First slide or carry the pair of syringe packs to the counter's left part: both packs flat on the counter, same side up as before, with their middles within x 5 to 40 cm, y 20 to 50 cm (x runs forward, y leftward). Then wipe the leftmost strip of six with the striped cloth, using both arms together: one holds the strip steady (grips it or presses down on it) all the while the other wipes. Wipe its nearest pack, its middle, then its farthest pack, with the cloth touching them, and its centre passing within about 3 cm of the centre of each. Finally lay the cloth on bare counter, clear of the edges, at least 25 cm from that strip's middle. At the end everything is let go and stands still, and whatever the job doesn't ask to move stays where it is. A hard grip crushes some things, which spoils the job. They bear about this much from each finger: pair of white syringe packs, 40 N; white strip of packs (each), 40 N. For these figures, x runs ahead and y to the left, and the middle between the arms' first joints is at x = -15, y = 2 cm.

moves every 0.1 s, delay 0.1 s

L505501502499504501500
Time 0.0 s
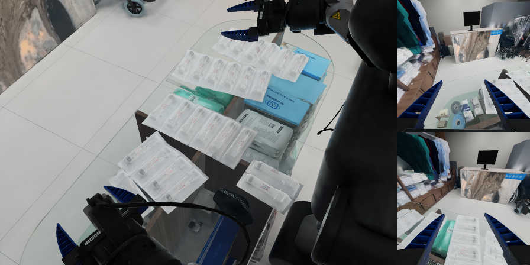C555 R521651447406526520520499598102e642661410 L446656311430527566569502572102e544678256

L509502504497507502500
L514504503495511503500
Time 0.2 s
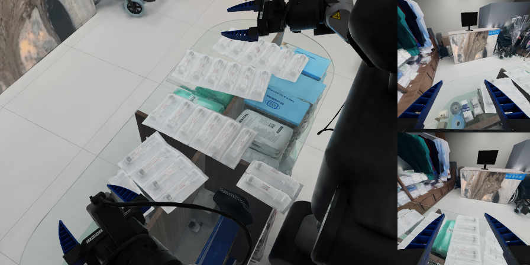C555 R521651447406526520520499598102e642661410 L448656313433527569573505568102e544678255

L519505506494514504500e503489474
L520507505494515504493e502487473
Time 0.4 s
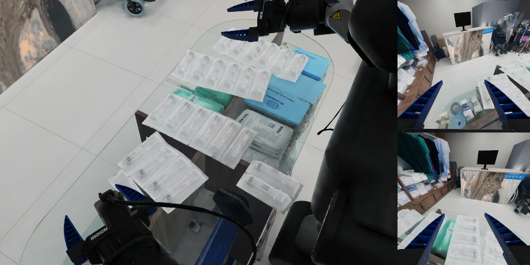C555 R521651447406526520520499598102e642661410 L452656314440528575579510560102e545676250

L522508507493517504493
L522507507493517504492
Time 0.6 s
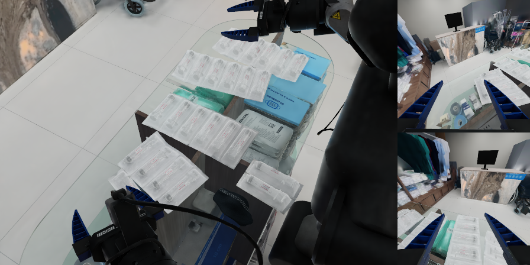C555 R521651447406526520520499598102e642661410 L457657316449530581586516548096e544674246

L522506507493517504500
L522506507493517504495
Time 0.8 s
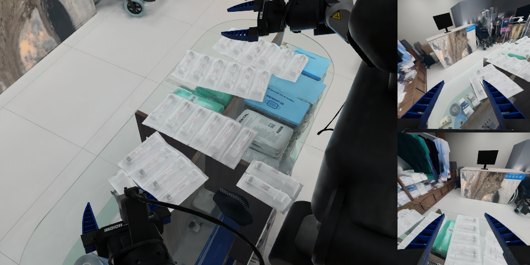C555 R521651447406526520520499598102e642661410 L462658318459532585591521536093e543672243

L522506508494517504500e492483479
L522505508494517505495e491480477
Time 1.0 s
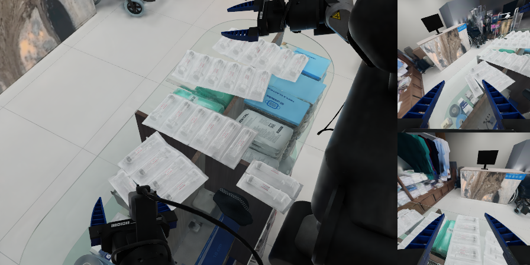C555 R521651447406526520520499598102e642661410 L467659320469534589594526523090e541669239

L523508507492517504500
L523507508493517504495
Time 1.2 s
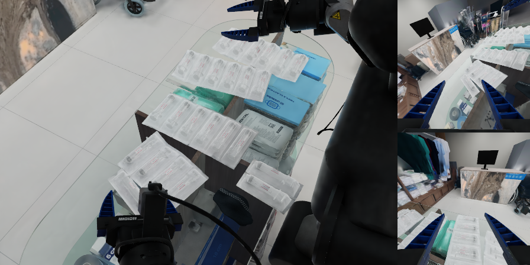C555 R521651447406526520520499598102e642661410 L471661321478538590595530510087e539665236

L523505509494518505500
L522506508493517505494e484476482
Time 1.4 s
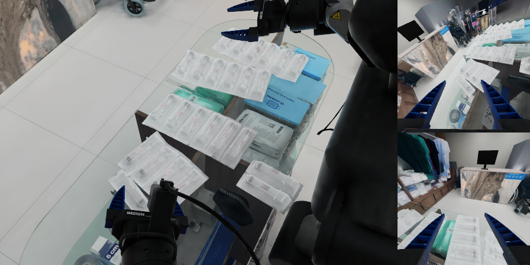C555 R521651447406526520520499598102e642661410 L477662323489542590594534496084e536662234

L522505508493517505500e482471479
L524509507492518504495
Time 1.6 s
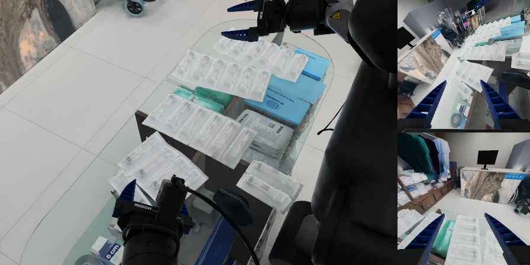C555 R521651447406526520520499598102e642661410 L481662325498546589591538483081e532658232

L524507508493518504500
L524505509493517504495e479476493
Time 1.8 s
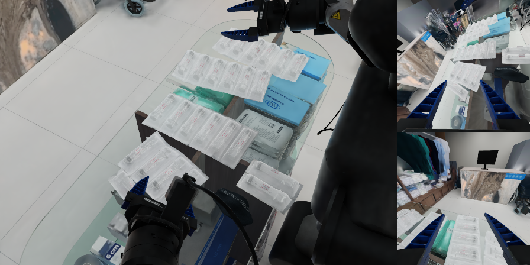C555 R521651447406526520520499598102e642661410 L486664326508551586587539469078e528654230

L525505509493517505500e479472491
L526508508493518505494
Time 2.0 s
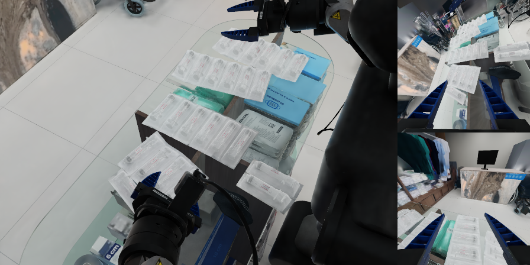C555 R521651447406526520520499598102e642661410 L491665328517555582581540457075e524650229

L527507509493518505500
L526507509493518505495e476475503
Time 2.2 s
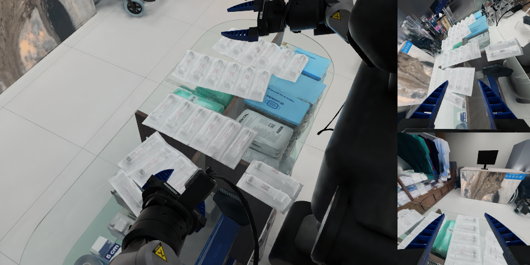C555 R521651447406526520520499598102e642661410 L497666330525560576573540445072e520645230

L526507509493518505500e475471503
L525509508493518505495
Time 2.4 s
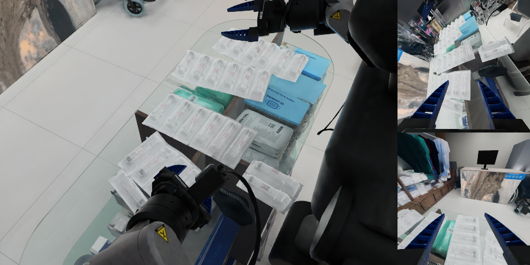C555 R521651447406526520520499598102e642661410 L502668332532564569564540434069e515641231

L525507509494518505500
L524507508493518505495e474482517
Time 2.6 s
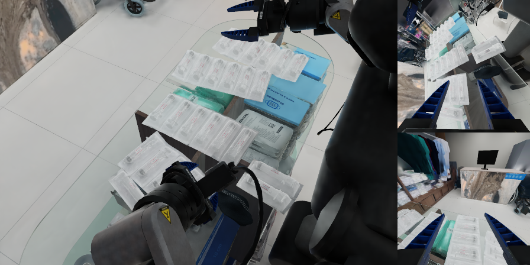C555 R521651447406526520520499598102e642661410 L507670333538568562553539424066e509638234

L523507508493518506500e474480520
L522508507493518506495
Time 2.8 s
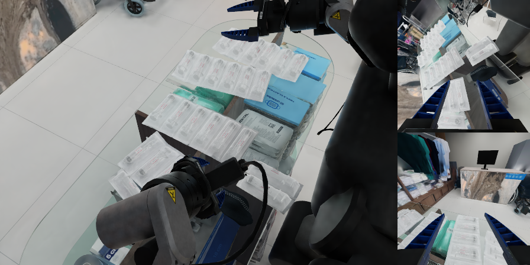C555 R521651447406526520520499598102e642661410 L512671335543573553541536417064e504635239

L523508508494519506500
L522508509494518505494e478492532
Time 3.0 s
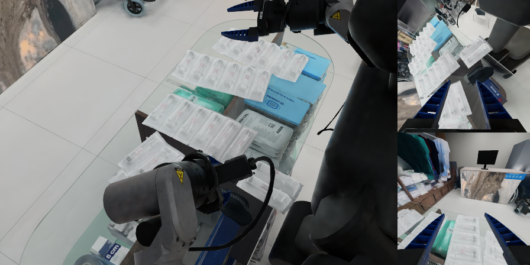C555 R521651447406526520520499598102e642661410 L517673336547577543528534410061e500634244

L520508508494518505500e479488532
L519509506493518505495
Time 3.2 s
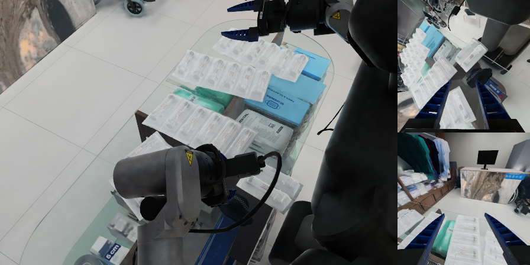C555 R521651447406526520520499598102e642661410 L521675338549581534515530406057e496633251

L520509507493518505500
L519509508494518505495
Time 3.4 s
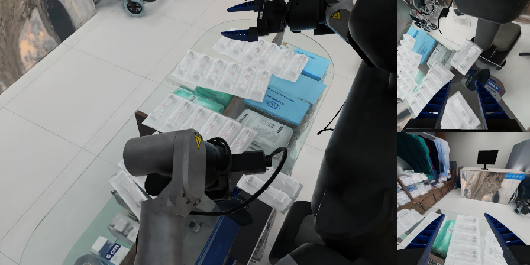C555 R521651447406526520520499598102e642661410 L525677339550584523502525403055e492633259

L518510508494518505500e487486540
L517510506493518506487e488479540
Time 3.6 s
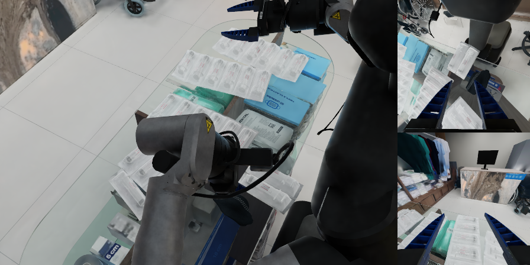C555 R521651447406526520520499598102e642661410 L529679340549586513488521403052e490631268

L517510505493518506489
L517510505493518505494
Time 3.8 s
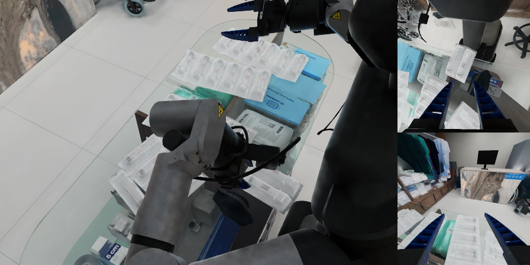C555 R521651447406526520520499598102e642661410 L533681341546589502475516404041e488627276

L514510505494516505500
L509507504496510504500
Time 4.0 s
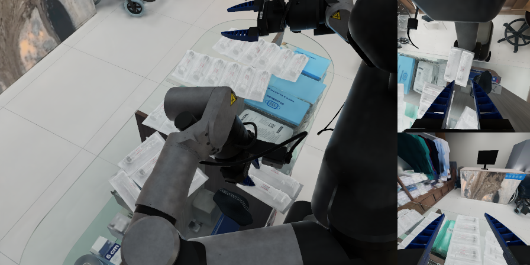C555 R521651447406526520520499598102e642661410 L536683342543590493463511408041e488625284

L507506503497508503500
L506506502497509502500e501483522
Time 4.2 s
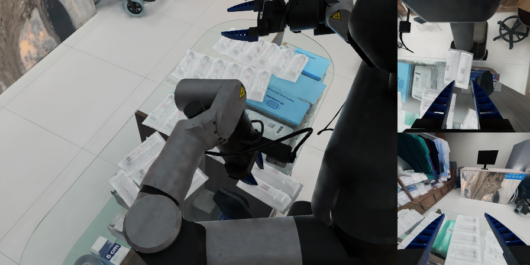C555 R521651447406526520520499598102e642661410 L537684343541591489458508410041e488623289

L506505502497508502500e502481521
L503504502497506503500
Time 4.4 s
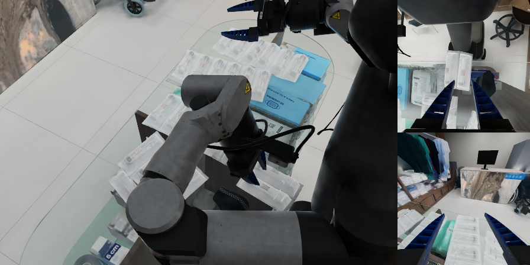C555 R521651447406526520520499598102e642661410 L539685343539591485453506412041e488620293

L503503501498504502500
L504503501498504501500
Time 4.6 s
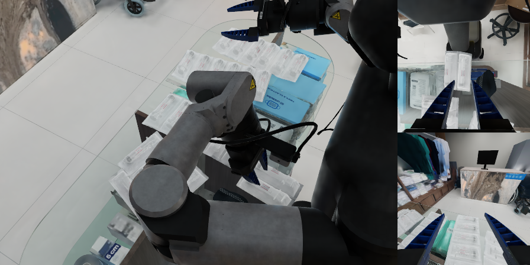C555 R521651447406526520520499598102e642661410 L540686343537591482450504414041e489619296

L503504501498505501500e503483514
L504504502498506502500e504478516
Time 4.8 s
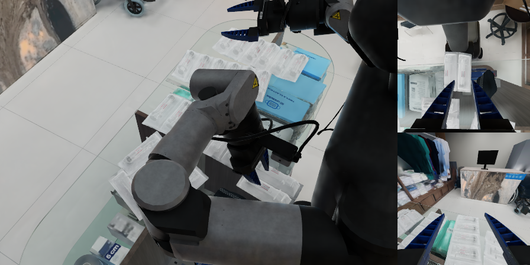C555 R521651447406526520520499598102e642661410 L541686344537591480446503416041e489616299

L501503501498504503500
L502501501
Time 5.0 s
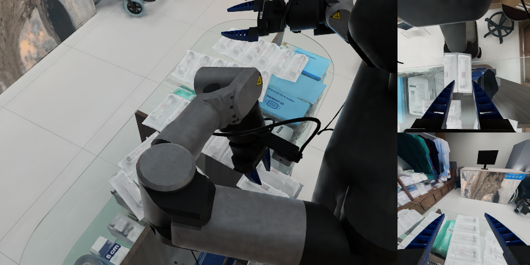C555 R521651447406526520520499598102e642661410 L541687344534591477444500417041e490614301

Le501495502
hold
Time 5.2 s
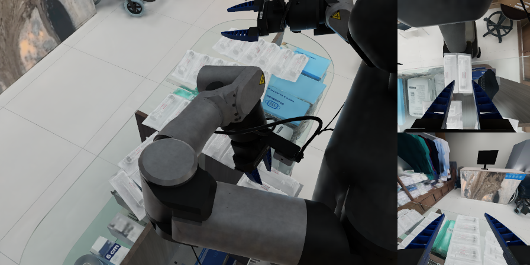C555 R521651447406526520520499598102e642661410 L541687344534591477443500418041e490613302

hold
hold
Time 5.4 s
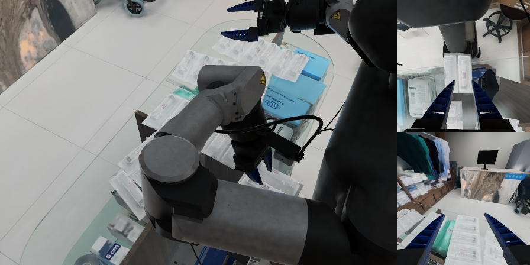C555 R521651447406526520520499598102e642661410 L541687344533591477443500418041e490612302

hold
L500510498
L501520496500501500500
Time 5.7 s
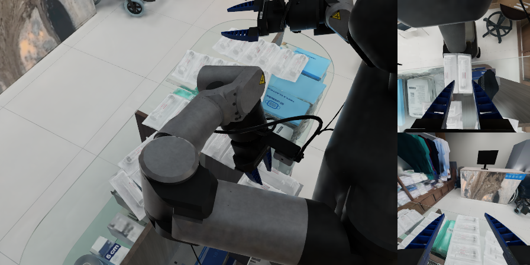C555 R521651447406526520520499598102e642661410 L541688344533592478444500417041e490613302

L504526493
L507526494e502499505
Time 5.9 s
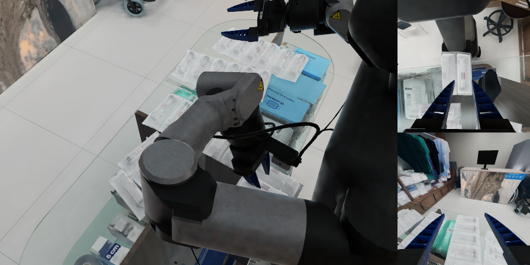C555 R521651447406526520520499598102e642661410 L541693343533592477443500418041e490615302

L507523494e502495507
L504519495
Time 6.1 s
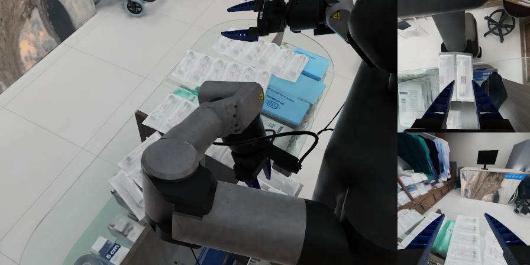C555 R521651447406526520520499598102e642661410 L543698342534591477443500418041e491615303

L503511497500501500493
L502504498500501500493
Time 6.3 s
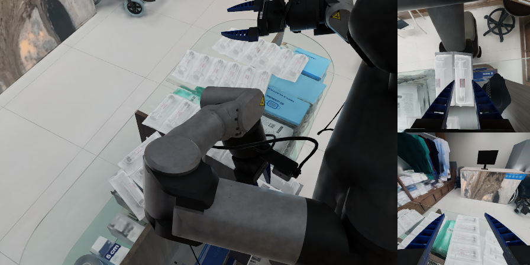C555 R521651447406526520520499598102e642661410 L543701342533591477443500418038e491615303

L501501499500501500486
L501500499499501500486
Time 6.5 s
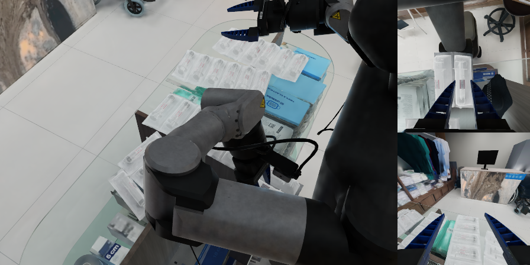C555 R521651447406526520520499598102e642661410 L543701342533592477443500418031e491615303

L501500499499500500486
L501500499500500500486
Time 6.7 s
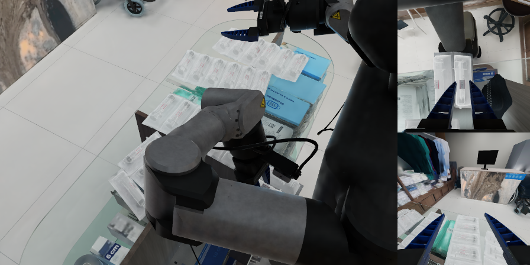C555 R521651447406526520520499598102e642661410 L543701342533591476442500418028e491615304

L501500499500500500493
L500500499500500500493
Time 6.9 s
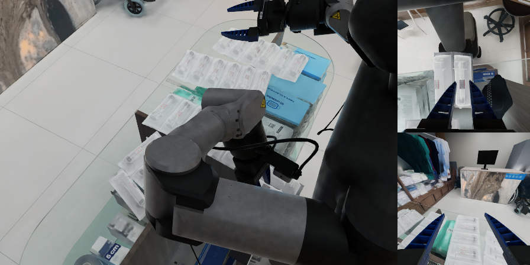C555 R521651447406526520520499598102e642661410 L543701342533591477442500418028e491615304

L500490500500500500493
L500480500
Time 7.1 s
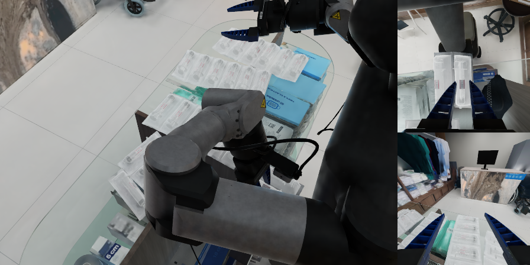C555 R521651447406526520520499598102e642661410 L543700341533591476442500418028e491614303

L500473502
L500471501e501473498
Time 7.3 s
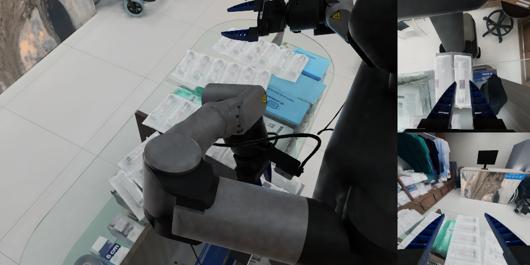C555 R521651447406526520520499598102e642661410 L543695341533591476442500418028e491611303

L500473501e502471499
L498477501
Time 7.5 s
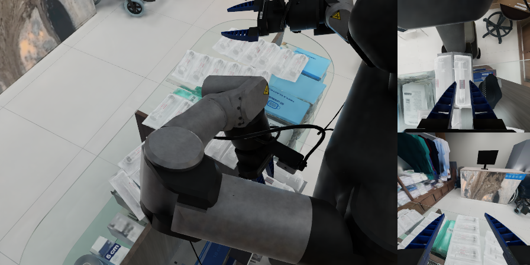C555 R521651447406526520520499598102e642661410 L544689342534591476442500418028e491606303

L499487500
L500495501
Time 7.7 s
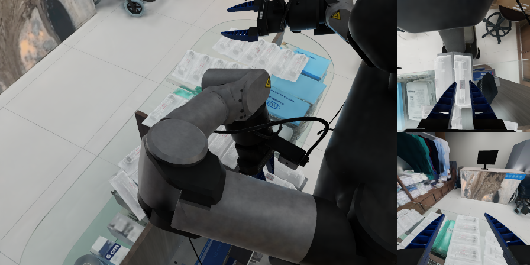C555 R521651447406526520520499598102e642661410 L543686342533591477442500418028e491604302

hold
hold
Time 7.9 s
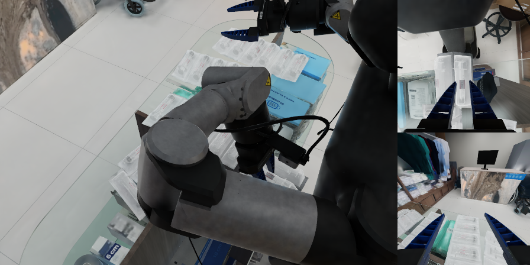C555 R521651447406526520520499598102e642661410 L543686342533591477442500418028e491603302

L494497494500495500490
L487495488500489500490
L480494482500484500490
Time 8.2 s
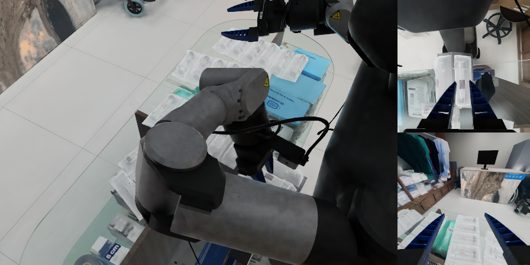C555 R521651447406526520520499598102e642661410 L541685340534592479449500414028e490602297

L477495478500482499490
L475496477500482499490
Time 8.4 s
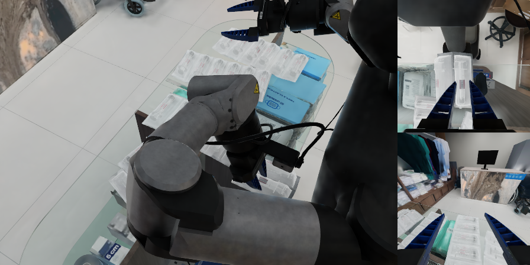C555 R521651447406526520520499598102e642661410 L536683335537591484460500408028e489601288

L475498476500482500490e501490453
L475499476500482500490e504491455
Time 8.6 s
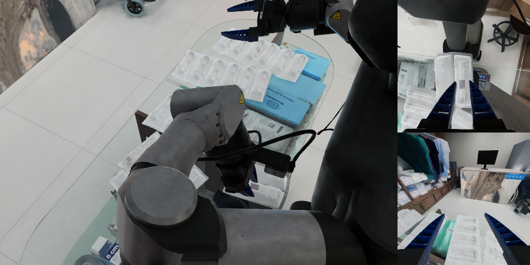C555 R521651447406526520520499598102e642661410 L531683331539591489472501404028e488599278

L474500476499482500490
L475500477499482500490
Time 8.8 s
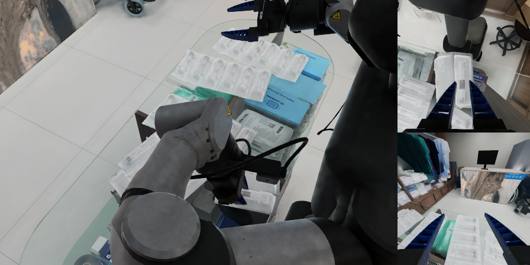C555 R521651447406526520520499598102e642661410 L525683326540591494485500401028e490598269

L475501476500482500490
L475501476500481499490
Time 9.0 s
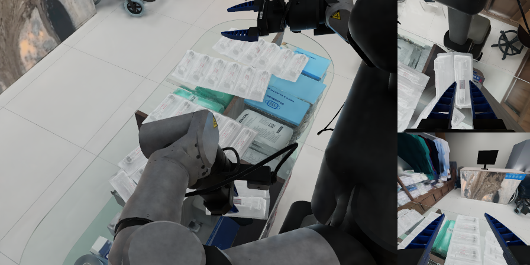C555 R521651447406526520520499598102e642661410 L520683322540592499497500400028e492597260

L475501476500481499490
L474500477500481500490
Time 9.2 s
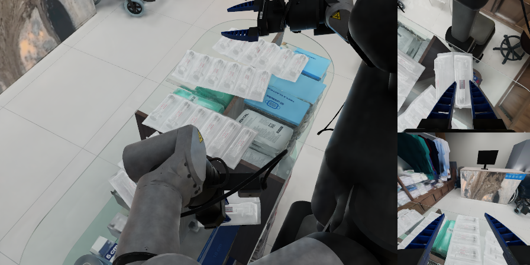C555 R521651447406526520520499598102e642661410 L514683317541591505511500401028e495596252

L473500477500481500490
L474503478500481500490
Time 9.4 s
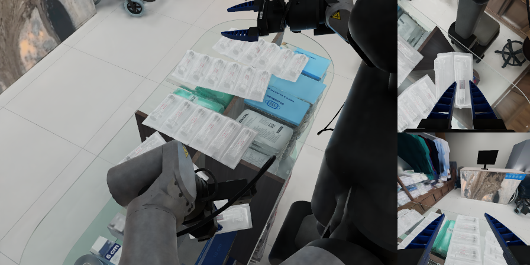C555 R521651447406526520520499598102e642661410 L509682312539591510524500403028e498596246

L475505478500480500490
L479510480500481500490
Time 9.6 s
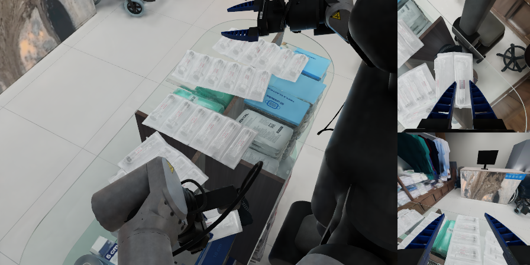C555 R521651447406526520520499598102e642661410 L504683308537591516537501407028e501596241

L481514483500482500490
L487521487499490499490
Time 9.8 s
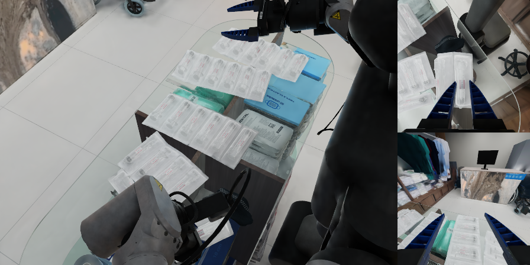C555 R521651447406526520520499598102e642661410 L500686305535591521549501413028e503596238

L491523490499497499490
L495520494
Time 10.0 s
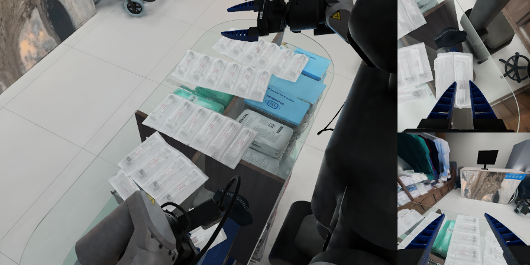C555 R521651447406526520520499598102e642661410 L498690303535591521551500414028e503597237

L498517496
L500515498
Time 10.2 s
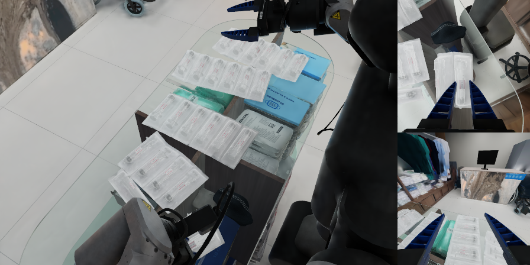C555 R521651447406526520520499598102e642661410 L497694302535591521551500414028e503598238

L500513499
L499510499
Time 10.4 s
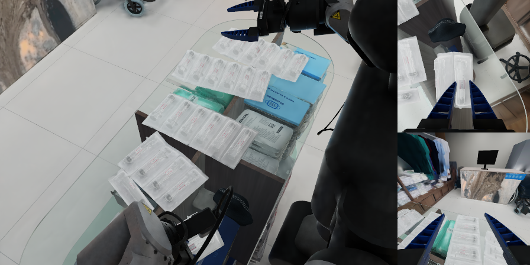C555 R521651447406526520520499598102e642661410 L497696302535591521551500414028e502599239

L500509499e499507499
L500508499e499507499
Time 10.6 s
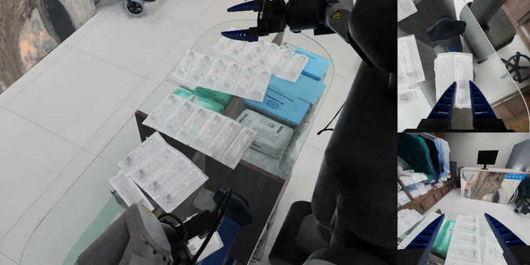C555 R521651447406526520520499598102e642661410 L497698302535591521551500414028e502600239

L501507500
L500506500
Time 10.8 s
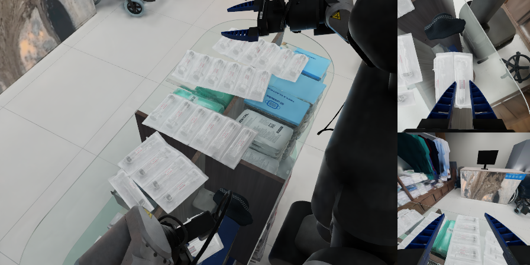C555 R521651447406526520520499598102e642661410 L497699302535591521551500414028e501601239

L499506500
L499506500
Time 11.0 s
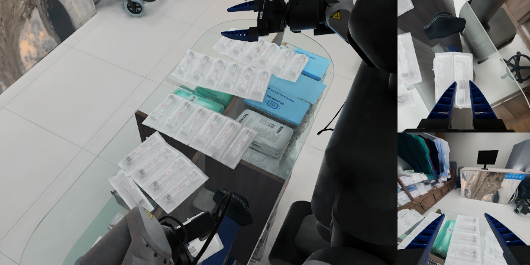C555 R521651447406526520520499598102e642661410 L497700302535591521551500414028e501602239

L500503500500500500514
L501501500500500500513
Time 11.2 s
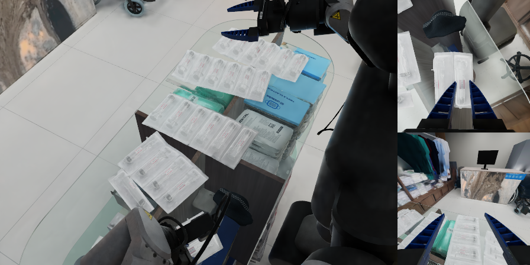C555 R521651447406526520520499598102e642661410 L497701302535591521551500414031e501602239

L500501500500500500509
hold
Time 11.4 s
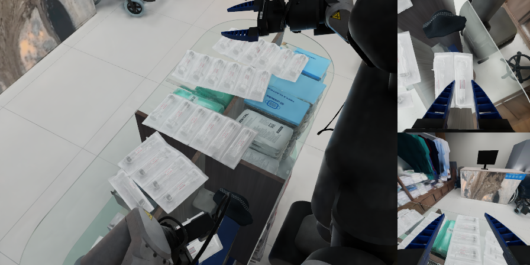C555 R521651447406526520520499598102e642661410 L497701302535591521551500414039e501602239

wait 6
R503503492500496499500 L500492500500500500495
R506506485501492498500 L500484500500500500495
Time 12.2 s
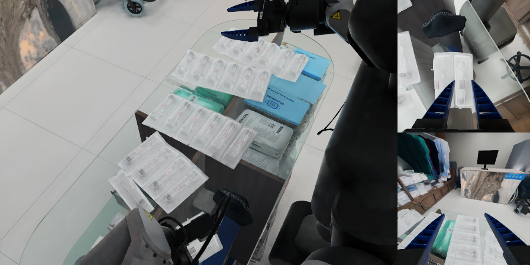C555 R521652445405526517517500598102e644660410 L497701301536591521551499414038e501601239

R510511480502488496490 L500475503501498500500
R511514476502486495490 L501470506501496500500
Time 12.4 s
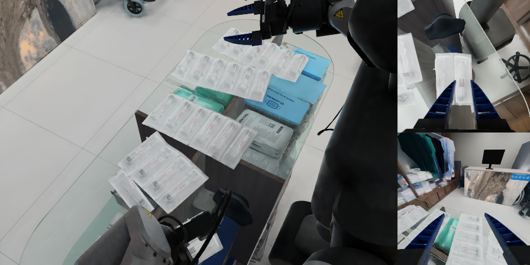C555 R523653441404528508508498600098e646657411 L497696302536591521552499415035e502600238

R513515476502487495489 L503470513501493500500
R513515474501488495494 L506471518502491499500
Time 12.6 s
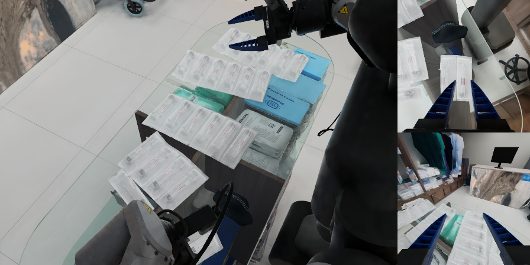C555 R525656435405531499498496600090e649655411 L498690304535591523557499418035e504598237

R513516473501487495492 L507479519502492499500
R512515473502486496494 L506486518502492499500
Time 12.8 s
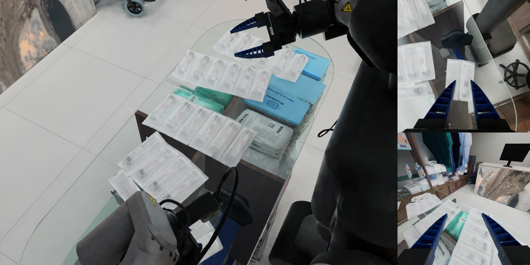C555 R527659429407534490487495599086e651653411 L499686308534590527562500422035e505597236

R512516474502487495491 L507492520502493499500
R512517473501486495493 L507495520502494499500
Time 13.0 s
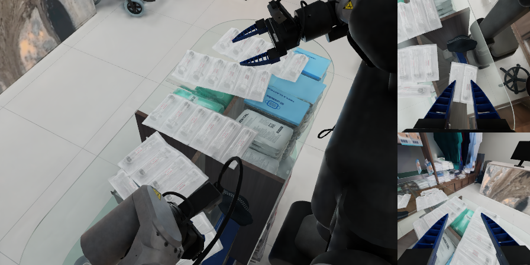C555 R530662423409537481478494597080e652652411 L500684311533590530567500426035e504596236

R512518472501485495490 L508498521501496499500
R511519474501485495493 L508500520501496500500
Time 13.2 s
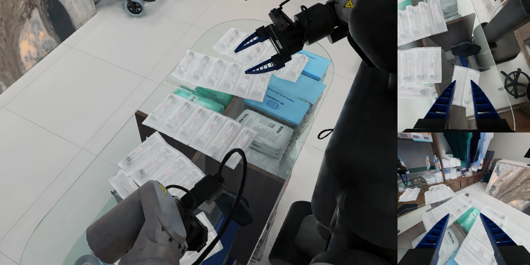C555 R532666417413541472467494594074e652651412 L502684315533589532570500429035e503597238

R511519474502484495490 L509500521501496500500
R510519474502483495493 L509501520501495499500
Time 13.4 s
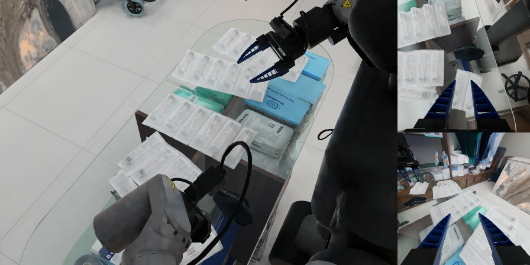C555 R535670412418544463456494589068e651651413 L503684320531589533573500431035e502597239

R510520475502482495489 L509502520502495499500
R509520476502482495492 L508503519501495499500
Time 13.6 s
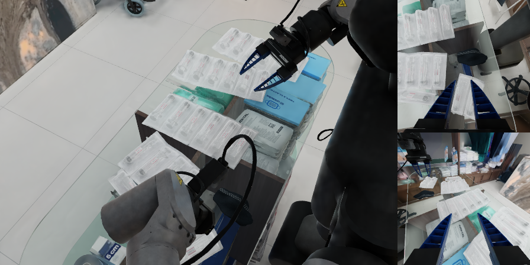C555 R537674406426548453444494583061e649650416 L505684324530588536576501435035e501597241

R508520479501483495489 L508504518501495499500e493509507
R506518482501485495492 L508504516501496499500e494509505
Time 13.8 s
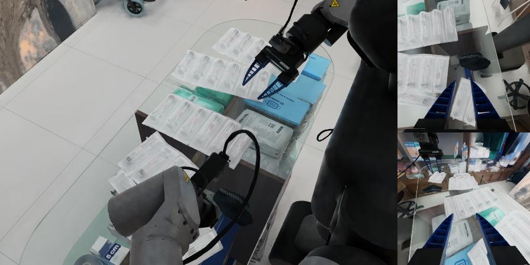C555 R539678402434551445434496575054e646650419 L506685328529588537578501438035e499599242

R504512488501490496500e490490516 L507503511501497499500
R503510491501491497489e492488515 L505503509501497499500
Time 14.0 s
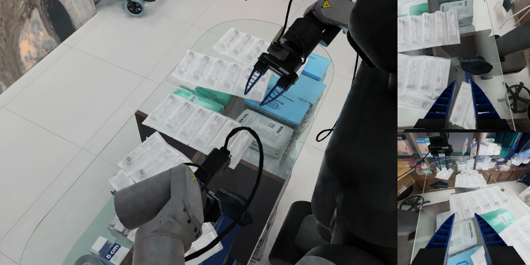C555 R540680399440553440428497570050e644649422 L507686330529587539580500440035e499600243

R504512492501491497490 L504503508
R503510493501492498495 L504503506500498499500
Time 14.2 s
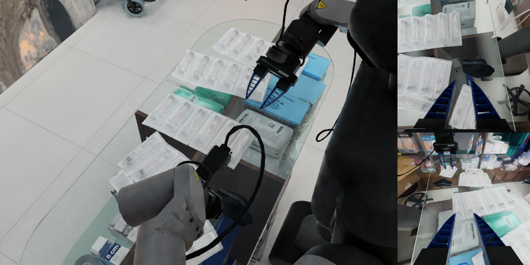C555 R541683397445554437424498565041e642647424 L507687332529587540581500441035e498601244

R502507494501494498500 L503502505
R501505496501496499500e496488510 L503502503500499500500
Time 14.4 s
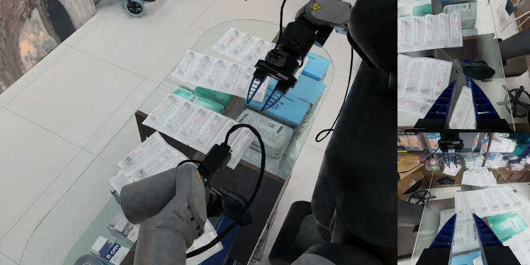C555 R541684396449555434421499561040e641646426 L508687333528587540582500443035e497601245

R501504497501496499500e497487511 L502502503
R503506498501496498500 L502502503501499500500
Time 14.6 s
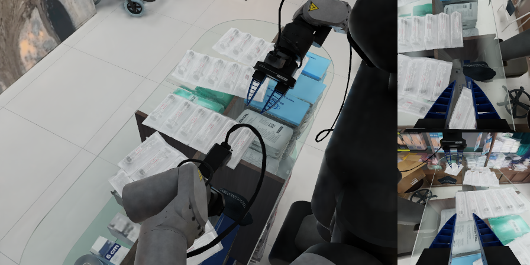C555 R541685395451556434419499559040e640645428 L508688333528587540582500443035e497601245

R502505497500496499500 L502501504501498500500
R502505497500496499500 L503502502
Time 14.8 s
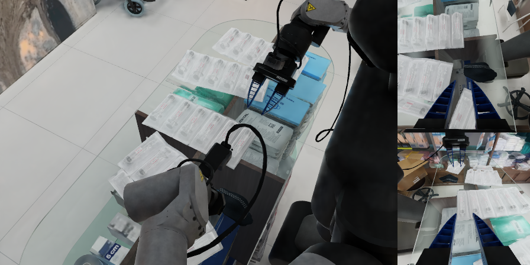C555 R542686395453557432418499557040e639644429 L508688334527587542583501445035e497601245

R501505497500496499500e493491509 L503502503500499499500
R500503498e496491508 L502501502
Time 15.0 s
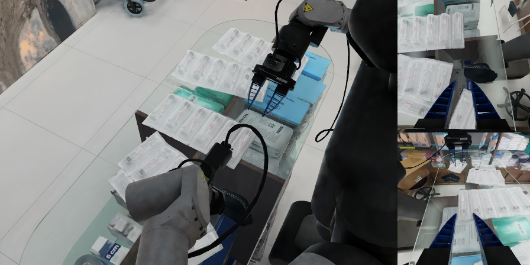C555 R542687394455556431416500554040e638643430 L509689335527587542584500445035e497602246

R501502500
hold
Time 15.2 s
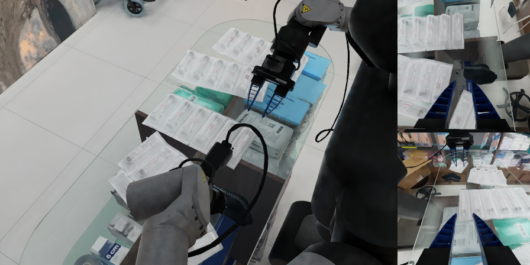C555 R542688394456557431416500554040e637642431 L509689335527587542584500445035e497602246

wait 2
R497506497 L502509503
R494513493 L503518506
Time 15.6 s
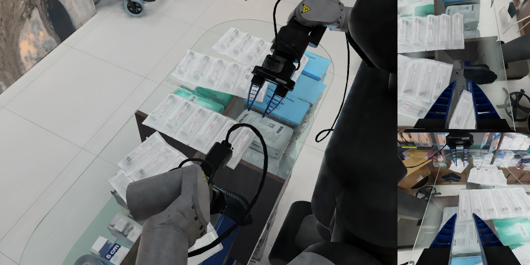C555 R542688394456557431416500554040e637643430 L509690336527586542584500445035e496603247

R492518490 L505523507500499500500
R491519489 L504524507
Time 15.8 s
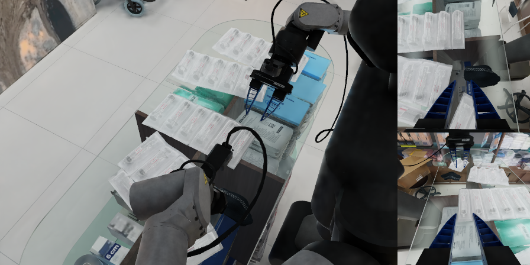C555 R540692392456557431416500554040e636645430 L509694337527586543584501446035e495605249

R492519490 L505519505
R493518490 L504515503
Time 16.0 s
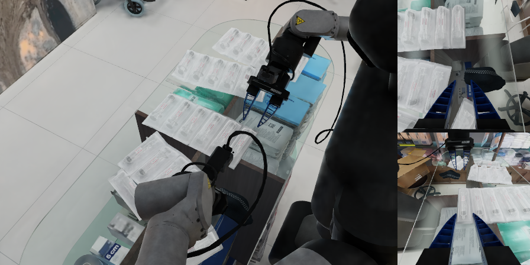C555 R539696390456557431416500554040e634647429 L511699338527586542584500446035e493607251

R495516492 L502511503
R496514493 L502510502
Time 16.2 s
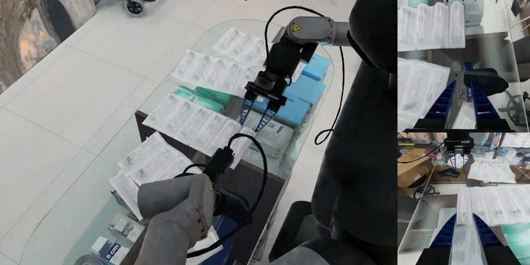C555 R538699388456557431416500554040e633649428 L511701339527586542584500446035e493608252

R497508496500500500493 L501505501500500500493
R499502498500500500493 L501503499499500500493
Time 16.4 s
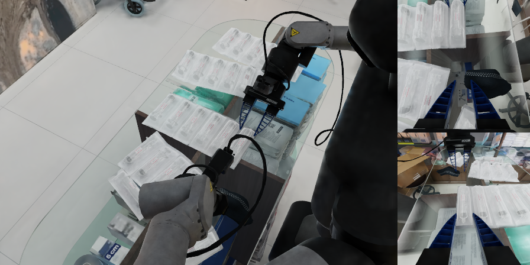C555 R537701387456557431416500554038e632650428 L511702340527586543584501446032e492609252

R499500500500500500486 L501502499499500500486
R499500500500500500486 L500501499499500500486
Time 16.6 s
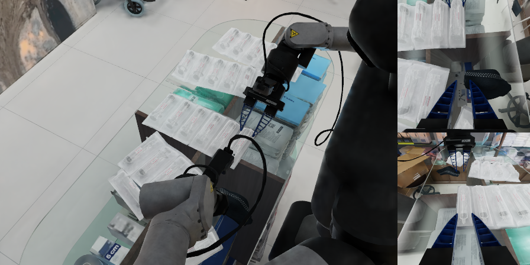C555 R537701387456557431416500554031e632650427 L511702340527586543584500446025e492609253

R500500500500500500486 L500501499500500500486
R500500500500500500486 L499501499500500500489
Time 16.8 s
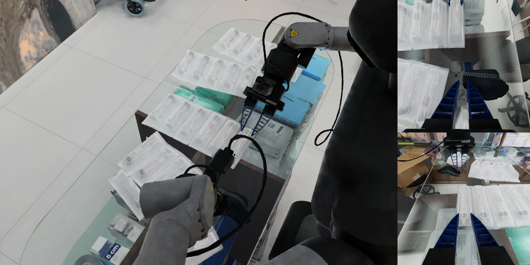C555 R537701387456557431416500554028e632650428 L511702340527586542584500446015e492609253

R500500500500500500493 L499501499500500500491
R500500500500500500493 L499500499500500500493
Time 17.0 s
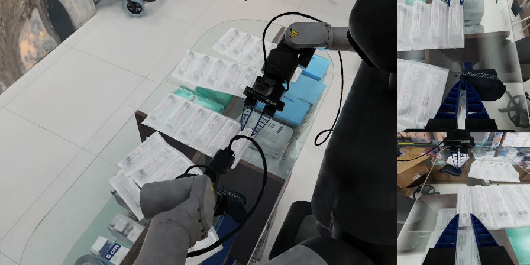C555 R537701387456557431416500554028e632650428 L511702340527586542584500446010e492609253

R500500500500500500493 L500500500500500500495
L500500500500500500495
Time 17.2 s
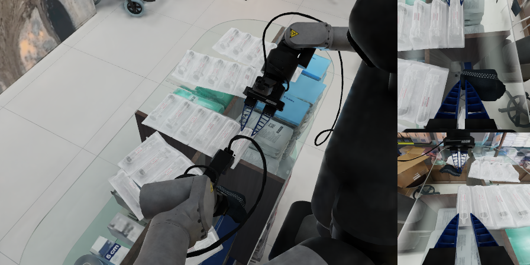C555 R537701387456557431416500554028e632650427 L511702339527586542584500446010e492609253

L502487499
L503474498
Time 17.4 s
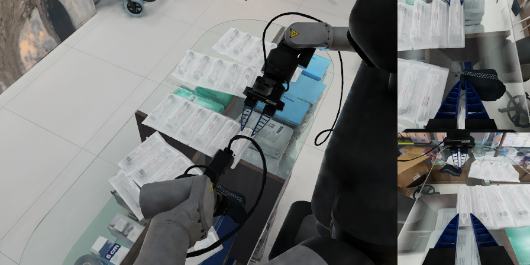C555 R537701387456557431416500554028e632650427 L511701338527587542584499446010e493608252

L505464499500500499491
L507462499
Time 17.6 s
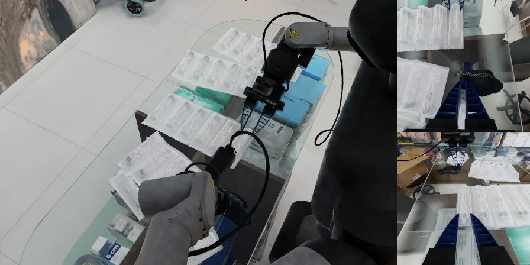C555 R537701387456557431416500554028e632650427 L512695338528587541585498447010e494605250

L505473500e505494492
L506474500500500498491e504496493
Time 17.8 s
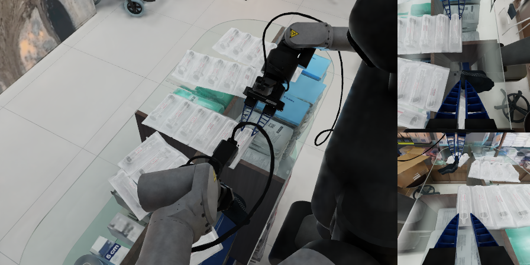C555 R537701387456557431416500554028e632650427 L513689337528587541584499446010e495603248

L510469498498499496491
L510464500499500497491
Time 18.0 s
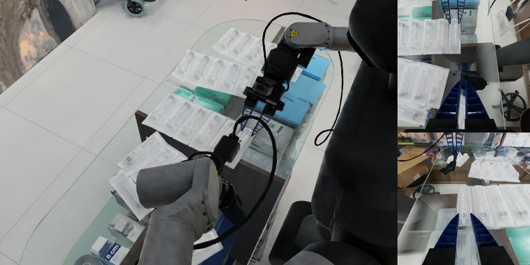C555 R537701387456557431416500554028e632650427 L515683336530587540585494448010e496601247

L511466504499500497491
L511471507
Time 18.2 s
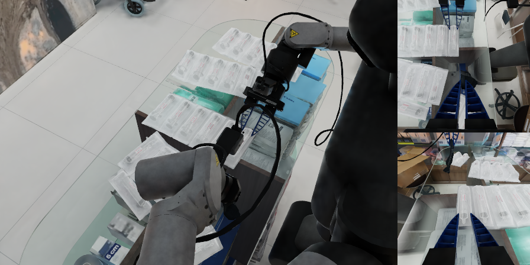C555 R537701387456557431416500554028e632650427 L517676336532586539585491448010e497599246

L510476507500500498491
L510481506
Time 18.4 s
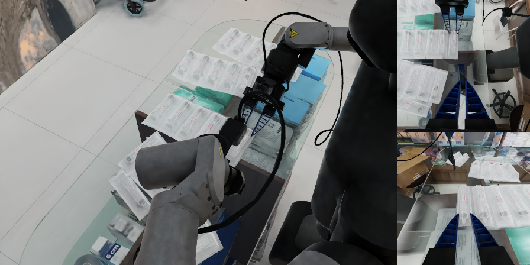C555 R537701387456557431416500554028e632650427 L519672338533586538585490449010e497597247

L506488505500501499491
L506490505500501499491
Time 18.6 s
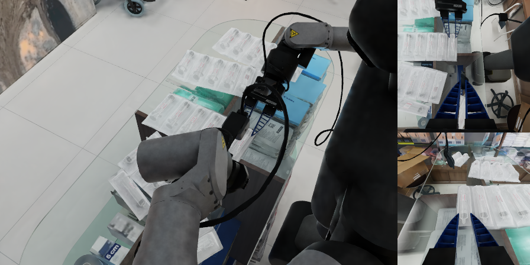C555 R537701387456557431416500554028e632650427 L520669338534586538585489449010e497596248

L506491506
L505491507500500499491
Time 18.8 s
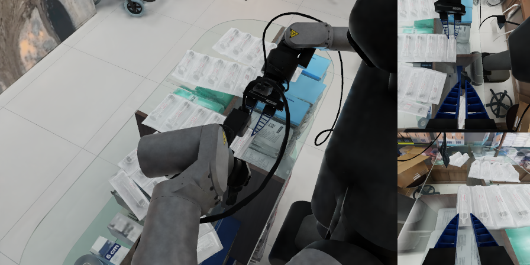C555 R537701387456557431416500554028e632650427 L521668339535586538585488449010e497596249

L505492505
L505493505
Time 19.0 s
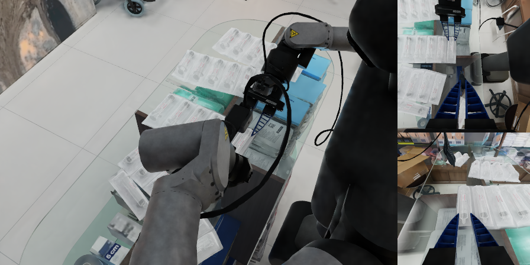C555 R537701387456557431416500554028e632650427 L521666340535586537585487449010e496596249

L505494504
L505494504500501499491
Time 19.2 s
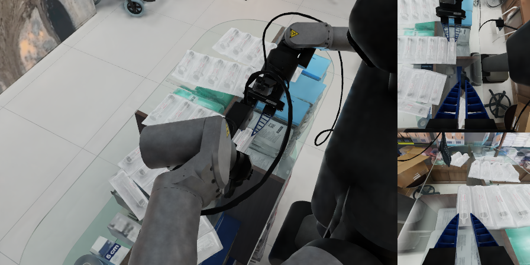C555 R537701387456557431416500554028e632650427 L522665341535586538585487450010e496595250

L505494504e496503505
L504496504
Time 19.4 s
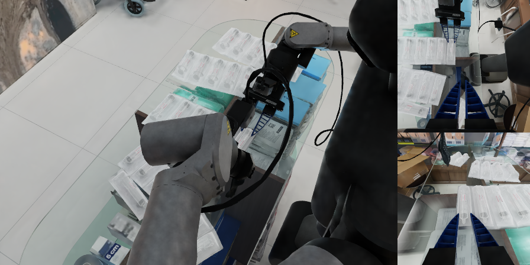C555 R537701387456557431416500554028e632650427 L523664341536586537585486449010e496596251

L503498502
L502499501
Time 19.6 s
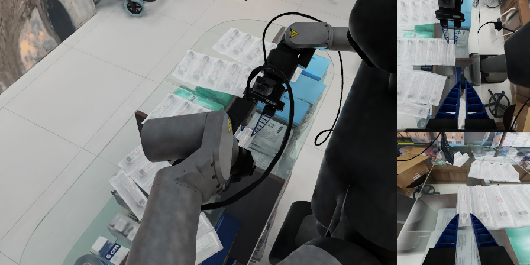C555 R537701387456557431416500554028e632650427 L523664342536586537585486449010e495596251

L502499501
L502499501
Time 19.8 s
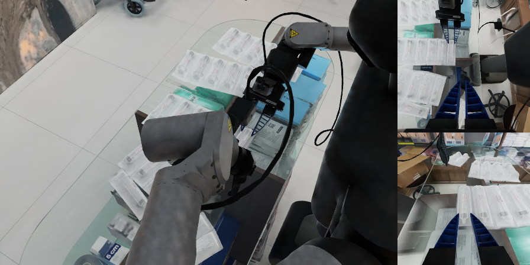C555 R537701387456557431416500554028e632650427 L523664342536586537585486449010e495596251

L502499501
L502499501
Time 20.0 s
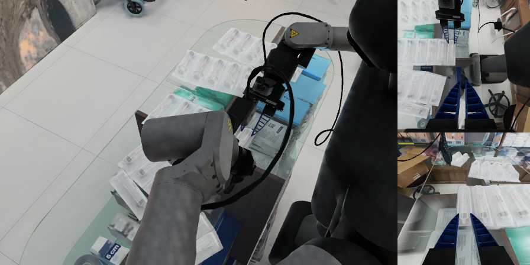C555 R537701387456557431416500554028e632650427 L523664342536586537585487449010e495596251

hold
hold
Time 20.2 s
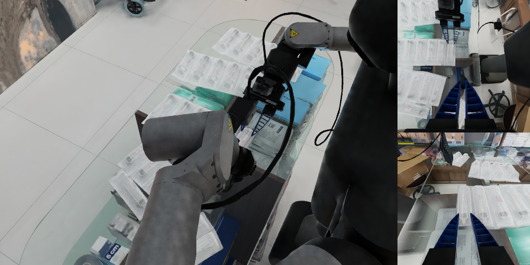C555 R537701387456557431416500554028e632650427 L523664342536586537585487449010e495596251

hold
hold
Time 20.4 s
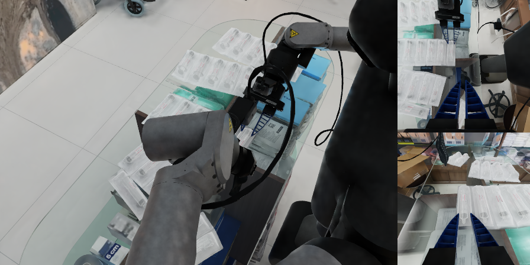C555 R537701387456557431416500554028e632650427 L523664342536586537585487449010e495596251

hold
hold
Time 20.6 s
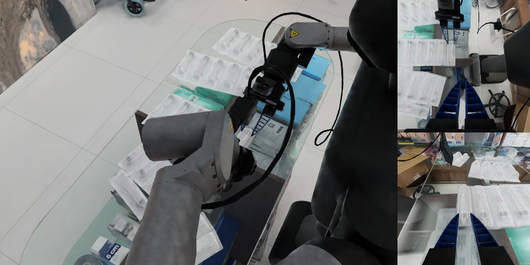C555 R537701387456557431416500554028e632650427 L523664342536586537585487449010e495596251

hold
hold
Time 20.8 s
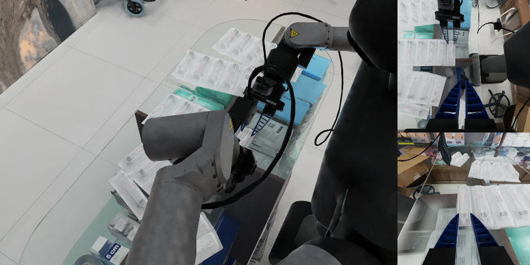C555 R537701387456557431416500554028e632650427 L523664342536586537585487449010e495596251

hold
hold
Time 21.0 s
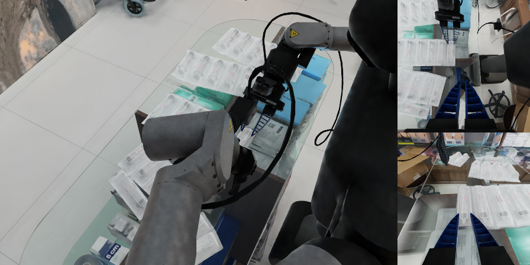C555 R537701387456557431416500554028e632650427 L523664342536586537585487449009e495596251

hold
hold
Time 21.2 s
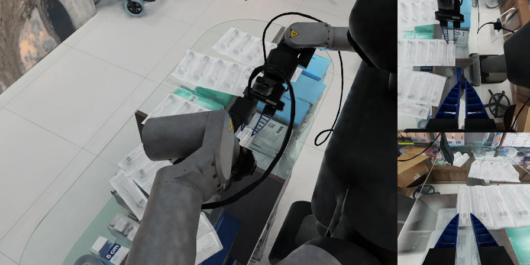C555 R537701387456557431416500554028e632650427 L523664342536586537585487449009e495596251

hold
L506501507
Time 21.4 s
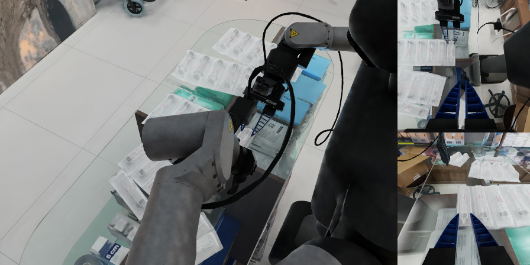C555 R537701387456557431416500554028e632650427 L523664342536586537585487449009e495596252

L512502514
L518504520
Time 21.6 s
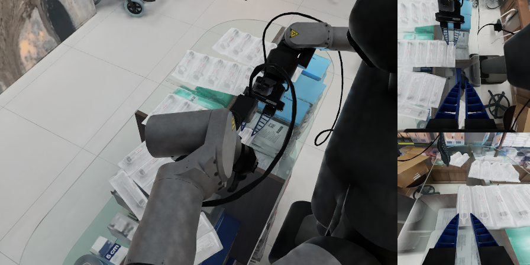C555 R537701387456557431416500554028e632650427 L526664345536585537585486449009e494596255

L520505523
L522505525
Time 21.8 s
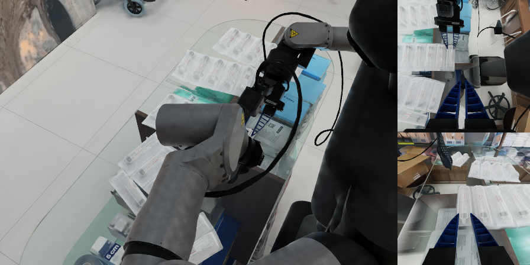C555 R537701387456557431416500554028e632650427 L530665350536585538585486450009e492597260

L523505526
L523505526
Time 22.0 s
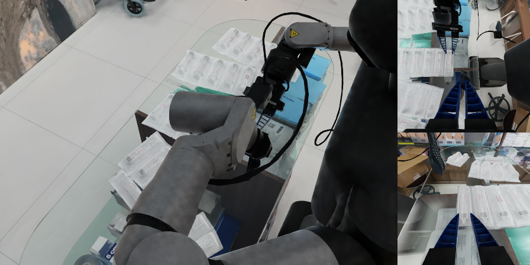C555 R537701387456557431416500554028e632650427 L535666355536585537585486449009e490597268

L522505526e494508538
L518508527e495511538
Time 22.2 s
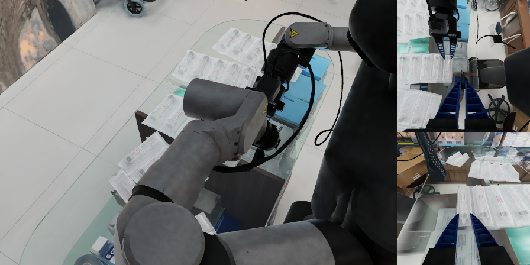C555 R537701387456557431416500554028e632650427 L540667361536586537585486449009e489598275

L517510528
L503518523
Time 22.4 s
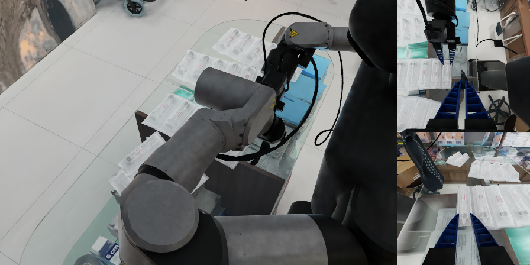C555 R537701387456557431416500554028e632650427 L543669366536585537585486449009e488600282

L491525518
L479527515
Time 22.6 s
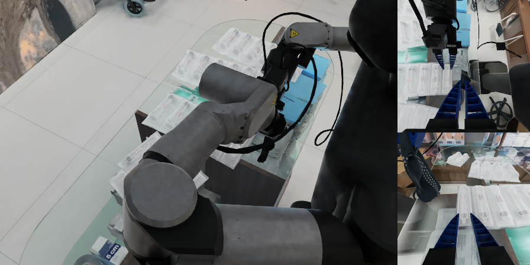C555 R537701387456557431416500554028e632650427 L542673370536585537585487448009e488603286

L475523514
L474522514
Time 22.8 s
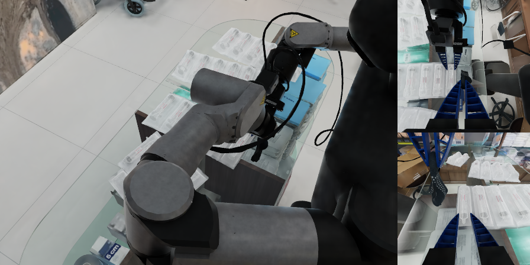C555 R537701387456557431416500554028e632650427 L537677374536585538584487448009e488606288

L475523513e499524507
L478527511e500526507
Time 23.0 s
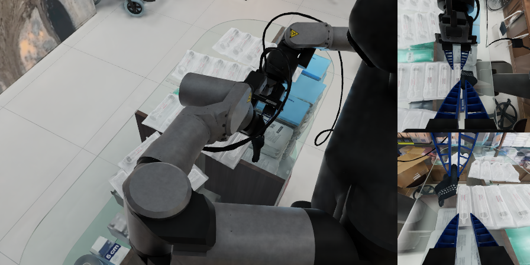C555 R537701387456557431416500554028e632650427 L532682376536586537584487448009e487610289

L481529511
L479526512500499501491
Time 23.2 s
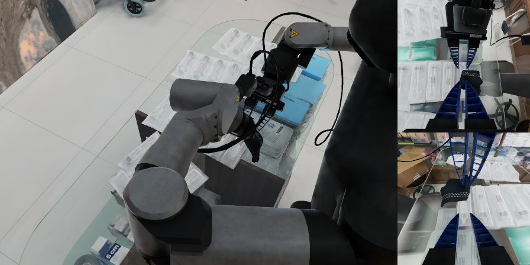C555 R537701387456557431416500554028e632650427 L528687379536585537585487448009e488615291

L475521513500498503491
L471511515502497506491
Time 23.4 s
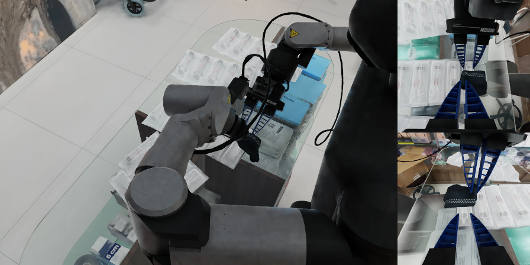C555 R537701387456557431416500554028e632650427 L524691382534586538585489449009e488617292

L469505517503497508491
L467502518504498509491
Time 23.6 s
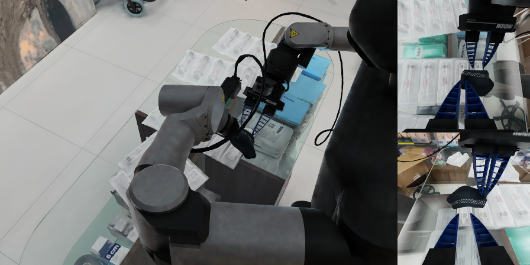C555 R537701387456557431416500554028e632650427 L517692385529587541587495451009e488617294

L468501518504498509491e502506505
L467502517503497508491e502508506
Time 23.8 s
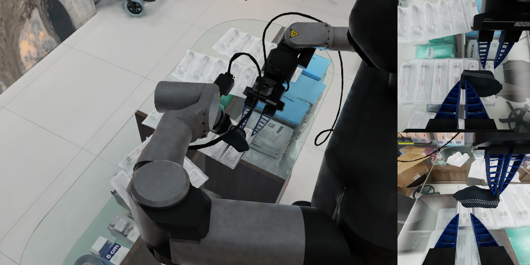C555 R537701387456557431416500554028e632650427 L511692389522587544587502452009e489618295

L469501518504497507491
L468501518504497508491
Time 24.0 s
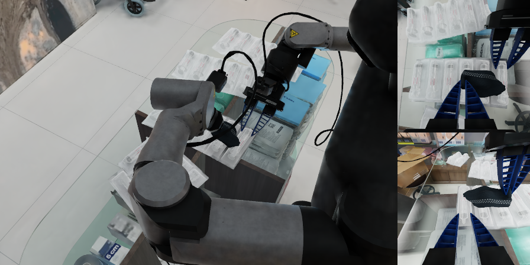C555 R537701387456557431416500554028e632650427 L505693393517587547588508454009e489619296

L468501518504498509491
L468501517503498509491
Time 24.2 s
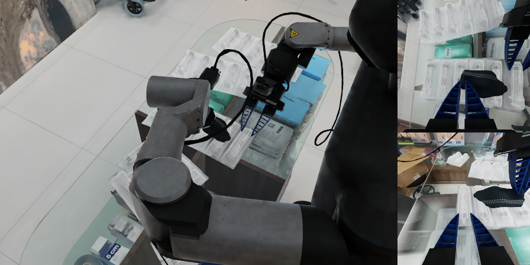C555 R537701387456557431416500554028e632650427 L498692397511586550588515455009e489619298

L467502517503497508491
L467501517504497508491
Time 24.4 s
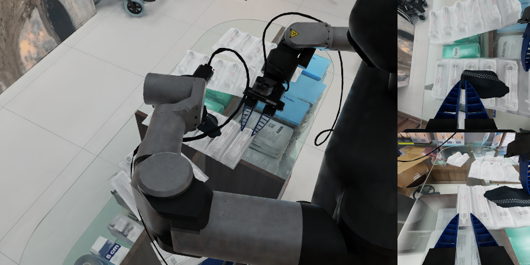C555 R537701387456557431416500554028e632650427 L492692401505585552588521457009e490619300

L467502517503497508491
L468502517503498509491e505511511
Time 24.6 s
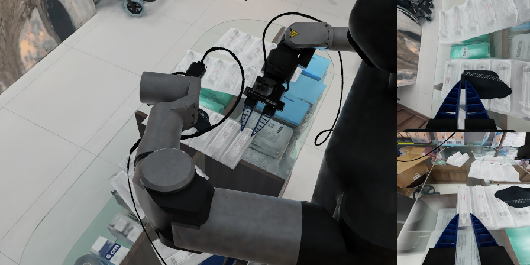C555 R537701387456557431416500554028e632650427 L485692405499584555587527460009e491620303

L468501517504498509491e506512511
L469502517504497507491
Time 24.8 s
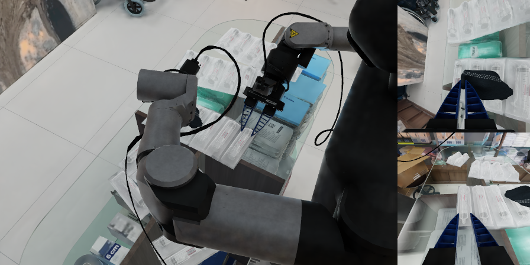C555 R537701387456557431416500554028e632650427 L479692409493582557586534462009e492622305

L468501517503497508491
L468501517503497508491
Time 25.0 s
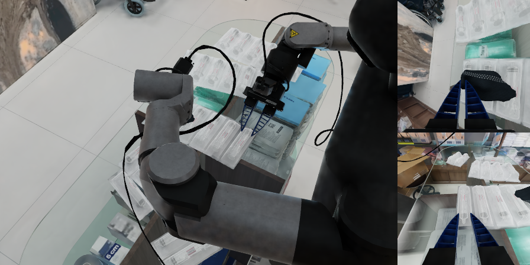C555 R537701387456557431416500554028e632650427 L473692413487580559585540464009e494624308

L467501517504497509491
L472487510503498507492
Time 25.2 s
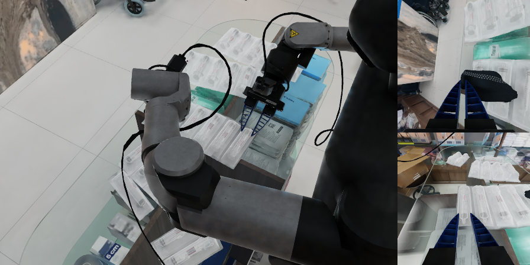C555 R537701387456557431416500554028e632650427 L466692417481577562583546468009e495624311

L478472503501499505492
L483455497501499503491
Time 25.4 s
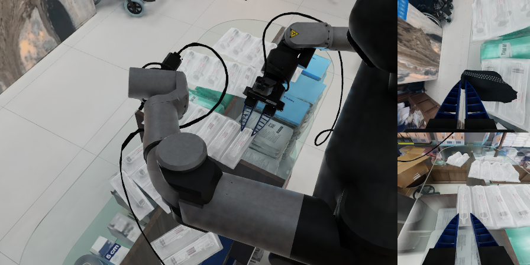C555 R537701387456557431416500554028e632650427 L462687418479576562581549468009e495622312

L488449492
L493454492e494484490
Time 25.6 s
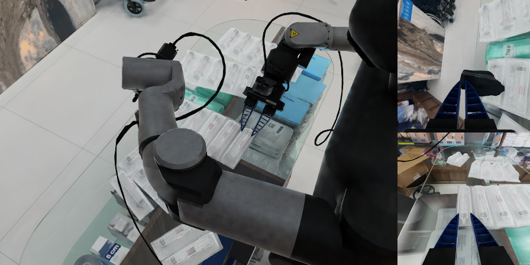C555 R537701387456557431416500554028e632650427 L460677416478575562581550469009e494618310

L495462494e496489493
L497481497
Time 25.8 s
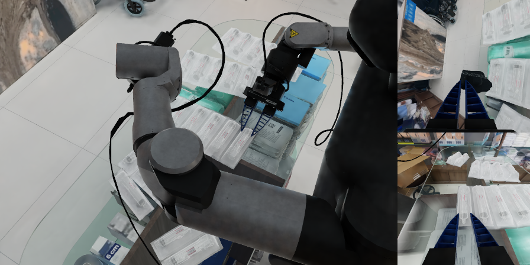C555 R537701387456557431416500554028e632650427 L460669415478575562581550469009e493615308

L497494498
L498501498
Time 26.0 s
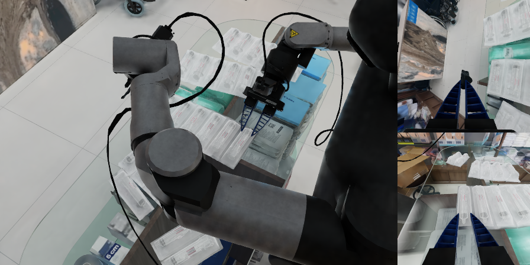C555 R537701387456557431416500554028e632650427 L459667415478575563581550469009e493615308

L498501498
L498501498
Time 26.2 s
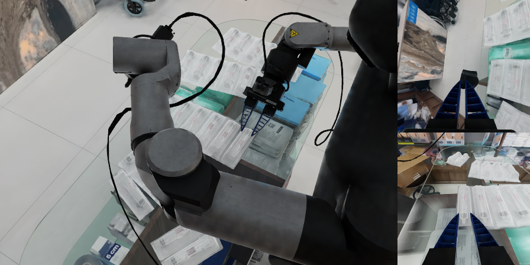C555 R537701387456557431416500554028e632650427 L459667415478575563581550469009e493615308

L498501498
L498501498
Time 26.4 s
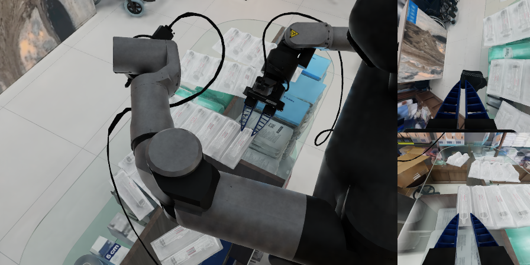C555 R537701387456557431416500554028e632650427 L459667415478575562581550469009e493615308

L498501499
hold
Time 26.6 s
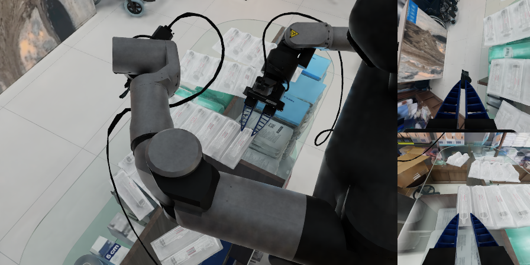C555 R537701387456557431416500554028e632650427 L459668415477575562581550469009e493615308

hold
hold
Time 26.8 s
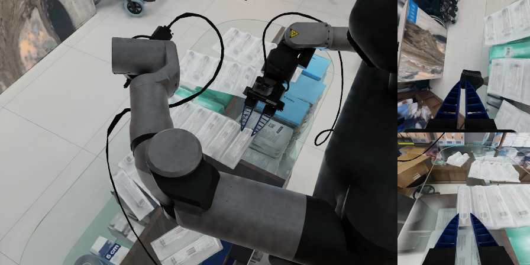C555 R537701387456557431416500554028e632650427 L459668415477575562581550469009e493615308

hold
hold
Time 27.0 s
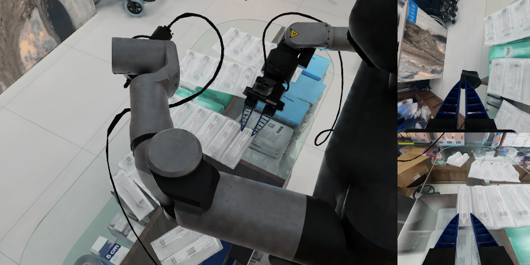C555 R537701387456557431416500554028e632650427 L459668415477575562581550469009e493615308

hold
hold
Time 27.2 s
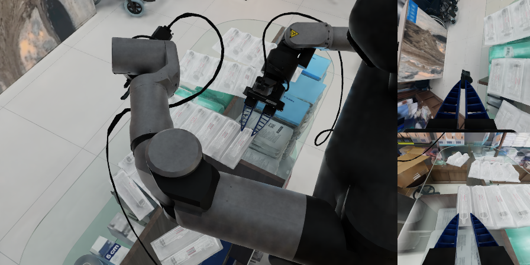C555 R537701387456557431416500554028e632650427 L459668415477575562581550469009e493615308

hold
L498497491501495498492
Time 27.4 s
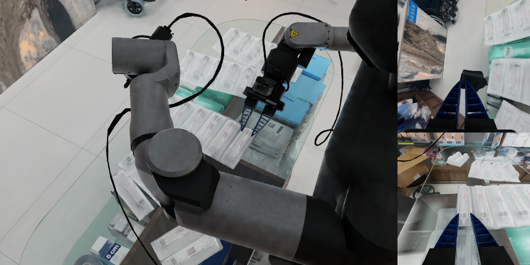C555 R537701387456557431416500554027e632650427 L459668415477575562581550469009e493615307

L497493482501491496492
L493490472501488496492
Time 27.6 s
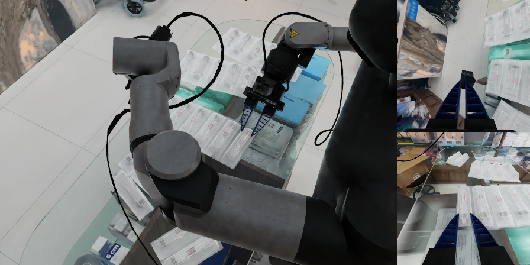C555 R537701387456557431416500554027e632650427 L458667411476575561584548475009e491614305

L493490468502486495492
R500500500500500500514 L492494465502486495492
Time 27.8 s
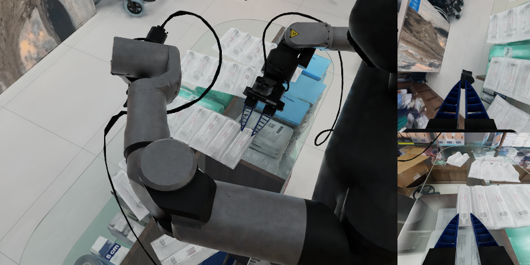C555 R537701387456557431416500554027e632650427 L457665405472575559588544485009e490612299

R500500500500500500513 L492497465502486495492
R502486504500500500508 L492499465502486495492
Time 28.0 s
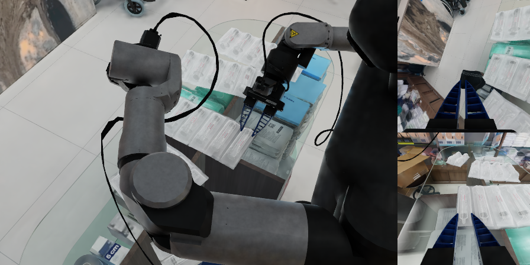C555 R537701387456557431416500554039e632650428 L455664397469576557591541495009e488611293

R504472507 L493499465502486495492
R507468514501500500516 L493500467502486496492e497506475
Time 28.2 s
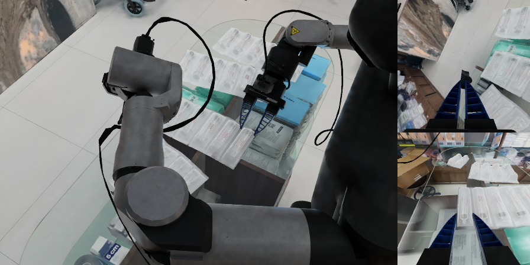C555 R538696388456557430416501554039e633648429 L454664390466577555593537506009e487611288

R510470517501500500516 L494500470502488496492e498507477
R508478514501500500509 L497500479502492496492
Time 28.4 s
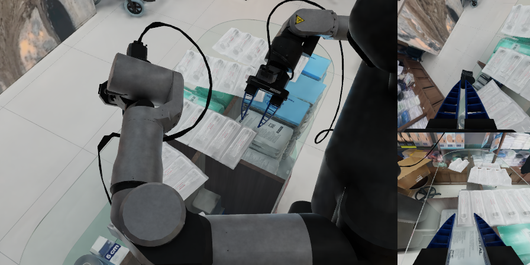C555 R540689391456557430416501553054e635644431 L453665384464577552593534515009e487612283

R509479514501500500517 L494499477502490497492
R511474516500500500516 L494499472502487496492
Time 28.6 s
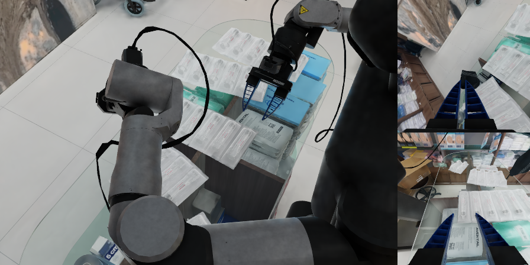C555 R541685393456557430415501553062e636641432 L452665380462577551593531522009e487612279

R507481514501501500508 L495499479501492497492
R505486512501501500510e506478507 L495499478502491497492
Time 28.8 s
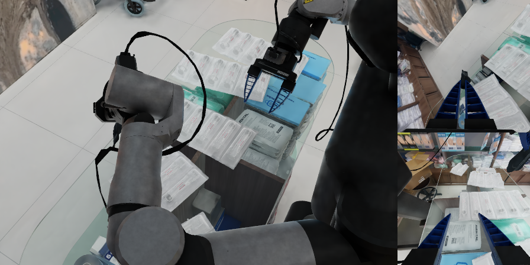C555 R543680397456557431416500554070e638638433 L450665374460578548591529529009e487612276

R507484511500500500510e506476507 L495500471502487495492
R505490510501500499506 L492501464502485495492
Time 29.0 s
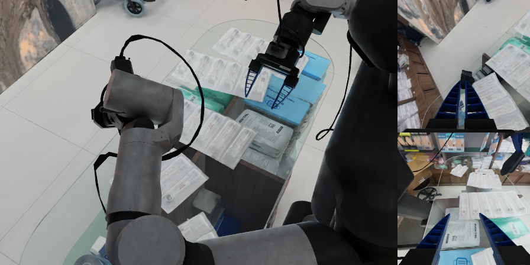C555 R544677398456557430416500554079e639634434 L449666368459579546589525538009e487611272

R502498504 L493500466503486495492
L493500465502486495492
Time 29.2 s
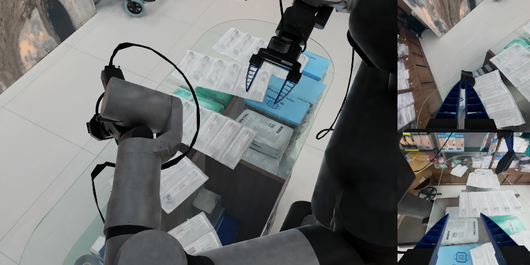C555 R544676399456557431416500554080e639632434 L448666361457580543586520548009e488610268

L493500464502485495492
Re501490503 L493500465502485495492e505501479
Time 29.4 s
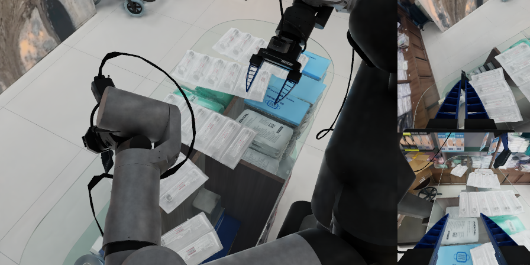C555 R544676399456557431416500554080e639632435 L446666354456581539580516557009e489610263

Re501488504 L493501465502485494492e506500479
R501502501 L493502466503485494492
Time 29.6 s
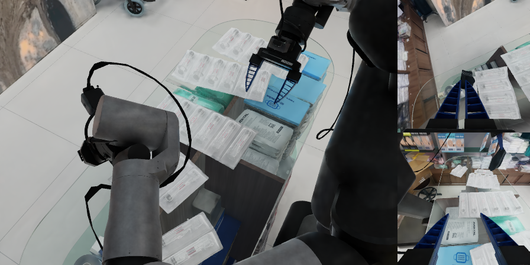C555 R544676399456557431416500554080e639630435 L445667347456582535574512566009e490610259

L491503465502485495492
L491510468502485495492
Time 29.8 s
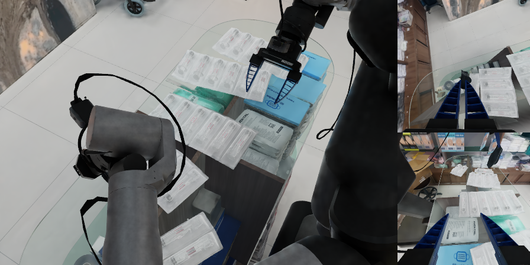C555 R545676399456557431416501554080e639630435 L443667340455584532567508574009e491609255

L490516471502484494492
L488520473502486494492
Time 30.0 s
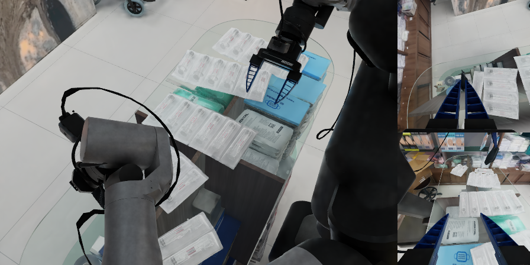C555 R544676399456557431416501554080e639630435 L441671334456585528558504581009e492609253

L486521474502487495492
Re501493502 L485518471501492497492
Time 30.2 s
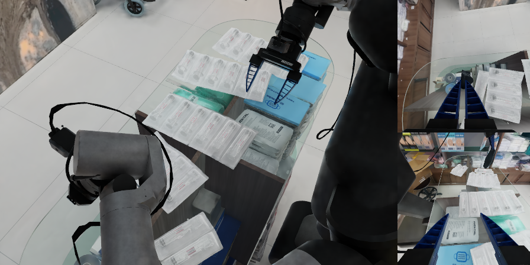C555 R544676399456557431416501554080e639629435 L439675329456586525550500586009e493610251

Re501492502 L484514470
L483513468
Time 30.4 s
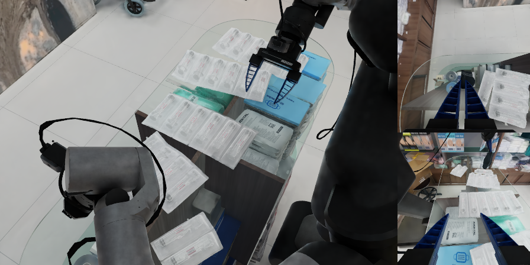C555 R544676399456557431416500554080e639628436 L435678323457587525549500587009e494611248

L484513469
L484516470
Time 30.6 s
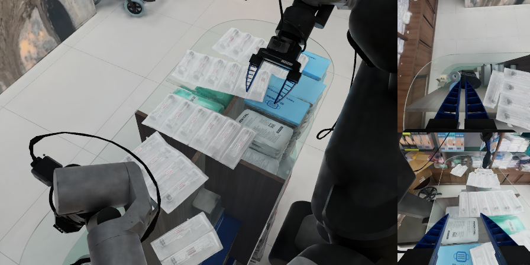C555 R544676399456557431416500554080e639628436 L432681317457587525549500587009e496610245

L484518471e507508489
L487524474e505511491
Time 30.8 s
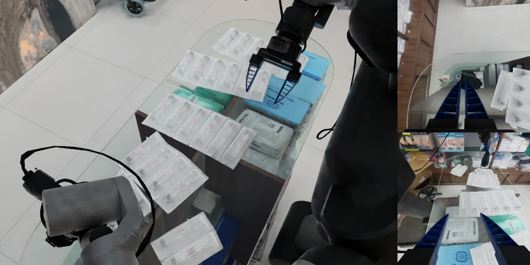C555 R544676399456557431416501554080e639628436 L429684312457587525549500587009e497612243

L489524479
L494516487
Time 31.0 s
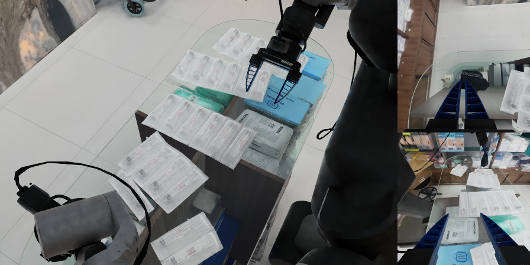C555 R544676399456557431416501554080e639628436 L427689307457587525549500587009e498613242

L497515492
L496515495
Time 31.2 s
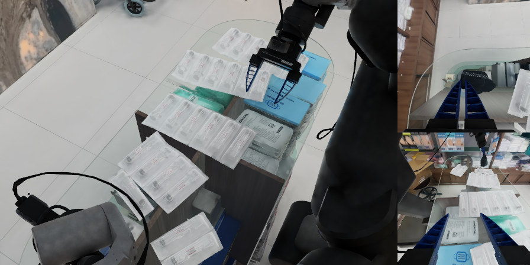C555 R544676399456557431416501554080e639628436 L426692306456587525549500587009e498615241

L497516493
L498512495
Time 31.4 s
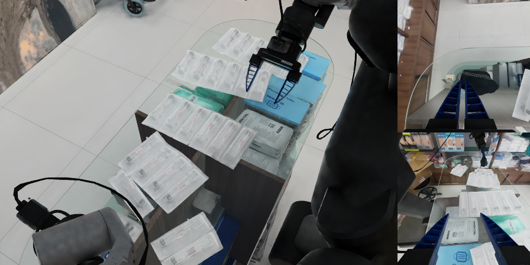C555 R544676399456557431416501554080e639627436 L425695304457587524549500587009e498616241

L499507497
L499506498
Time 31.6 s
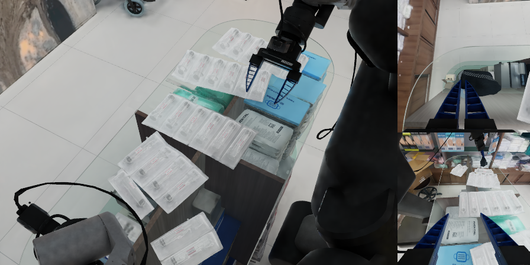C555 R544676399456557431416501554080e639627436 L425697304457587524549500587009e498617241

L498506499
L499507499
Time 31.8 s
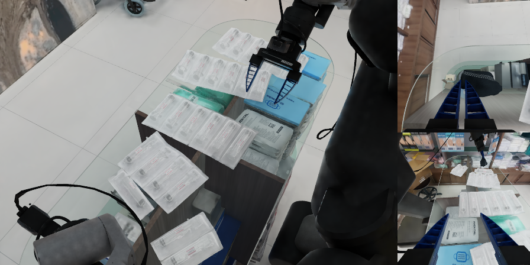C555 R544676399456557431416501554080e639627436 L425698303457587524549500587009e498617242

L499506499
L499506498
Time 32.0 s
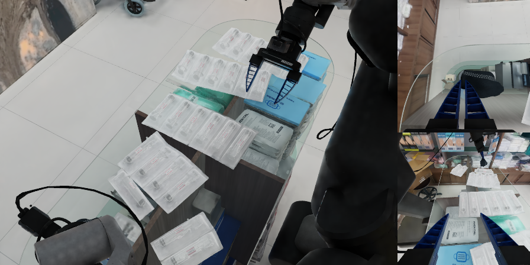C555 R544676399456557431416501554080e639627436 L425699303457587524549500587009e498618242

L499506498
L499505499
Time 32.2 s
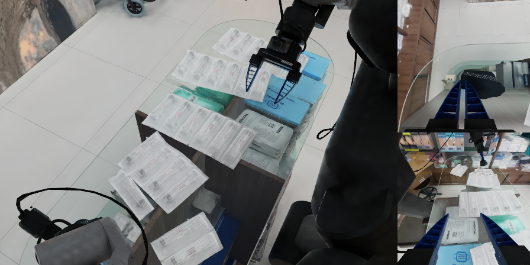C555 R544676399456557431416501554080e639627436 L425701303457587524549500587009e498618242

L499502500
hold
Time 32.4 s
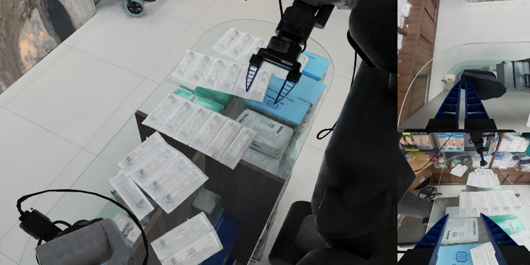C555 R544676399456557431416501554080e639627436 L424701303457587524549500587009e498619242

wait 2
L500500500500500501532
L500500500500500501532
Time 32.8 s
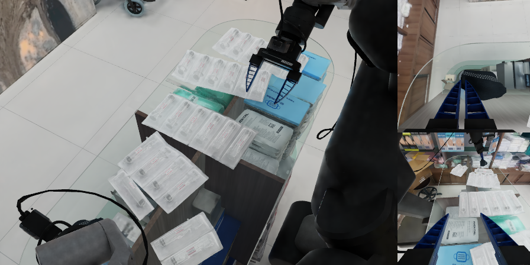C555 R544676399456557431416501554080e639627436 L424701303456586524548500587016e498619242

L501500500500500500523
L500500499500500500505
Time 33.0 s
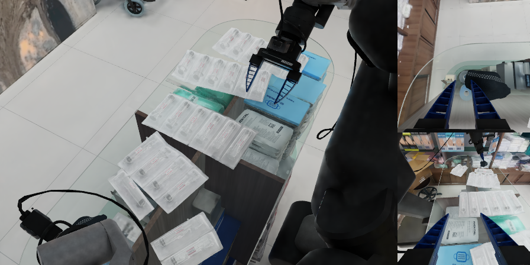C555 R544676399456557431416501554080e639627436 L424701303456587524549500587039e498619242

hold
hold
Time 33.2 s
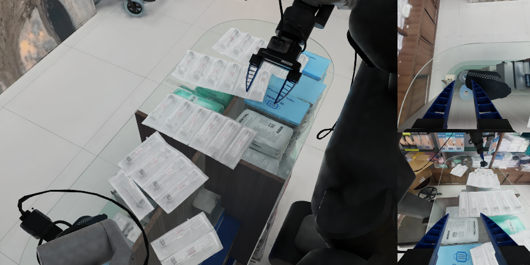C555 R544676399456557431416501554080e639627436 L424701303456587524549500587039e498619242

hold
L502486499
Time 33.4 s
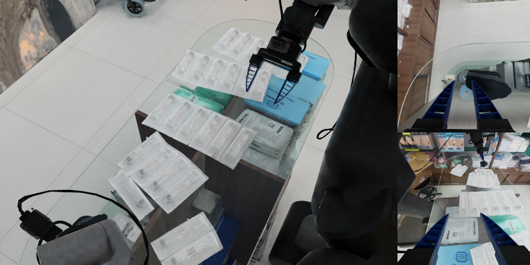C555 R544676399456557431416501554080e639627436 L424701303456587524549500587039e498618241

L505471497
L507461497500500500516
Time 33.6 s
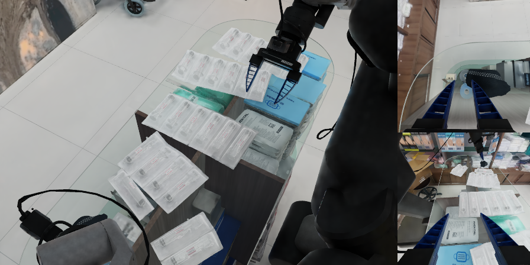C555 R544676399456557431416501554080e639627436 L426696302457587524548500587039e499615240

L509462496500500500516
L510464496501500501524
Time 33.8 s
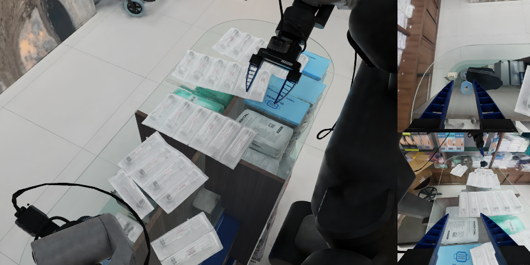C555 R544676399456557431416501554080e639627436 L428689301457587524548500588054e501611238

L511466495501500501517
L510471496500501501518
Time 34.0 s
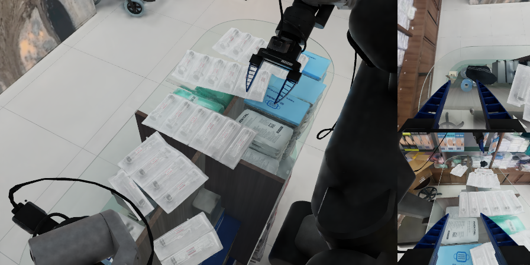C555 R544676399456557431416501554080e639627436 L430682299457587524548500588070e503607236

L507476497500501501510
L504487499500500500505
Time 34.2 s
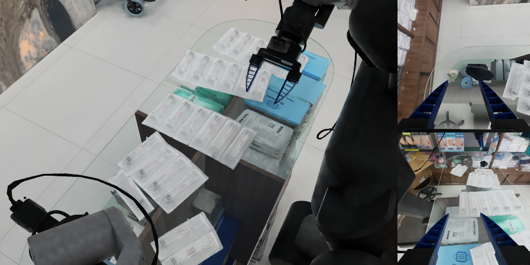C555 R544676399456557431416501554080e639627436 L432678298456587524549500587079e504604234

L501495501
L500499502
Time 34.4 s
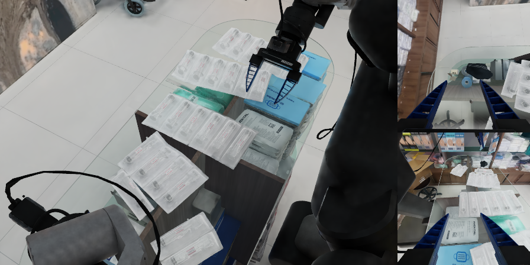C555 R544676399456557431416501554080e639627436 L432676298456587523548501588079e505603234

L500499503
L500499502
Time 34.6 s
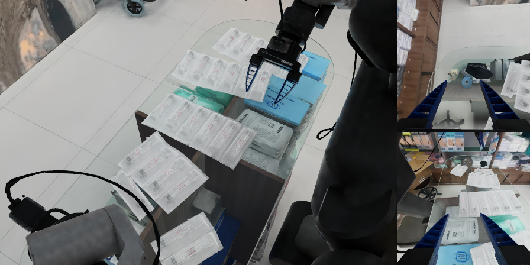C555 R544676399456557431416501554080e639627436 L432676298456587523548500588079e505603234

L500499502
hold
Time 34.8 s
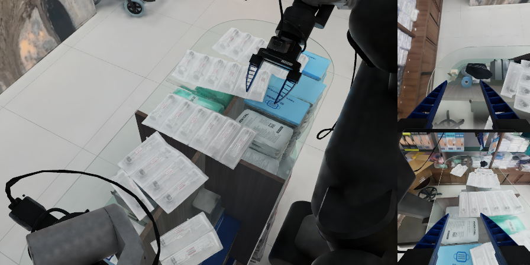C555 R544676399456557431416501554080e639627436 L432676298456587524548500588079e505603234

hold
hold
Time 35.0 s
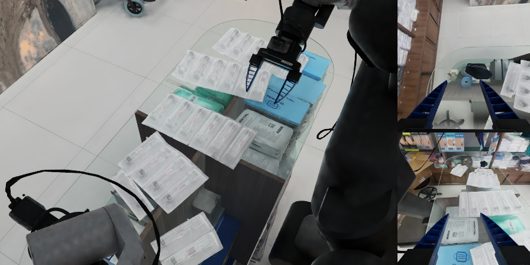C555 R544676399456557431416501554080e639627436 L432676298456587524548500588079e505603234

hold
hold
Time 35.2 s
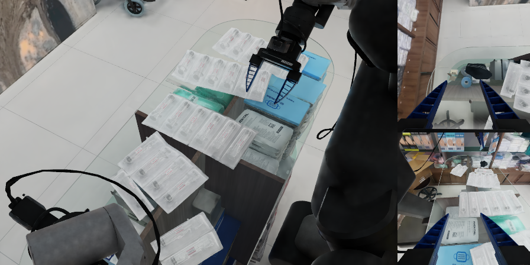C555 R544676399456557431416501554080e639627436 L432676298456587524548500588079e505603234

hold
hold
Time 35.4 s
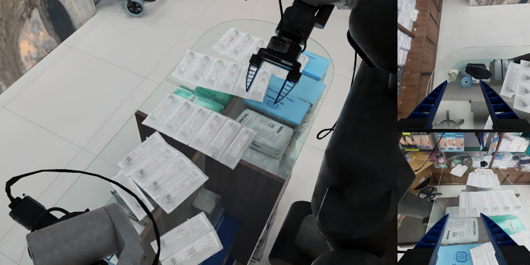C555 R544676399456557431416501554080e639627436 L432676299456587524548500588079e505603234

hold
hold
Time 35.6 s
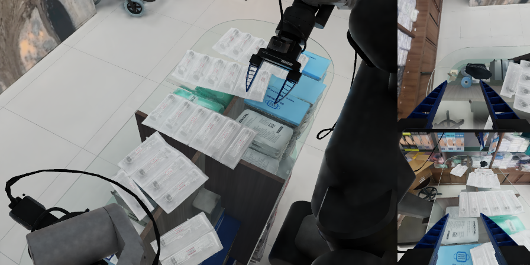C555 R544676399456557431416501554080e639627436 L432676299456587524548500588079e505603234

done
